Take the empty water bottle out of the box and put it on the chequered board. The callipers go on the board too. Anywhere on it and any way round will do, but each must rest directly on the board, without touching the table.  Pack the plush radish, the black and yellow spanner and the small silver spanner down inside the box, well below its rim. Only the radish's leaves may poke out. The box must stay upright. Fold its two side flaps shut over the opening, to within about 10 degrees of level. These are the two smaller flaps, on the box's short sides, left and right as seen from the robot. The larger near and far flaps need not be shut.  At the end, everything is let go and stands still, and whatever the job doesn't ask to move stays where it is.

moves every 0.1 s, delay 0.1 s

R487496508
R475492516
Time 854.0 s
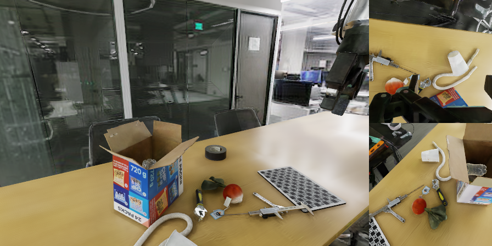C517 R573529353469595492426471439088e624464243

R452493530501503498500
R434496541501506497500
R422503548500507496500
R417509552500508495500
R417513555500509495500
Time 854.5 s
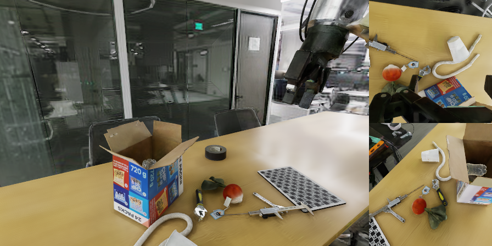C517 R555528363471596497423475441088e620457254

R417514556500509495500
R417515556500509495500
R417515556500510496500
R416515556500510496500
R417516556500510495500
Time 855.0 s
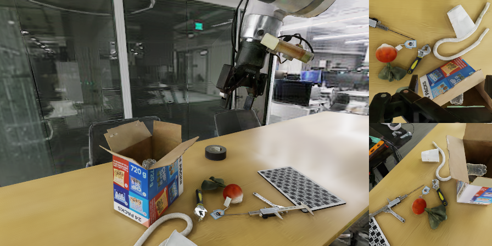C517 R526534382478597501416481449088e603450278

R418517557501510495500
R419518558502509494500
R419520559502509494500
R418521559502509494500
R419522559502510494500
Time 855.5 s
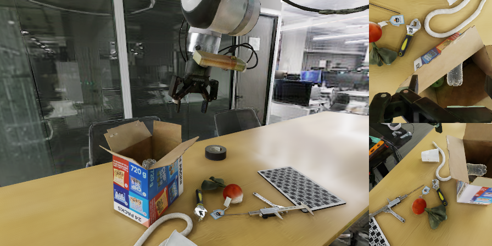C517 R498540400483598505410486458088e583455303

R420522558502510493500
R427522553502508493500
R434521548501507494500
R448518540501505496500
R461514534501504497500
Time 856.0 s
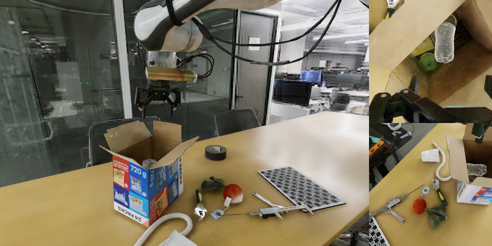C517 R471548416488599508406492466088e562471323

R478507524501503497500
R489502516501502497500
R496498509501502497500
R500496505501502497500
R502497503501502497500
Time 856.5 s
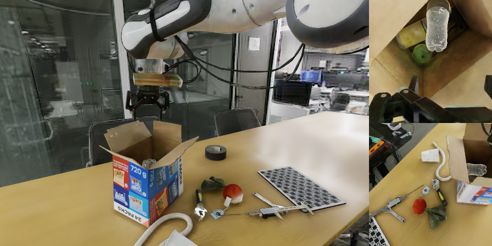C517 R463552423489599508406492467088e554484330

R503499502501502497500
R502500501
R501502501
R501502500
hold
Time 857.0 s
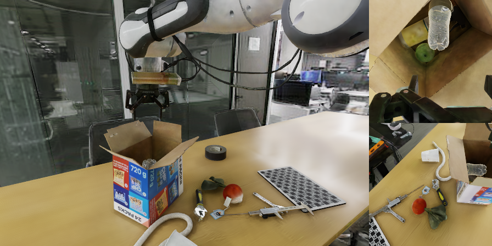C517 R463551424491599509405494469088e553485331

hold
hold
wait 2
R500513496496499500494
R500528492493499500494
R498553486487498500495
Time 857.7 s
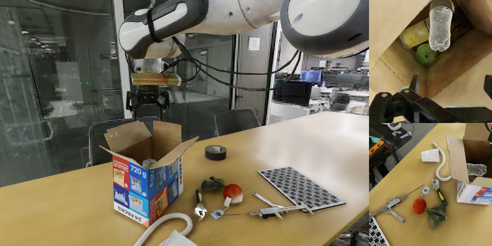C517 R464552423493599508405495469084e552486331

R496572482482497500500
R494584484483497502500
R493586489486497503500
R492575495491497505500
R490562499495498506500
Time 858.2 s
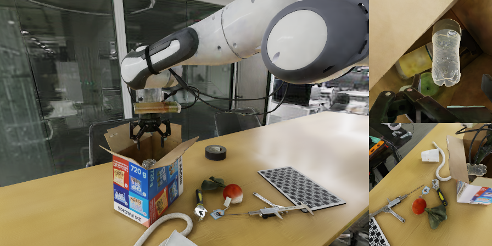C517 R465580418498600492405496469082e549496336

R489545500497498506500
R490535499498498506500
R491527499498498506500
R492524499498498506500
R492516498498498506500
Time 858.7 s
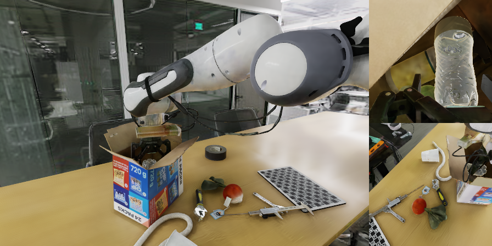C517 R465598418498600491405495469082e547504338

R493509498498499506500
R493503498498499506500
R493500497498499506500
R494500497497499506500
R494500497497499505500
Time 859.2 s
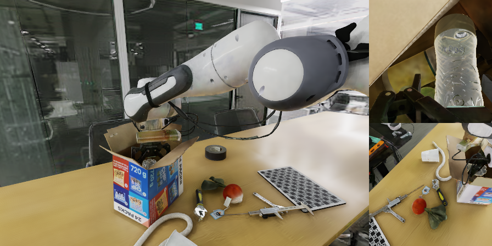C517 R464601418497600491405494469082e547506339

R496500497498499504460
R498501498499499503460
R500501498499499502460
R501501498499499501460
R502499498499500500460
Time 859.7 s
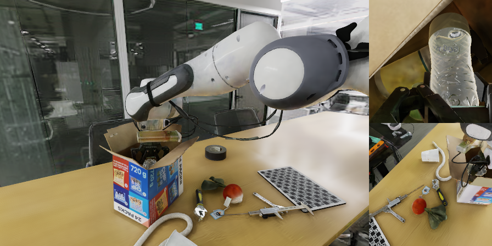C517 R463601418492599489406489468056e548506339

R501499498500500499460
R501499498500500499460
R501498498500500499460
R501498498
R502498499
R502499499
R502499499
hold
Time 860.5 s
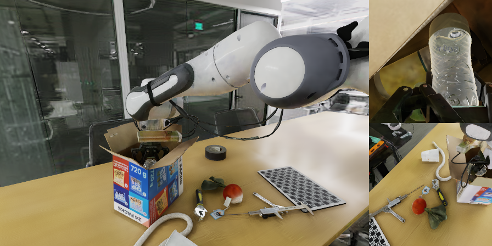C517 R463601418492599488406489468053e548505340

hold
hold
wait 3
R501486501
R501471501502500500490
R501446501502500501490
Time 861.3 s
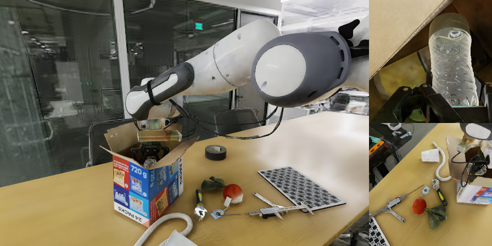C517 R463600417492599488406489468053e548504339

R502426501503500502490
R502412500503501503490
R503407499503501503490
R503408498503501503490
R502411497503501503490
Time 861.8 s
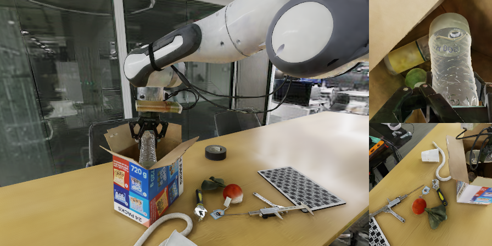C517 R462571418489599493407487466053e552492335

R502414499503502503490
R501414501503502504490
R517423505502502502490
R534431507
R556452510496502497490
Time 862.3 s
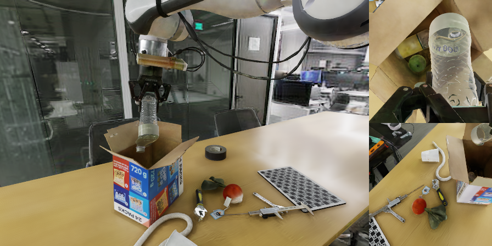C517 R467538417487599497407487466053e557481330

R572469511492502494490
R581488513491501494490
R582500513492500496490
R582510511494500498490
R583515506496500499490
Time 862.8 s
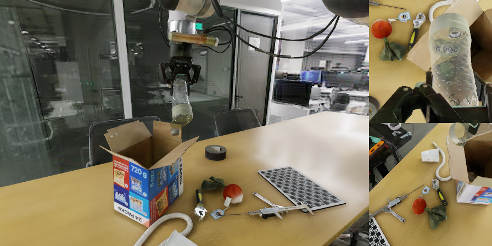C517 R496528421496599491405493471053e566473329

R582517503
R581519502499499502490
R580521502500499502490
R579524503501500502490
R577526505
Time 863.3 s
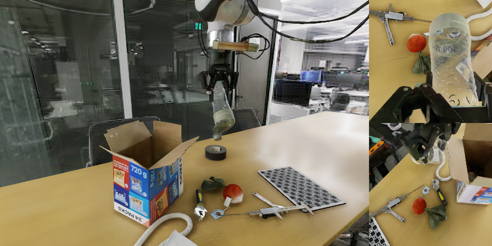C517 R530535423499599486404495473053e579464323

R576527507502499502490
R575528509502499501490
R574529511
R574530513503499500490
R574531515503499499490
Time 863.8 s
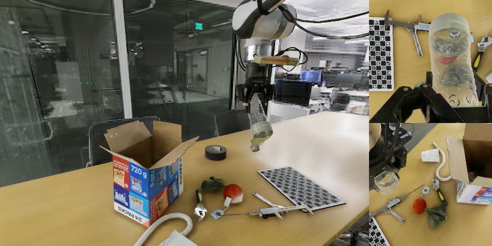C517 R563546424499599483403495475053e588459319

R574532517503499499490
R575533518504498498490
R575535520504498498490
R575537522504498497490
R574541524503498497490
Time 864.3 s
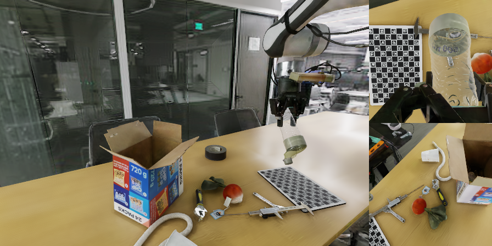C517 R593560424498598483403494478053e595459320

R574544526503498496490
R573548527503497496490
R572551528503497496490
R564556528503497496490
R557561528503497497490
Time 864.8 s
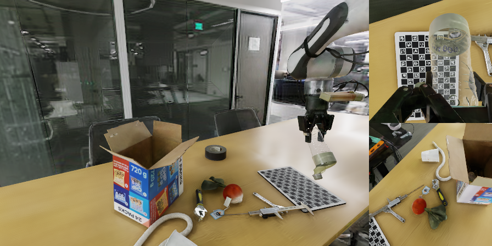C517 R622577425501598483402497480053e599464327

R538561529503497498490
R523559531503497499490
R507549541503497500490
R497540551503497500490
R491532561504497500490
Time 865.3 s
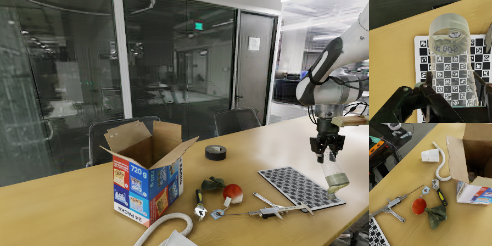C517 R635598426503598481402499480053e602473338

R489528567504497501490
R489527568504498501490
R489527567503498501490
R489530562
R489534561
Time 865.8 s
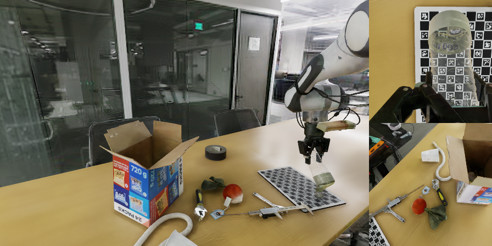C517 R632605440504598483403500477053e601484348

R489539556
R490542553
R490544549
R491545545
R492543539
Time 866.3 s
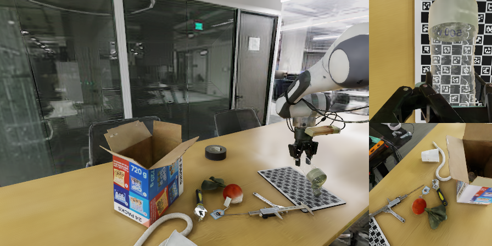C517 R630615452505598483403501476053e602499356

R492541534502501502490
R493538528502501502490
R493535523502501502490
R493527520502501503490
R493519517502501503490
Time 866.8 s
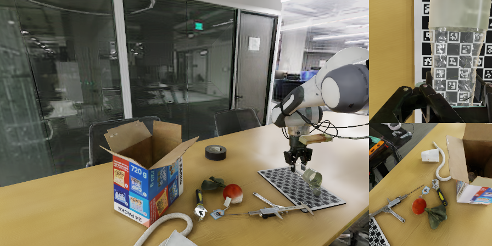C517 R630626457506598483403501476053e603512360

R493513515502501503490
R493511515503501503490
R492510514503501503490
R492510514503501503490
R492509514503501502490
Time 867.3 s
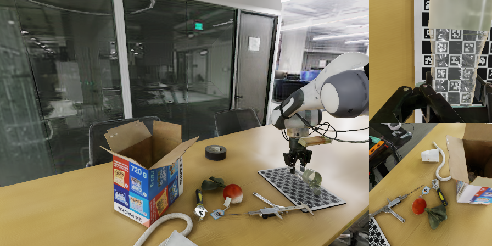C517 R630628458505598482403500477053e604515361

R494505514
R495499513
R496499511
R496499510
R496499510
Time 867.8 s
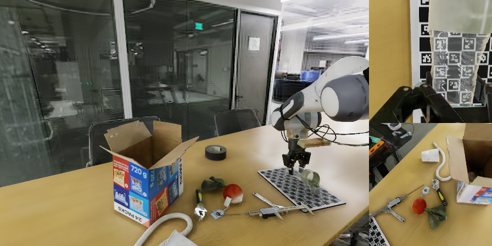C517 R629630459503598483403499478053e605517361

R496499510
R496499509502499500516
R496499509502499500516
R496499509502499500516
R497498509502499500510
R499494510
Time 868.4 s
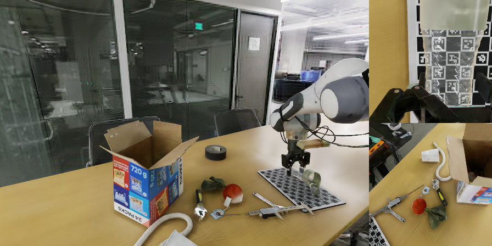C517 R628632459503598483403499477069e605519361

R501492509
R501492506
R501496502
R501499499
R500500497
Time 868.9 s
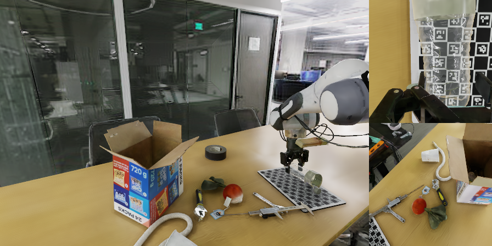C517 R628630462503599485403500477069e605520361

R500500497
R499487497
R499473496
R490455487500493501500
R482440476500486502500
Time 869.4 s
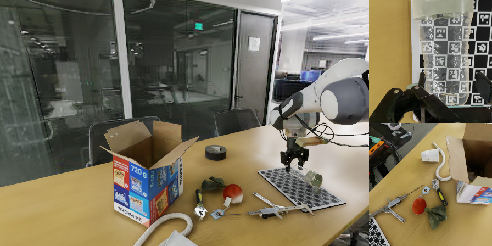C517 R628628463503599486403500477069e604517361

R468441458500474502495
R457448444500466502495
R450463431500460502495
R447476419499458502500
R449489410499457502500
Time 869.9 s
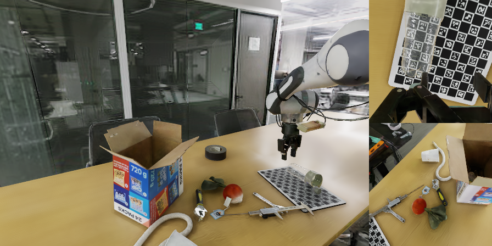C517 R615609458503600492415498448064e599495354

R452496407499456502500
R454497410501456502500
R454494416503456502500
R454491422504456502500
R455491425504456502500
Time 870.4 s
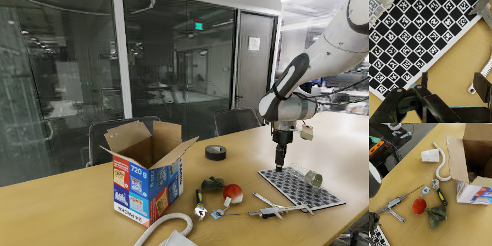C517 R594609433502600493452494413064e595475340

R456493429504456502500
R458495432505457502500
R464499439505464501500
R469501445504471501500
R478501456504479500500
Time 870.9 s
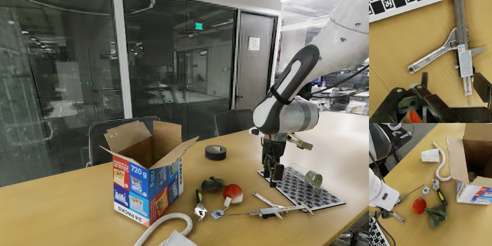C517 R576610413500600496494496400064e593466330

R484500466504484500500
R494497479503489499500
R500495488503492499500
R504493494503494499500
R505493496503495499500
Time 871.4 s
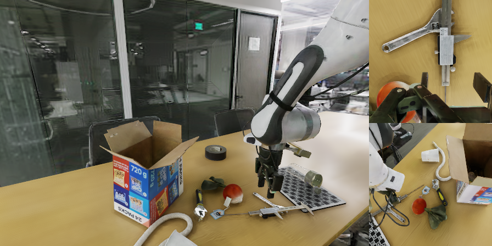C517 R568613402499600497510497401064e591463326

R505493496503496499500
R505494496503496499500
R505494496502497499500
R504495497
R503497499
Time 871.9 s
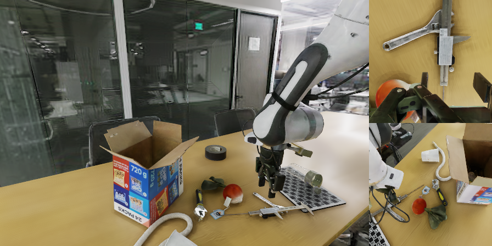C517 R568611401499600499514499401064e591462324

R502499501
R501501501
R500502502
R500502501
R499502501
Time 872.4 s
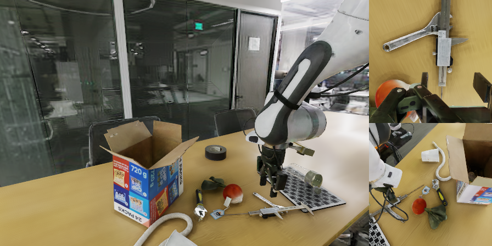C517 R569611400500600499514500401064e591461323

R499502501
R499502501
R499502501
R499502501
R499502501
R499502501
R499502502
R499501502
R499501502
R499500502
R499500502
R499499502
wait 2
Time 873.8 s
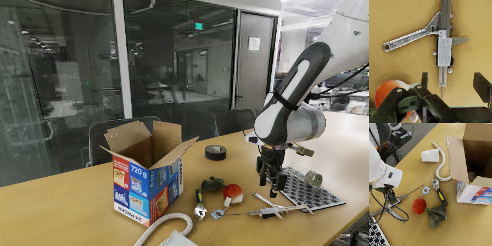C517 R569611401500600500514500401064e591462324

hold
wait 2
R498513498
R496527497
R494543497500499500500
R493554498
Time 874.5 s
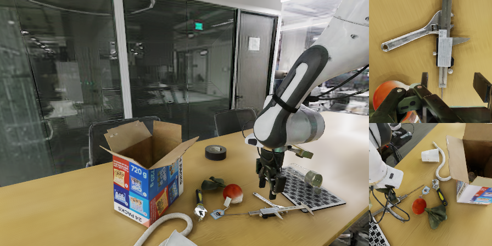C517 R568614400499600499515499401064e591463326

R495551500
R497545502
R498534504
R499527505
R499516505
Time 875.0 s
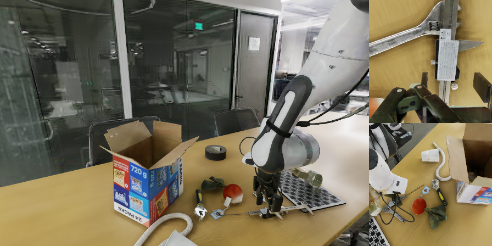C517 R567631399499600498516499401064e588472337

R498508504
R498502503
R498499502
R499498501
hold
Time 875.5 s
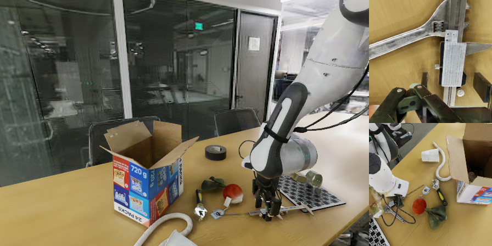C517 R567634400499600499516499401064e587475339

R500499500501501500460
R500499500500501500460
R500499499500501500460
R500499499500500500460
R501499499500500500460
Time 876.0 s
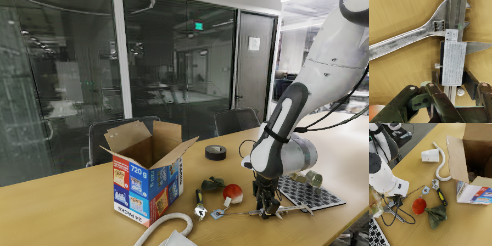C517 R567634400500600499515499401038e587475339

R501499499500500500465
R501499499500500500465
R501499499500500500465
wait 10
R500490499
R500481499
R500467500
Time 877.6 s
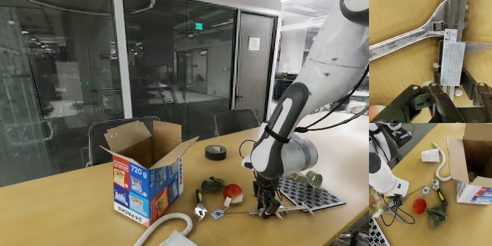C517 R567634400500600500515500401036e587474338

R500456501500501500490
R507445508499510500490
R513438515498519500490
R523444526498529501490
R530453536498535501490
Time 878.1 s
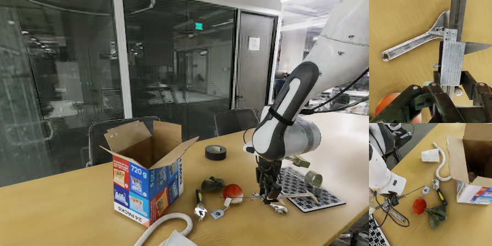C517 R570619404501600501505501400036e589467331

R534468545498539502490
R534480551498540502490
R533492555498541502490
R531500558498541502490
R530509561498541503490
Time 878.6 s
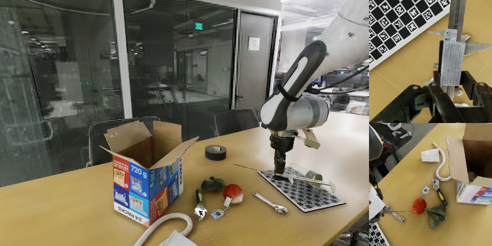C517 R586606418502600502457503410036e593465328

R530515562497541503490
R530522563497541503490
R530526563498541503490
R525534559498538503490
R521541555498535503490
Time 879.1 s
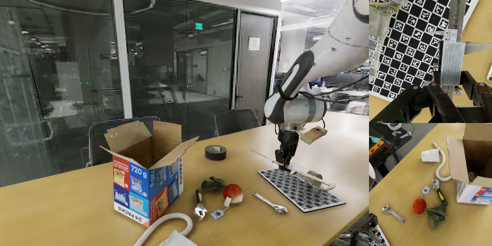C517 R601608437502600502417503444036e594474339

R513547544498527503490
R507550536498520503490
R499549526498512503490
R495546519498507503490
R492540515499503503490
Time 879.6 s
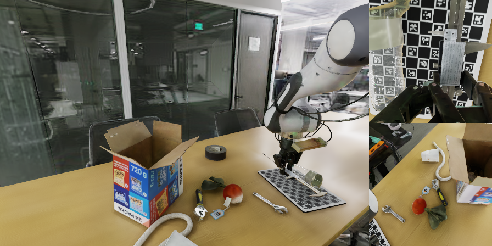C517 R609622448502600501405503470036e594488350

R491535513499502503490
R491525512500501504490
R491517511500501504490
R491511510501501504490
R490508510501501504490
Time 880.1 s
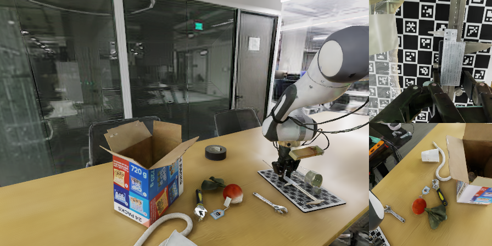C517 R610631449503600499404503472036e594495354

R489507509501501504490
R489508508500501504490
R491508506500500504490
R494507504
R497504501
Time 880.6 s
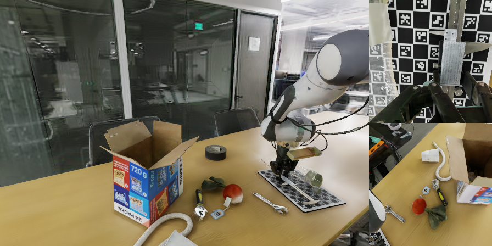C517 R608632451501600501404501473036e594497355

hold
hold
R500500497
R500500497
R500500497
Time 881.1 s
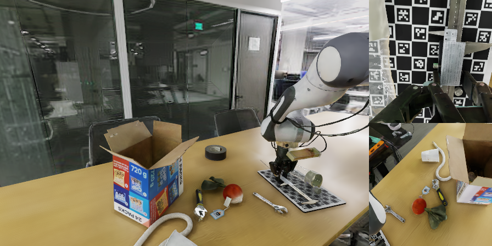C517 R607633452499600501404499472036e595498356

R500500498
hold
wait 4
R500500499500500500516
R500500499500500500516
R500500499500500499516
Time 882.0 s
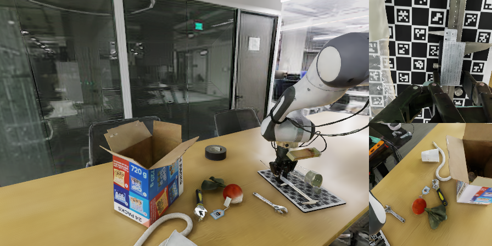C517 R607633451499600500404499472039e595498356

R500499499500500499510
hold
hold
hold
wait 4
R501484499
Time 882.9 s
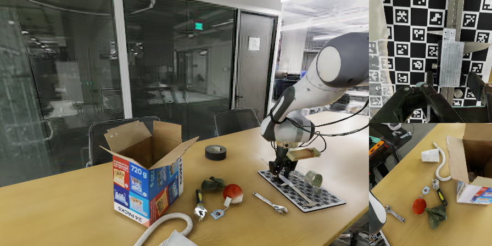C517 R607633451499600500404499472052e594498355

R501470499
R493448488500498500500
R484432475499495500500
R470437453499491500500
R459447435499488499500
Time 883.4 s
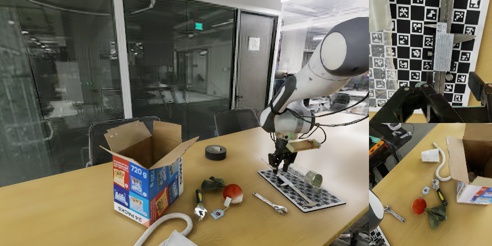C517 R604621451499600501405499470052e593490351

R451469420498487499500
R449485415499487499500
R455499423501488499500
R462507432502490499500
R473509449502493499500
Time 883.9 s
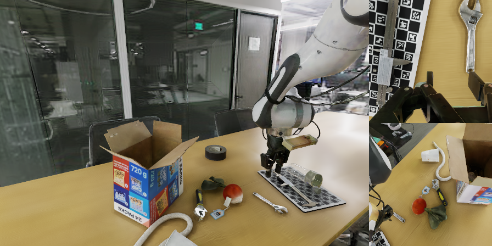C517 R584612427499600498410498456052e587473337

R481507463502495499500
R491502481502497500500
R497497493
R501495501
R501494503503500500500
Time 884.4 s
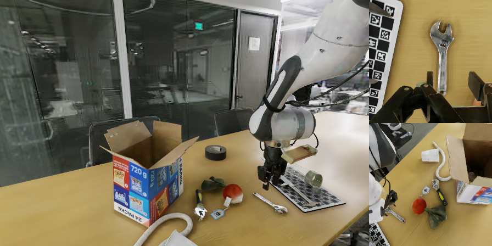C517 R578616415499600497413498451052e585469332

R501494504503500500500
R501495504
R501496503
R501497501
hold
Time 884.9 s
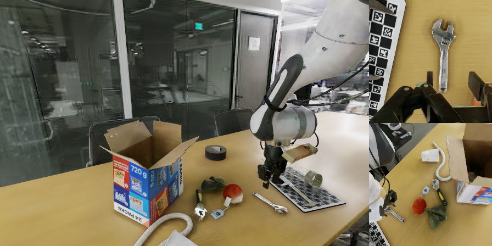C517 R578615415499600500413499450052e585468332

hold
hold
hold
hold
hold
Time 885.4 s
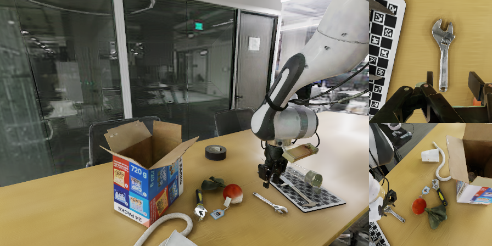C517 R578615415499600500413499451052e586468332

hold
R500513500
R500525499
R501539498500499500500
R501549499
R501548501
R500543503
R499535506
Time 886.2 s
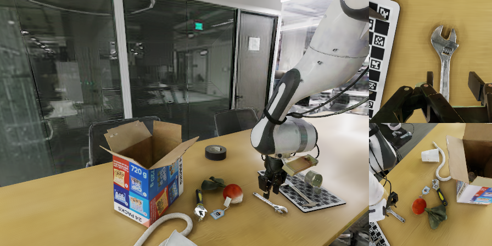C517 R578626413500600500413500451052e585473337

R498529509
R498520510
R498514510
R498509510
R498507509
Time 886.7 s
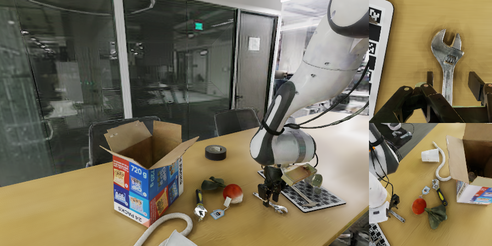C517 R579633412500600500413500451052e584478341

R498506508
R499506506
R499506504499498500460
R500504501499499500460
R500502500499499500460
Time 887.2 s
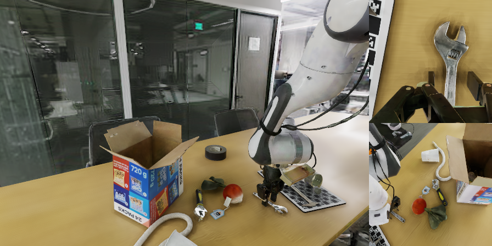C517 R578634415499600501413500450044e584479342

R500500498499500500462
R501501496499500499472
R502501496499500499482
R502501496499500499485
R502501496499500499485
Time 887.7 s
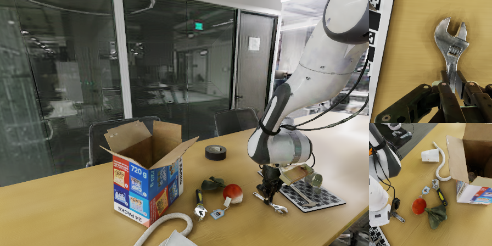C517 R578634416499600501413499450015e584479342

R502501496499500499485
R502501496
R502501496
R502501496
R502501496
R502501496
R502501496
R502501496
R502501496
R502501496
R502501496
R502501496
R502501496
R502487496
R502473496
R499448496499496499490
R496423499501493499490
R489404499502482498490
R485394497503473498490
R479395492503467497490
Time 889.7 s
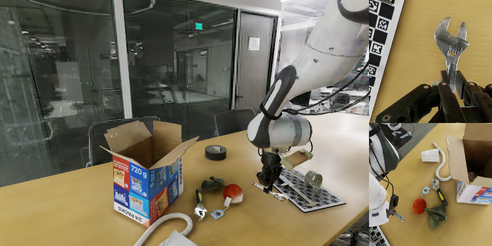C517 R576618417499600499419499442016e585472335

R474400490503464497490
R466408490503463497490
R459415492503462497490
R450423496503462496490
R444429500503462496490
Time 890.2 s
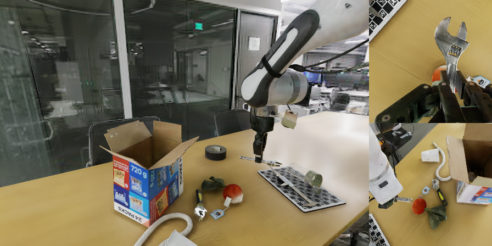C517 R563586416501600500453500412016e588459318

R437437504504462496490
R433443506504462496490
R429450508504462495490
R427456510504462495490
R423464513504462495490
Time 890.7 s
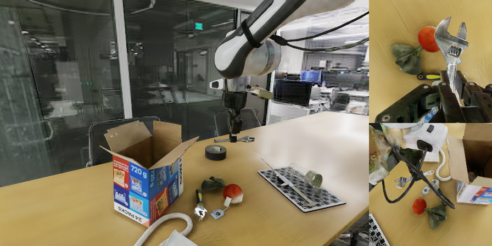C517 R536566415502600502500502400015e584457313

R420471516504462496490
R418479518504463496490
R417484519504463496490
R416489519504463496490
R414492520504463496490
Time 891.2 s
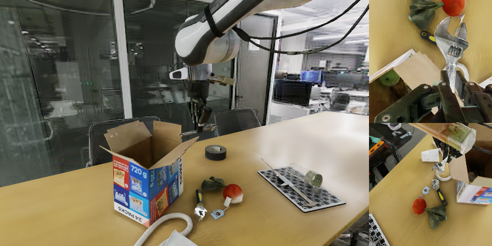C517 R506558416503600505548504412015e574463319

R413496520505463496490
R412500521505464496490
R421505520505472497490
R429510520504479498490
R446511520504488499490
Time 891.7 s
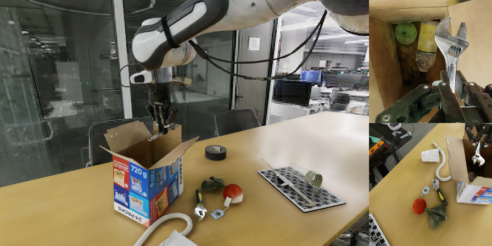C517 R476560417503600508581502442015e560477329

R459509520504494499490
R475502518504498500490
R486494516504500500490
R493489513504500500490
R496486510505500500490
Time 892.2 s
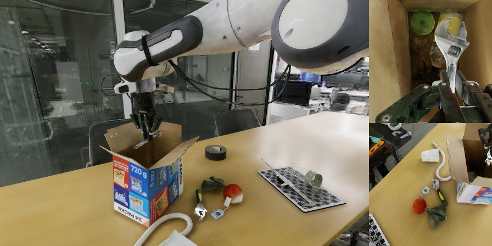C517 R464567420503600507586502448015e551491334

R497486508505500500490
R498488507504500499490
R498490505503501500490
R498494502
R499498501
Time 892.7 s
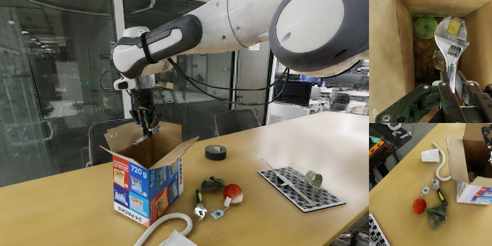C517 R463563422502599511586503449015e550492334

hold
hold
hold
hold
hold
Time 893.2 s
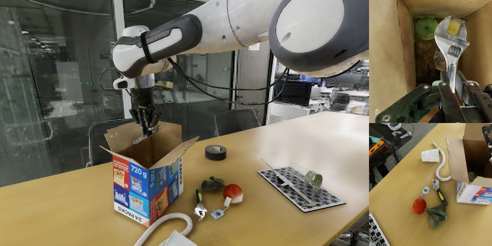C517 R463563423503599511585504448015e550492334

hold
hold
R500515500
R500530500
R500550500
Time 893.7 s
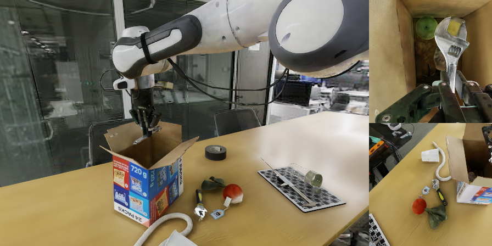C517 R463564422503599511585503448015e550493334

R500564500
R502570501
R504571502
R505567503
R505564504
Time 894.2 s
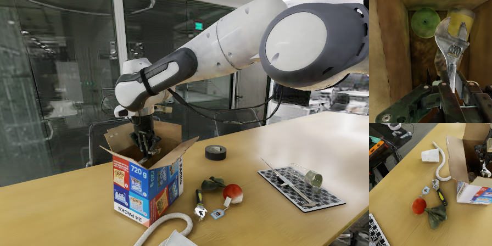C517 R462588421503599510585503448015e548499336

R505553504
R504544505
R504534505
R504528505
R503525505
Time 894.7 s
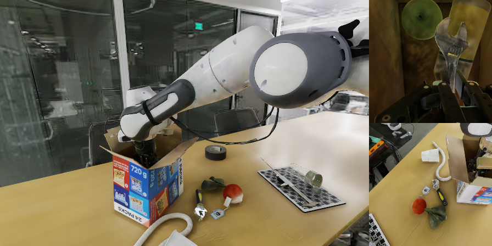C517 R462608421503599510585502448015e546506339

R503524506
R503516506
R503509506
R502502507
R502500507
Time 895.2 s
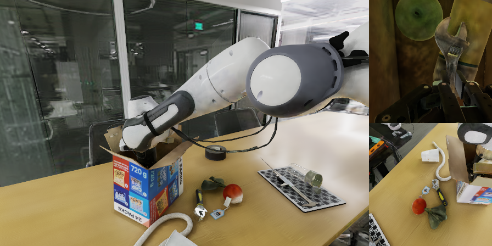C517 R463615421503600509585502448015e546510339

R502500507
R502500507
R502500505
R501500503
hold
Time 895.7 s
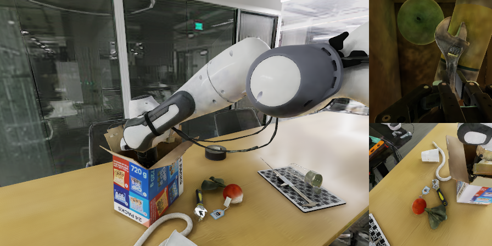C517 R463614422502599511585504448015e546510339

hold
hold
R500501498
R500501498
R501501498
R501501498
hold
hold
hold
R501501499
R501501499
R501501499
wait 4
R501500499500500499514
R501500499500500499513
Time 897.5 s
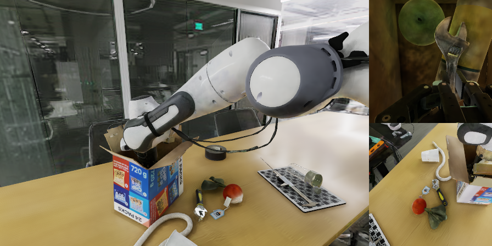C517 R463615423502599512585504448015e546510339

R501500499500500499513
R500499499500500500505
hold
hold
hold
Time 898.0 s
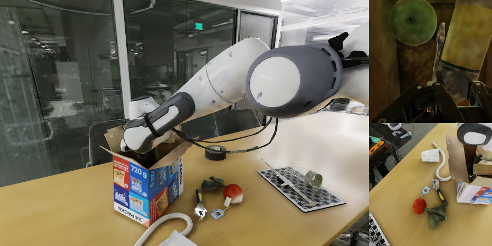C517 R463615422503599511585504448028e546510339

hold
hold
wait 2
R500484500
R500469500
R501443500
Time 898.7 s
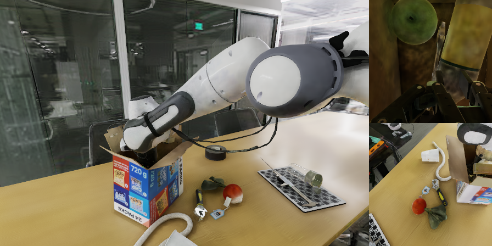C517 R463614422503599512585504448028e546508339

R502423499
R503410497
R503405494
R505407492497501500500
R506411492497502501500
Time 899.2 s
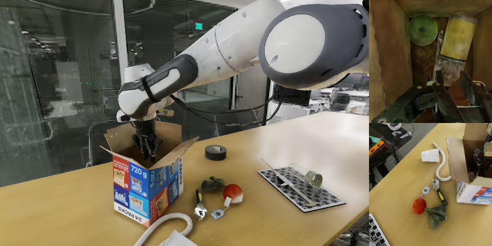C517 R463585424503599514584505446028e549496335

R513426492496514504500
R520438491496526507500
R532455490496535509530
R544468487496539509530
R554480483496540509527
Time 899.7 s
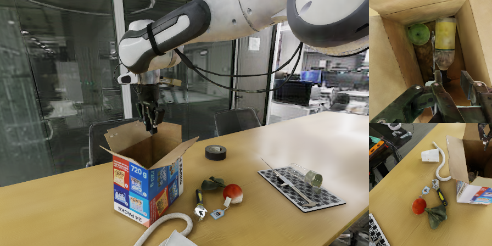C517 R469558421500599512567509426036e555482330

R557488481496541510517
R559497478497541510508
R559503476498541511500
R557510475498541511500
R555514475498541511500
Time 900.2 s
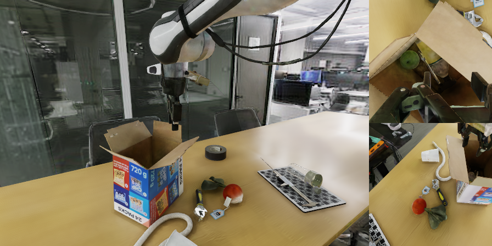C517 R489555417496599510518511402058e568466320

R552518476499541511500
R549521478499541511500
R544525480499541511500
R540528482500540511500
R534533486500540510500
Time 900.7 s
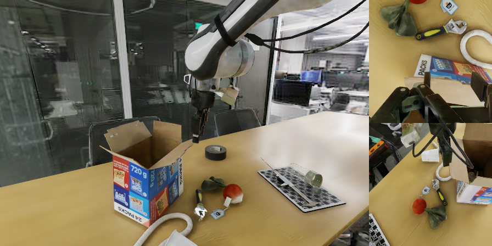C517 R510565410490599512462507408058e579457311

R529536488500540510500
R521540492500540511500
R515543496500540511500
R506546500500540510500
R497549504500540510500
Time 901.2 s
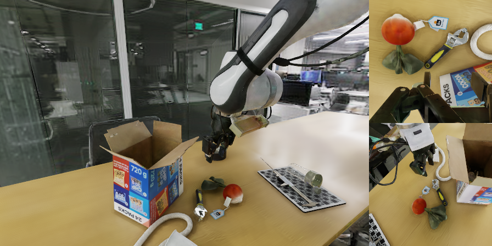C517 R523582405487598517419499442058e581456309

R484551509500540510500
R475554513500540509500
R467551517500534508500
R463548520500528506500
R462539523501517504500
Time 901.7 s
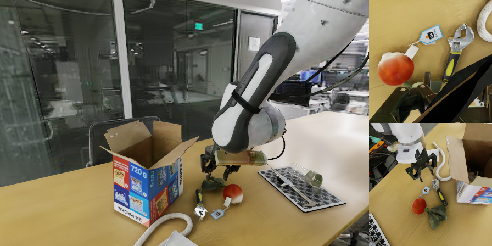C517 R522601403487596523401489490058e573461315

R463532525501509502500
R469521523502503501500
R476512521
R480506518
R483502516
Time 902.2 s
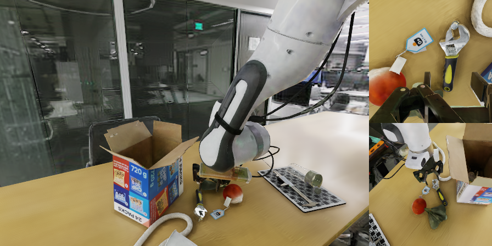C517 R517610406488596525401487503058e564468320

R483501514
R483501513
R484502511
R488502509
R493501506
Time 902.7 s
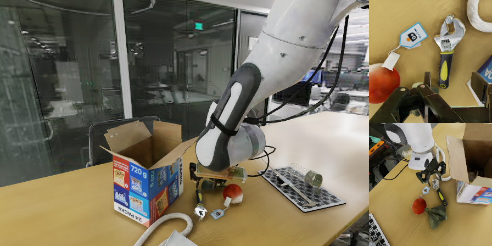C517 R514610408487596526401486502058e563470321

R497500503
hold
R502498498
R503498498
R503498498
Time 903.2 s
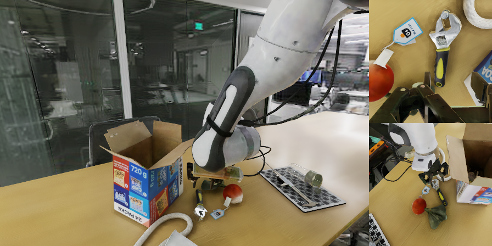C517 R512611410487596526401486502058e561471322

R502498498
R502497498
R502497498
R502497499
R502497499
R502498498
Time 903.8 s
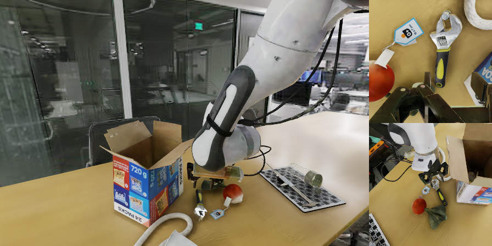C517 R512611410487596526401486501058e561471322

R501499498
R501500497
R501501497
R501501497
hold
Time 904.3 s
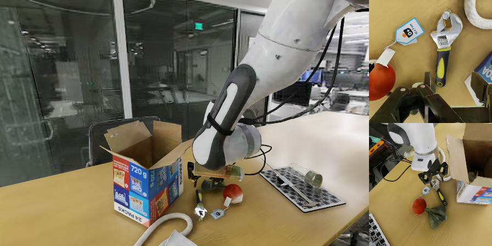C517 R512610410487596526401486501058e562471322

hold
hold
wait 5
R498513505500499500500
R496526508
R494543514501498500500
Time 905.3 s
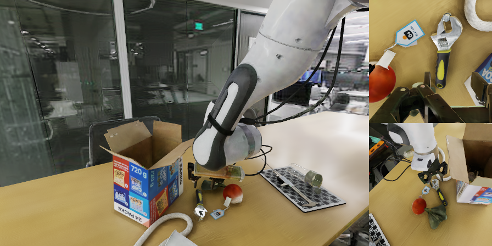C517 R512611409487596525401486501058e562471323

R491557520501497500500
R489557522
R488553522
R488543521
R487535519
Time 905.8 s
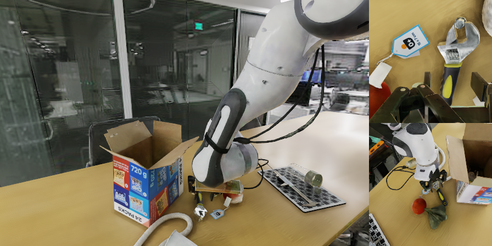C517 R512626411487596524401487498058e559480331

R489524516
R491516513
R493511510
R494509509
R495508508
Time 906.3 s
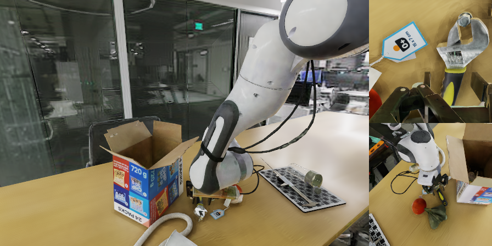C517 R511631414486596524401487498058e556486334

R496508506
R497507504501500500460
R498504502501500500460
R499502501501500500460
R500501499500500499460
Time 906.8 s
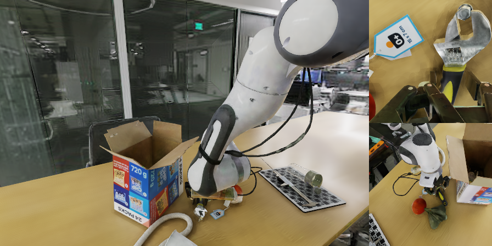C517 R509633416486596526401486498045e555488335

R501501498500500499466
R501501497499500499473
R501501497499500499473
R501501497499500499473
R501501497
R501501497
R501501498
R501501498
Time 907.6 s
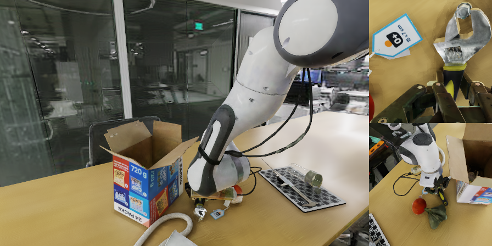C517 R509633416486596526401486498027e555488335

R502501498
R502501498
R502501498
R502501498
R502501498
R502501498
R502501498
R502501498
R505487495
R508474491
R519452484498503500490
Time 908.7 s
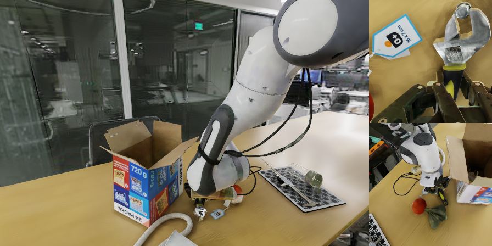C517 R509633416487596525401487498027e556487334

R529430479497506501490
R534410475496510502490
R537398472495512503490
R532393469494514503490
R527393468494514504490
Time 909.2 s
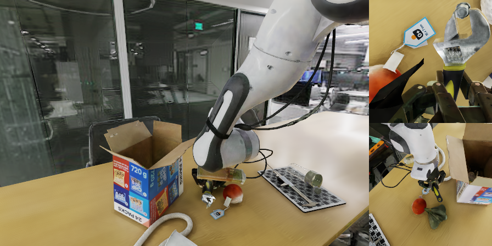C517 R517614411490597521401488506027e563473325

R518395470494514504490
R511397474494514503490
R499400482495514503490
R489403490496515502490
R472411502496515501490
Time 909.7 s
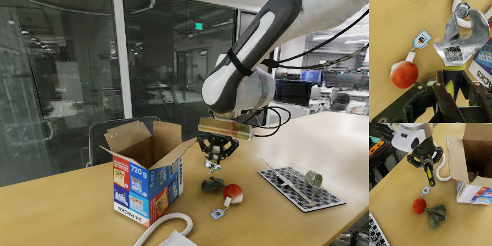C517 R520579402489599511404486524027e578456307

R459418512497515501490
R445434524497515500490
R434448531497515500490
R424468538496515500490
R417484544495516500490
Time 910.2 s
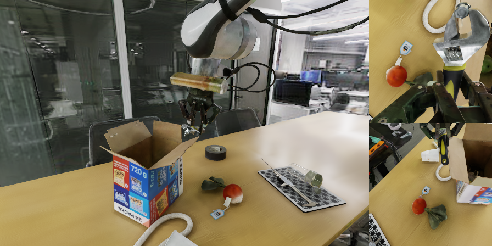C517 R503553403488599505409487539027e578456305

R414500548495516500490
R414509551495516500490
R423515549497513500490
R432516548499511500490
R448512543500508501490
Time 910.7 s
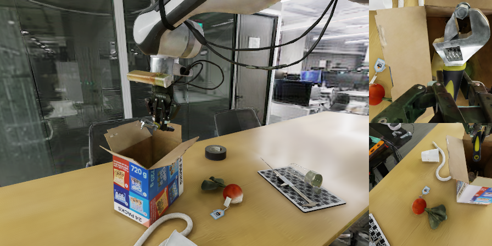C517 R474555412489599498415491553027e557473319

R461507539501506501490
R477498532502505502490
R489492526502505502490
R496488521502505503490
R500486517501505503490
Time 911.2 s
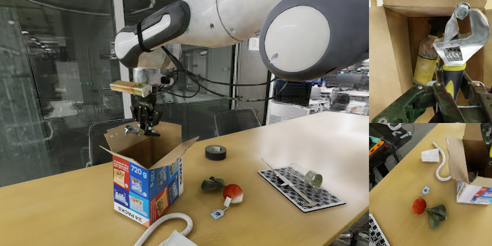C517 R461561419490600498416493554027e547490329

R502486515501505503490
R502488513501505503490
R503491511501504502490
R502495507
R501499503
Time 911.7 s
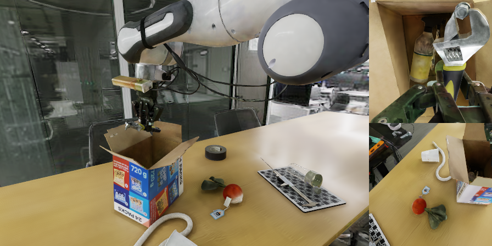C517 R461558423488599499419490557027e547492331

hold
R500502499
hold
hold
hold
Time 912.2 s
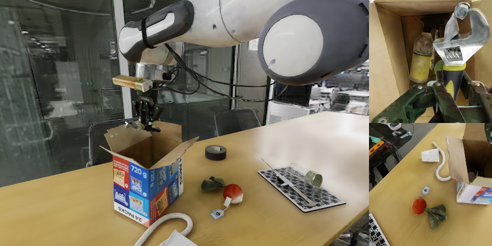C517 R461558423487599499419490558027e548492331

hold
hold
hold
hold
hold
hold
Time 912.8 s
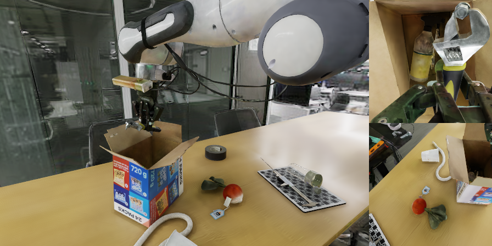C517 R461558423488599499419491558027e547492331

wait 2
R501513500499500499490
R501526500498500498490
R501545500498500498490
R500560501498500498490
R500567501
R499569500
R499567498
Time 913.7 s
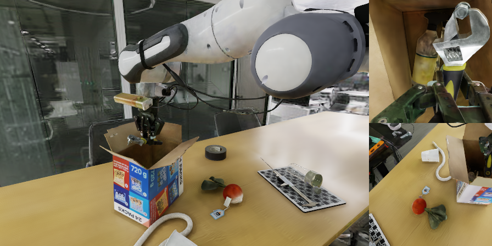C517 R462574423491600498419494558027e545497333

R498565497
R498561496
R498558496498499503490
R498548497498499503490
R497540497498498503490
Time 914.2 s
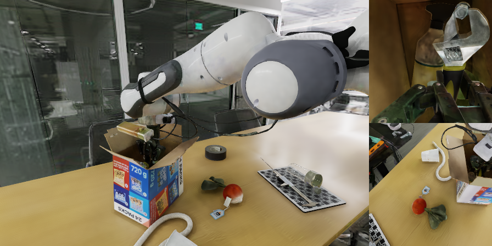C517 R463598424493600499419495559027e543504334

R496532497498498504490
R495528497498498504490
R495526497497498504490
R496525497497498504490
R495518498497498504490
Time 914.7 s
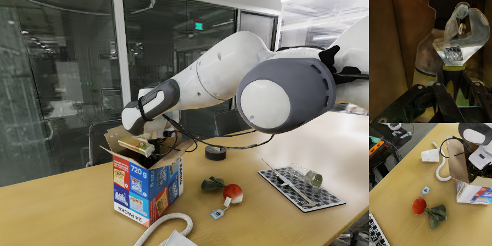C517 R463610423494600499419496559027e541509335

R495511500498499505490
R494506500498499505490
R495505499497499505490
R496504499497499504490
R496504499497498504490
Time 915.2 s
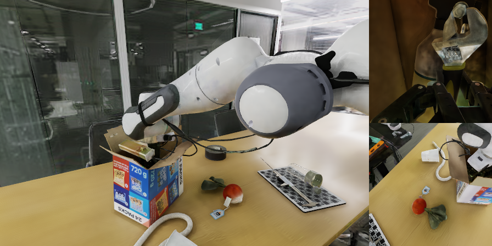C517 R463612423494600499419495559027e541511335

R497504499498498504490
R497504499498499503490
R498504499
R499502499
hold
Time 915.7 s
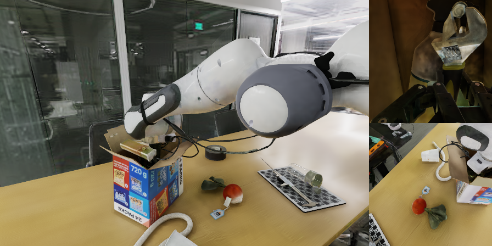C517 R462613423490599497419493558027e542511336

hold
hold
R501500499500500499514
R501500499500500499514
R501500499500500499514
R501500499500500499506
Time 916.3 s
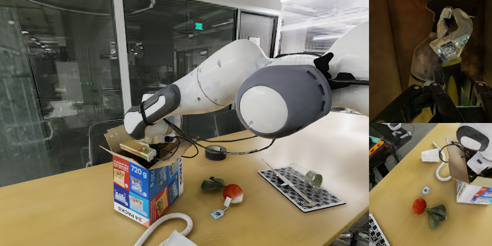C517 R461613423489599497419493558037e542512336

R502500500
R502500500
R502499500
R502499501
R501499501
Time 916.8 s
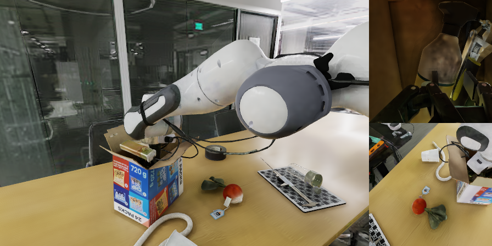C517 R461614423489599496419494558040e542512336

R501499501
R501499501
R501485501
R502471501
R502447500
R502427499
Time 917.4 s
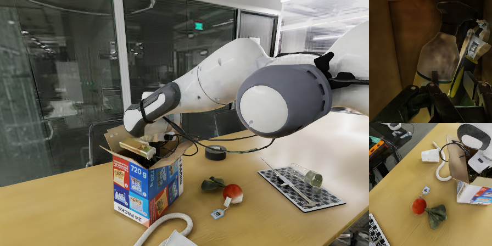C517 R461610423489599496419493558040e542510336

R503413497
R504407496
R516412498
R527419500501499498500
R549436503502491497500
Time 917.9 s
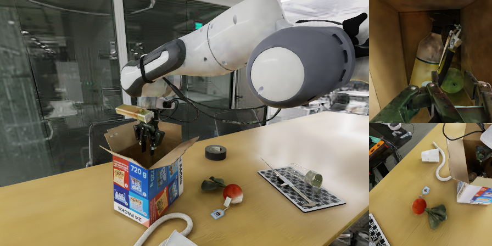C517 R461579424488599496418493557040e546498334

R567451505502481497500
R583467505501474497510
R593476503501470497510
R596484500501468497508
R595489497501467498500
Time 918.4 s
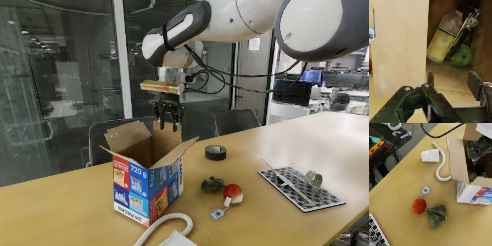C517 R481562430492600498408493539050e554485331

R592499496502467499500
R590507497503467499500
R586523497503466499500
R581534497504466499500
R568552496504466500500
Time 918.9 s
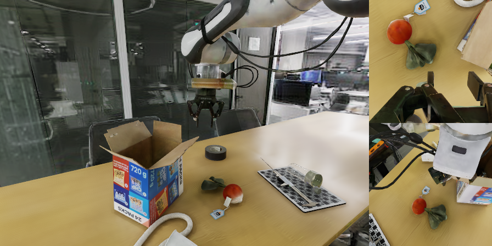C517 R519562434496600495400496496050e568472329

R557564495505465499500
R538574493505465499500
R523580493505466499500
R508575494504471499500
R500569496504477500500
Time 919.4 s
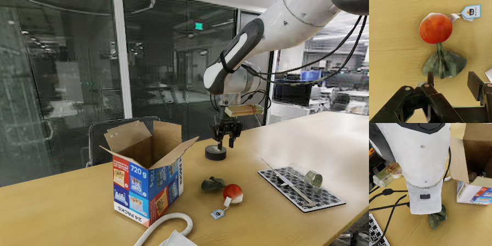C517 R537586433499600496409498458050e573472331

R496553499504484500500
R495539501504489500500
R496521502503493501500
R498508502503495501500
R499500503503496501500
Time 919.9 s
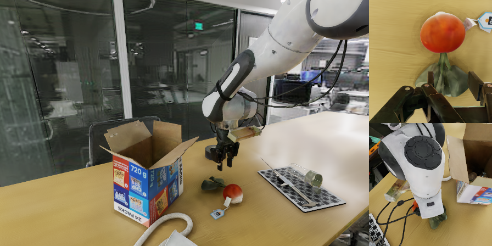C517 R537605432501600497417499445050e570478336

R499498503503497501500
R499498503503497501500
R498498503503497501500
R499498501502498501500
hold
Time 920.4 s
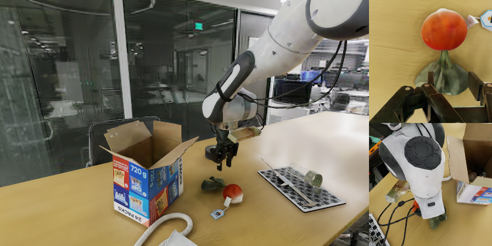C517 R536605433500600499418499443050e570478336

R501499497
R502499497
R501499496
R501498497
R501499498
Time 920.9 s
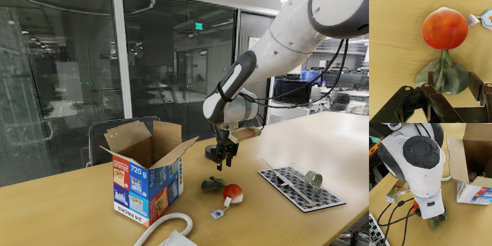C517 R536605433500600499418499442050e571478336

hold
hold
hold
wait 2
R499515500501499500500
R499530500501498500500
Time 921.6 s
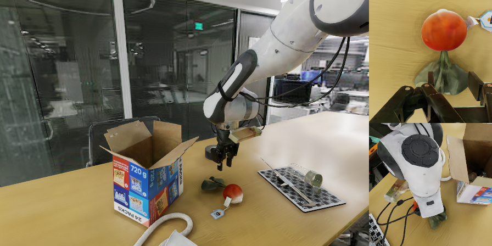C517 R537605432499600500418499442050e571478336

R498547499
R498559500500497500500
R498558502
R498552504
R497541506
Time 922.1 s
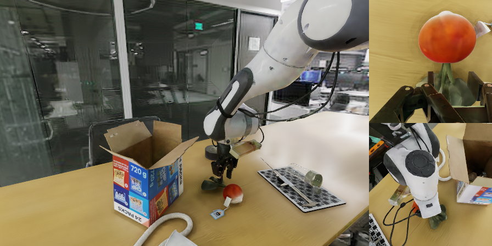C517 R537620430500600500420500440050e569483340

R495533509
R494521510
R494513510
R494508510
R494505509
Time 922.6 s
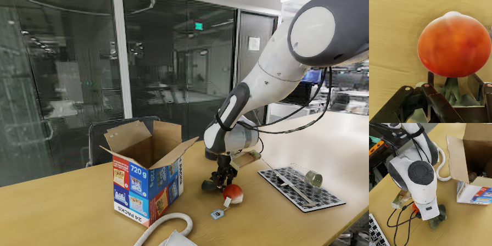C517 R538629430501600500421501439050e568488343

R494505509
R495506508
R495506506499501501460
R497506503498501501460
R498504501498501500460
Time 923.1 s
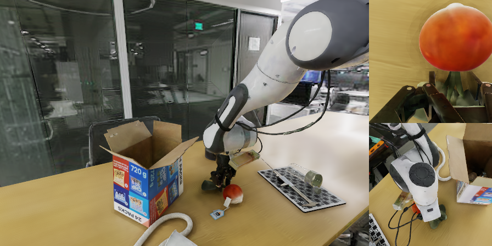C517 R537629432500600501420500439042e567490344

R499501499498500500464
R500499499499500500474
R500497498499500500484
R501498498500500500488
R501498498500500500488
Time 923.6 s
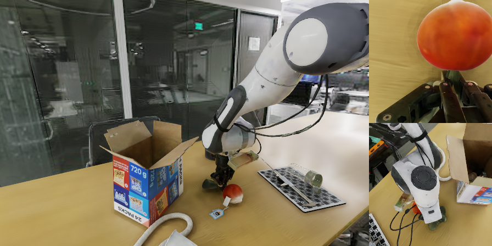C517 R536630432499600500420499440013e567491345

R501498498500500500488
R501498498
R501498498
R501498498
R501498498
R501498498
R501498498
R501498498
R501498498
R501499498
R501499498
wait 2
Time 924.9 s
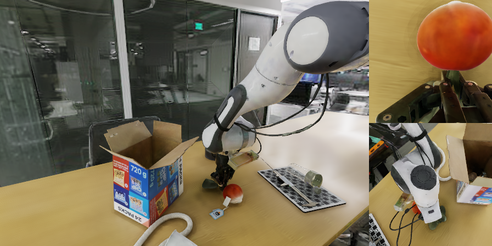C517 R536630432499600500420499440013e567491345

hold
hold
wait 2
R500487500
R500473500
R500449498500504500490
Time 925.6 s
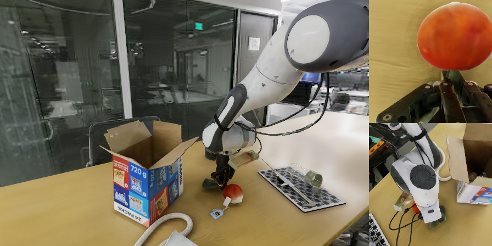C517 R536629432499600500420499440013e568489344

R500430496500508500490
R501416493501514500490
R502410490501518500490
R501410485501520500490
R500413482501521500490
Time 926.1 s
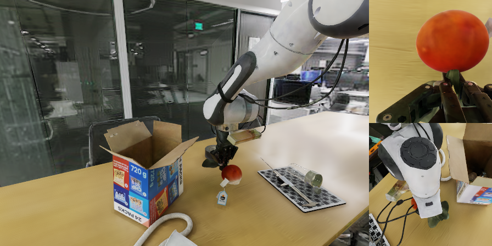C517 R535603432497600500414497449013e572476335

R500416481501522500490
R500418481501522500490
R499418480501522499490
R498419480502522499490
R494420479502522498490
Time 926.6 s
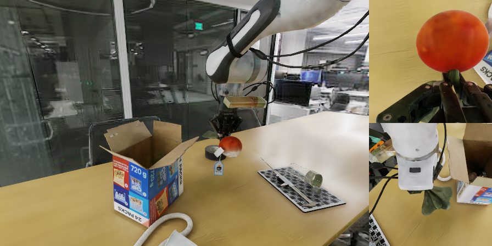C517 R533570426493600501404494471012e578462320

R490421478502522498490
R480425477502522498490
R472428479503522498490
R455439485503522497490
R442450490503522497490
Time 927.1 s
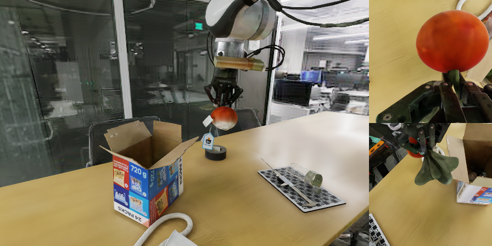C517 R525541415491600503401491495012e584455307

R429470498503523497490
R421486506503523497490
R416502517502523497490
R414513525502523496490
R414520531502523497490
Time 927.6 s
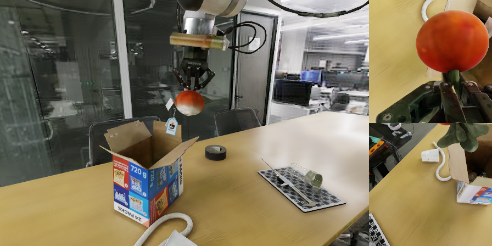C517 R499529409490599505402489519012e577457308

R413524534503523497490
R420523533503518497490
R426522531502514498490
R441517527502509498490
R452514524502507499490
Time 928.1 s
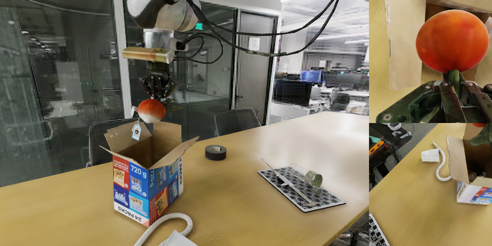C517 R473536415492599508408490537012e559471319

R467509518502505499490
R477505513502505500490
R485503509501504500490
R490502507501504500490
R492502505500504500490
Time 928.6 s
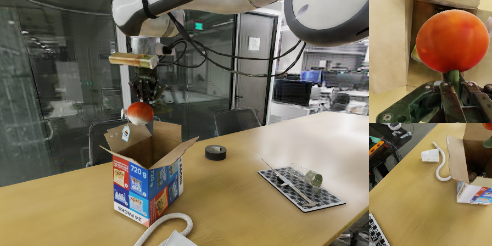C517 R465538419493599509408490538012e551482325

R493504505500504500490
R493504505501503500490
R493501505
R495497503
R498495502
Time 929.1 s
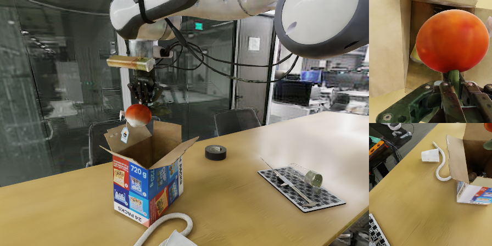C517 R463541421494599509409491541012e550485327

R500495501
R502497500
R502499499
R502501499
R502501498
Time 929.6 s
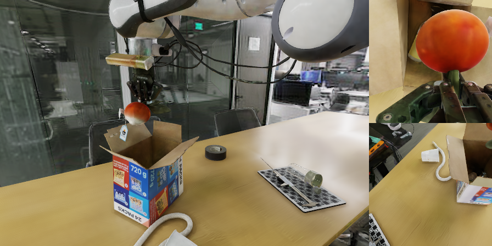C517 R462539421494599510410490542012e549486327

R501501498
R501501498
R501501498
R501501498
R501501498
R502501499
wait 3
R500498499
R500498499
hold
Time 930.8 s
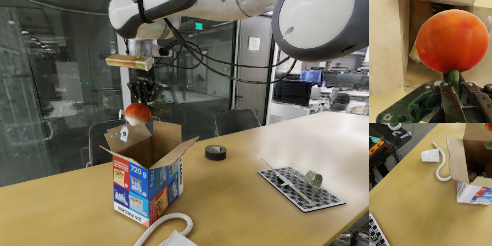C517 R463540421494599510410491542012e549485327

hold
hold
hold
R499501502
R499500502
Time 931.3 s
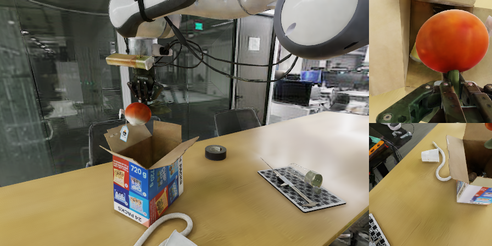C517 R463539420494599510410491542012e549485327

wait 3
R500514500497500497490
R500528500493500493490
R500547500492500492490e481557525
R497561504492500493490
R495570506495500496490
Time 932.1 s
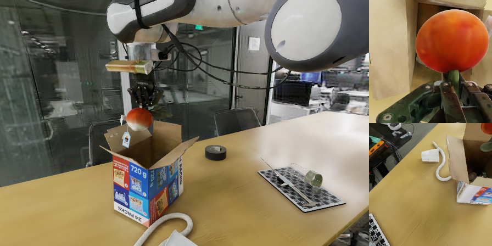C517 R464546419500600505409498542012e547489329

R496570506496500498490
R495566505
R497563502
R498563500
R498564497
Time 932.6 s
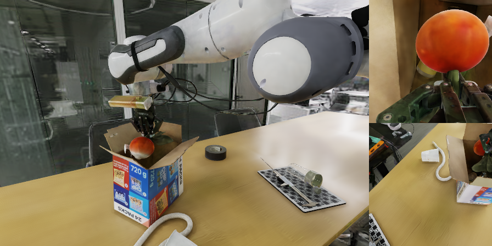C517 R464572421504600502409503542012e544499332

R497562496
R497561496
R496551497
R496543497
R495535498
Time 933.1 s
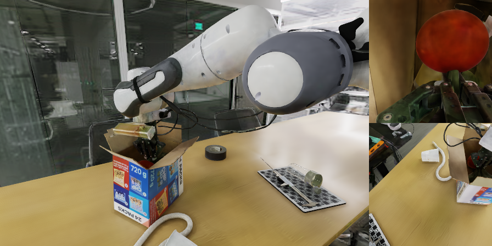C517 R464593421504600502409503542012e542502333

R494530498
R494527498
R494527498
R495520498
R495513499
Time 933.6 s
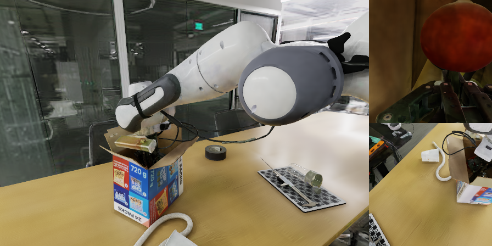C517 R465604421504600502409503542012e541507334

R495507499
R495504499
R495504499
R495504499
R495504499
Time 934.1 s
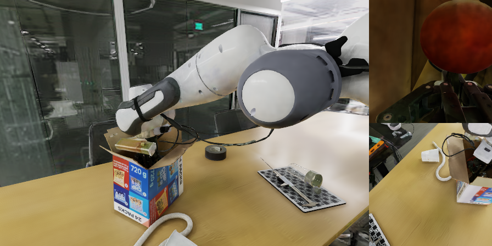C517 R464606421504600502409503542012e541508334

R496503500
R497503501
R498502503
R498501503
R499500502
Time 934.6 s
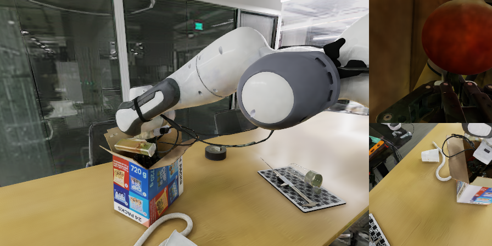C517 R463607420503600500409502542012e541508334

hold
hold
hold
hold
hold
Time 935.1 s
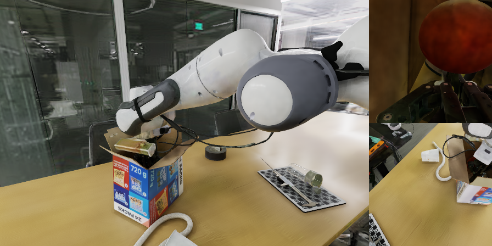C517 R463607421502600501409502542012e541509335

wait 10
R500499500501500500519
R500499500501500500519
R500499500501500500519
R500499500501500500510
hold
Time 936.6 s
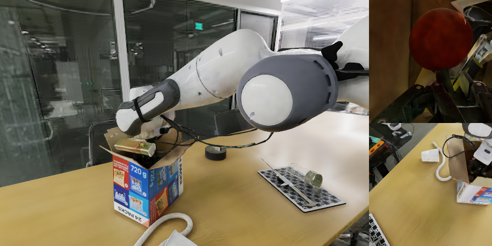C517 R463607421502600500409502542030e541509335

hold
hold
hold
hold
hold
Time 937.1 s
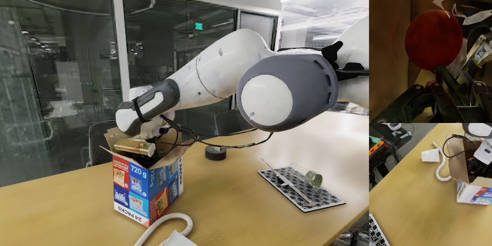C517 R463607420502600501409502542030e541509334

R502500500
R502485500
R502470500
R501445499
R503426497
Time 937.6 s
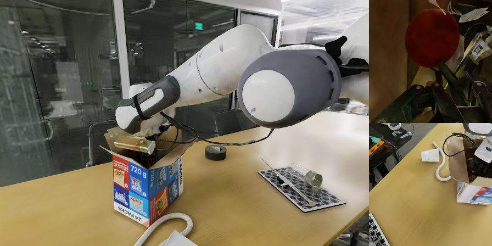C517 R462603421501600502409500542030e542506334

R504412496500501502470
R504407497501502505470
R507408499502503507473
R511412500502504509483
R522428517502505511493
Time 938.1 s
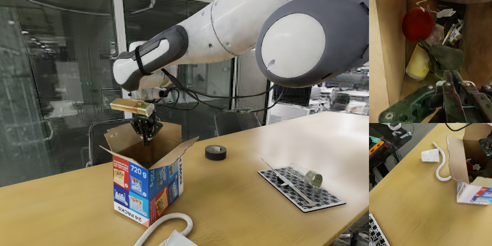C517 R461569423494600507410492542003e547492330

R532442533502505513500
R542466554502505514500
R547485567503503513500
R547501570502502510500
R543510569501500507500
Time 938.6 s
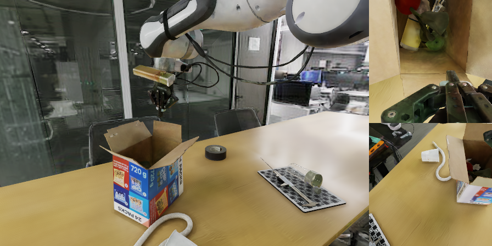C517 R476549439481597514415477548000e557482331

R527525553500499505500
R511538541500498504500
R491544519500498503500
R478544503500498503500
R469530485500498503500
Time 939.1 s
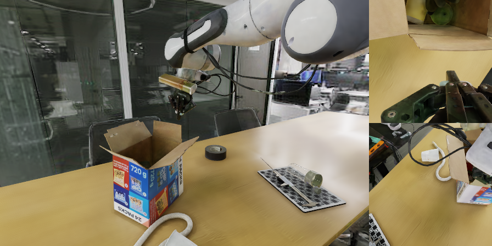C517 R489559454478597514417474549000e561486338

R466517473500498503500
R467512466
R470513462
R478518466
R484524472
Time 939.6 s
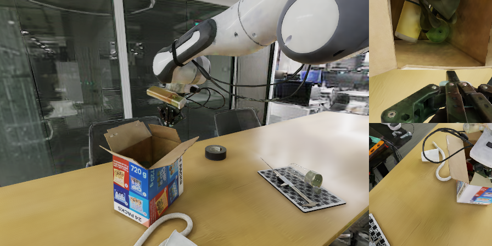C517 R478568445477596515416472546000e557486335

R490527481
R493527488
R495518493
R495509497
R494505498
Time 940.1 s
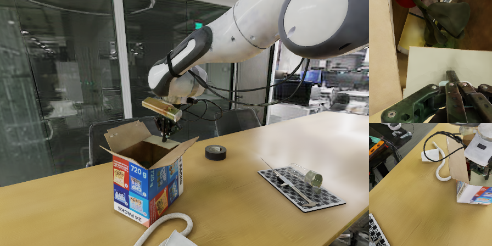C517 R475576439477596515416473546000e555485332

R494505498
R494505498
R494505498
R494505498
R495505498
R496505499
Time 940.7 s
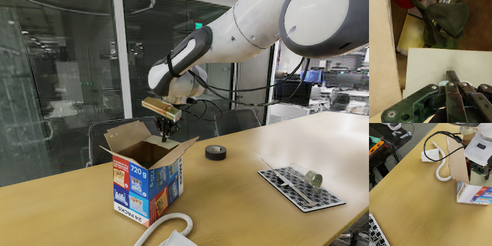C517 R475576439476596515416472547000e555484332

R496505499
R496505499
R496505499
R496505499
R495491496
R494477494
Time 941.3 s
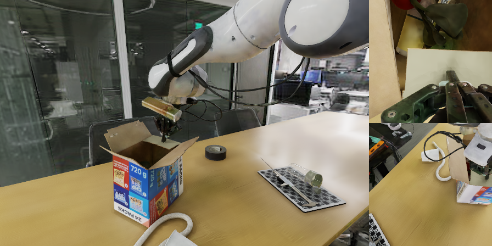C517 R475576439476596515417472547000e555484332

R485465474498500497500
R480454456496500493500
R474453437495500490500
R472456428496500487500
R473463427497500486500
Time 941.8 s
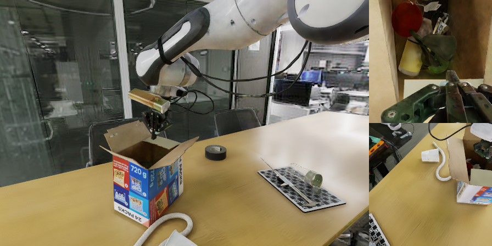C517 R465567424478597509416477549000e554480327

R477469429497500485500
R477476433498501487500
R475479436500501489500
R472484440502501492500
R470487442503501494500
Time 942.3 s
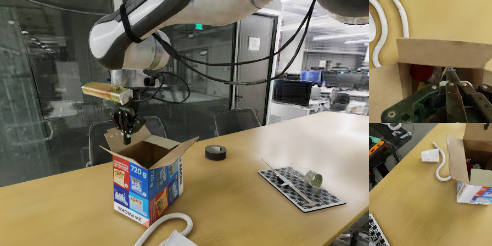C517 R450559392489599501413490549000e550476316

R477503456503501495500
R485517470503501496500
R500527496503501496500
R508533517504501497500
R517518536504501498500
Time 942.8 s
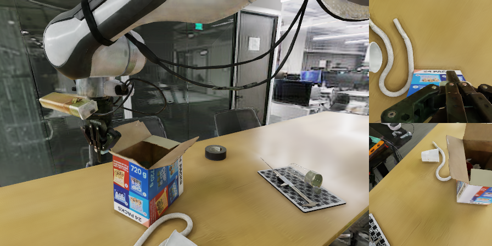C517 R440564374492600500413493549000e546476310

R523501546504501499500
R526484551504500499500
R527475552504498499500
R527477551504498499500
R528482550503497499500
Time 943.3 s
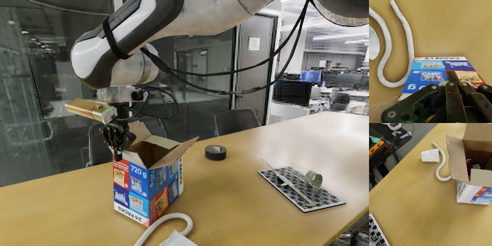C517 R448568386492600502415492552000e547477314

R528495547502497498500
R526505545502497498500
R520515537501497498500
R513522530501498498500
R506524523502498499500
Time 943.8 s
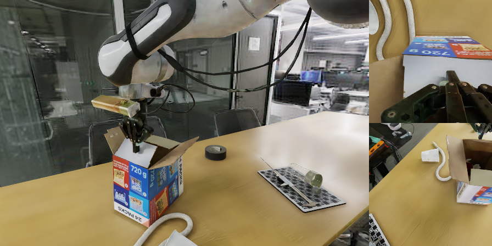C517 R458569399493600502414493551000e550477318

R501524519502498500500
R500514515502497500500
R500505513502497500500
R500502512
R500502512
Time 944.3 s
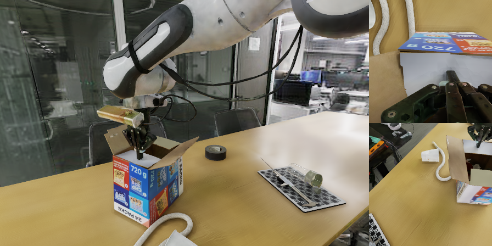C517 R459576402494600503414493551000e548480320

R500502512
R500502512
R500502512
R500502512
R501488512
R501475513
R511452515
R520431518
R540424521501498499540
R555426523500498499540
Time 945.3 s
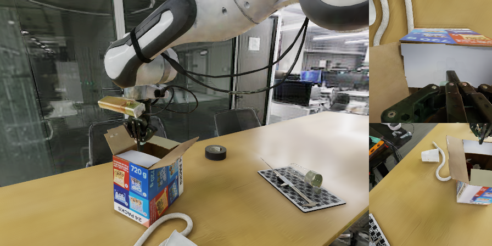C517 R460567404493600504414492551002e551477319

R562440523500498499540
R563455520500498498540
R552469514500498498540
R542478508500497498540
R527485503500497498540
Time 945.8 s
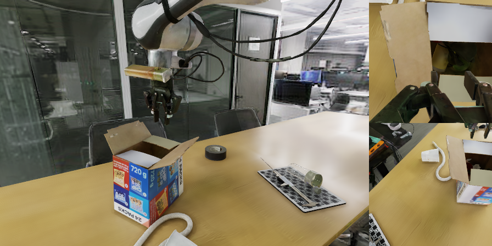C517 R478548412492600504415491551046e561468317

R518490501500497498537
R512492501500498498528
R510492503500498498518
R509491503500498498509
R509491504501498498500
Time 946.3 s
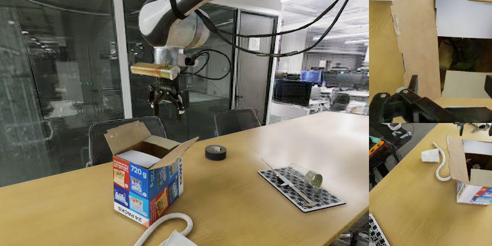C517 R482547411492600503414492551088e563466316

R508491504
R506493504
R503495503
R501498502
R499500502
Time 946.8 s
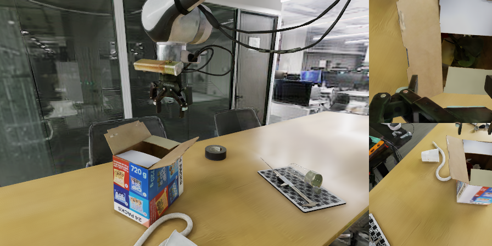C517 R484545412493600503414492550088e564465316

R498501502
R498501502
R498501502
R499501502
R499501502
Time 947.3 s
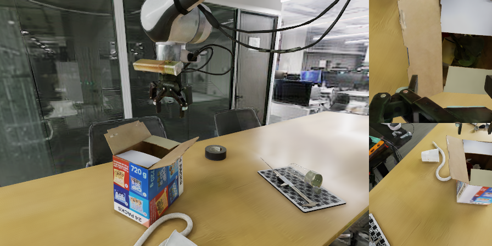C517 R484544412494600504413492549088e564465315

R499501502
R498501502
R498501501
hold
hold
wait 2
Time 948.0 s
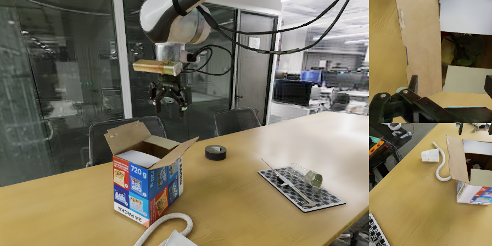C517 R484545412494600504413493549088e564466316

hold
hold
hold
hold
hold
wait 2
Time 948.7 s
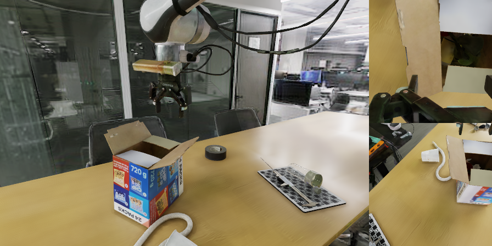C517 R484545412494600504413493550088e564466316

hold
hold
hold
hold
hold
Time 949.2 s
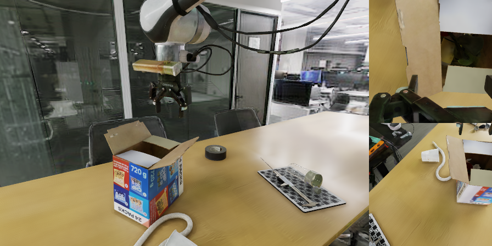C517 R484545412494600504413493550088e564466316

done
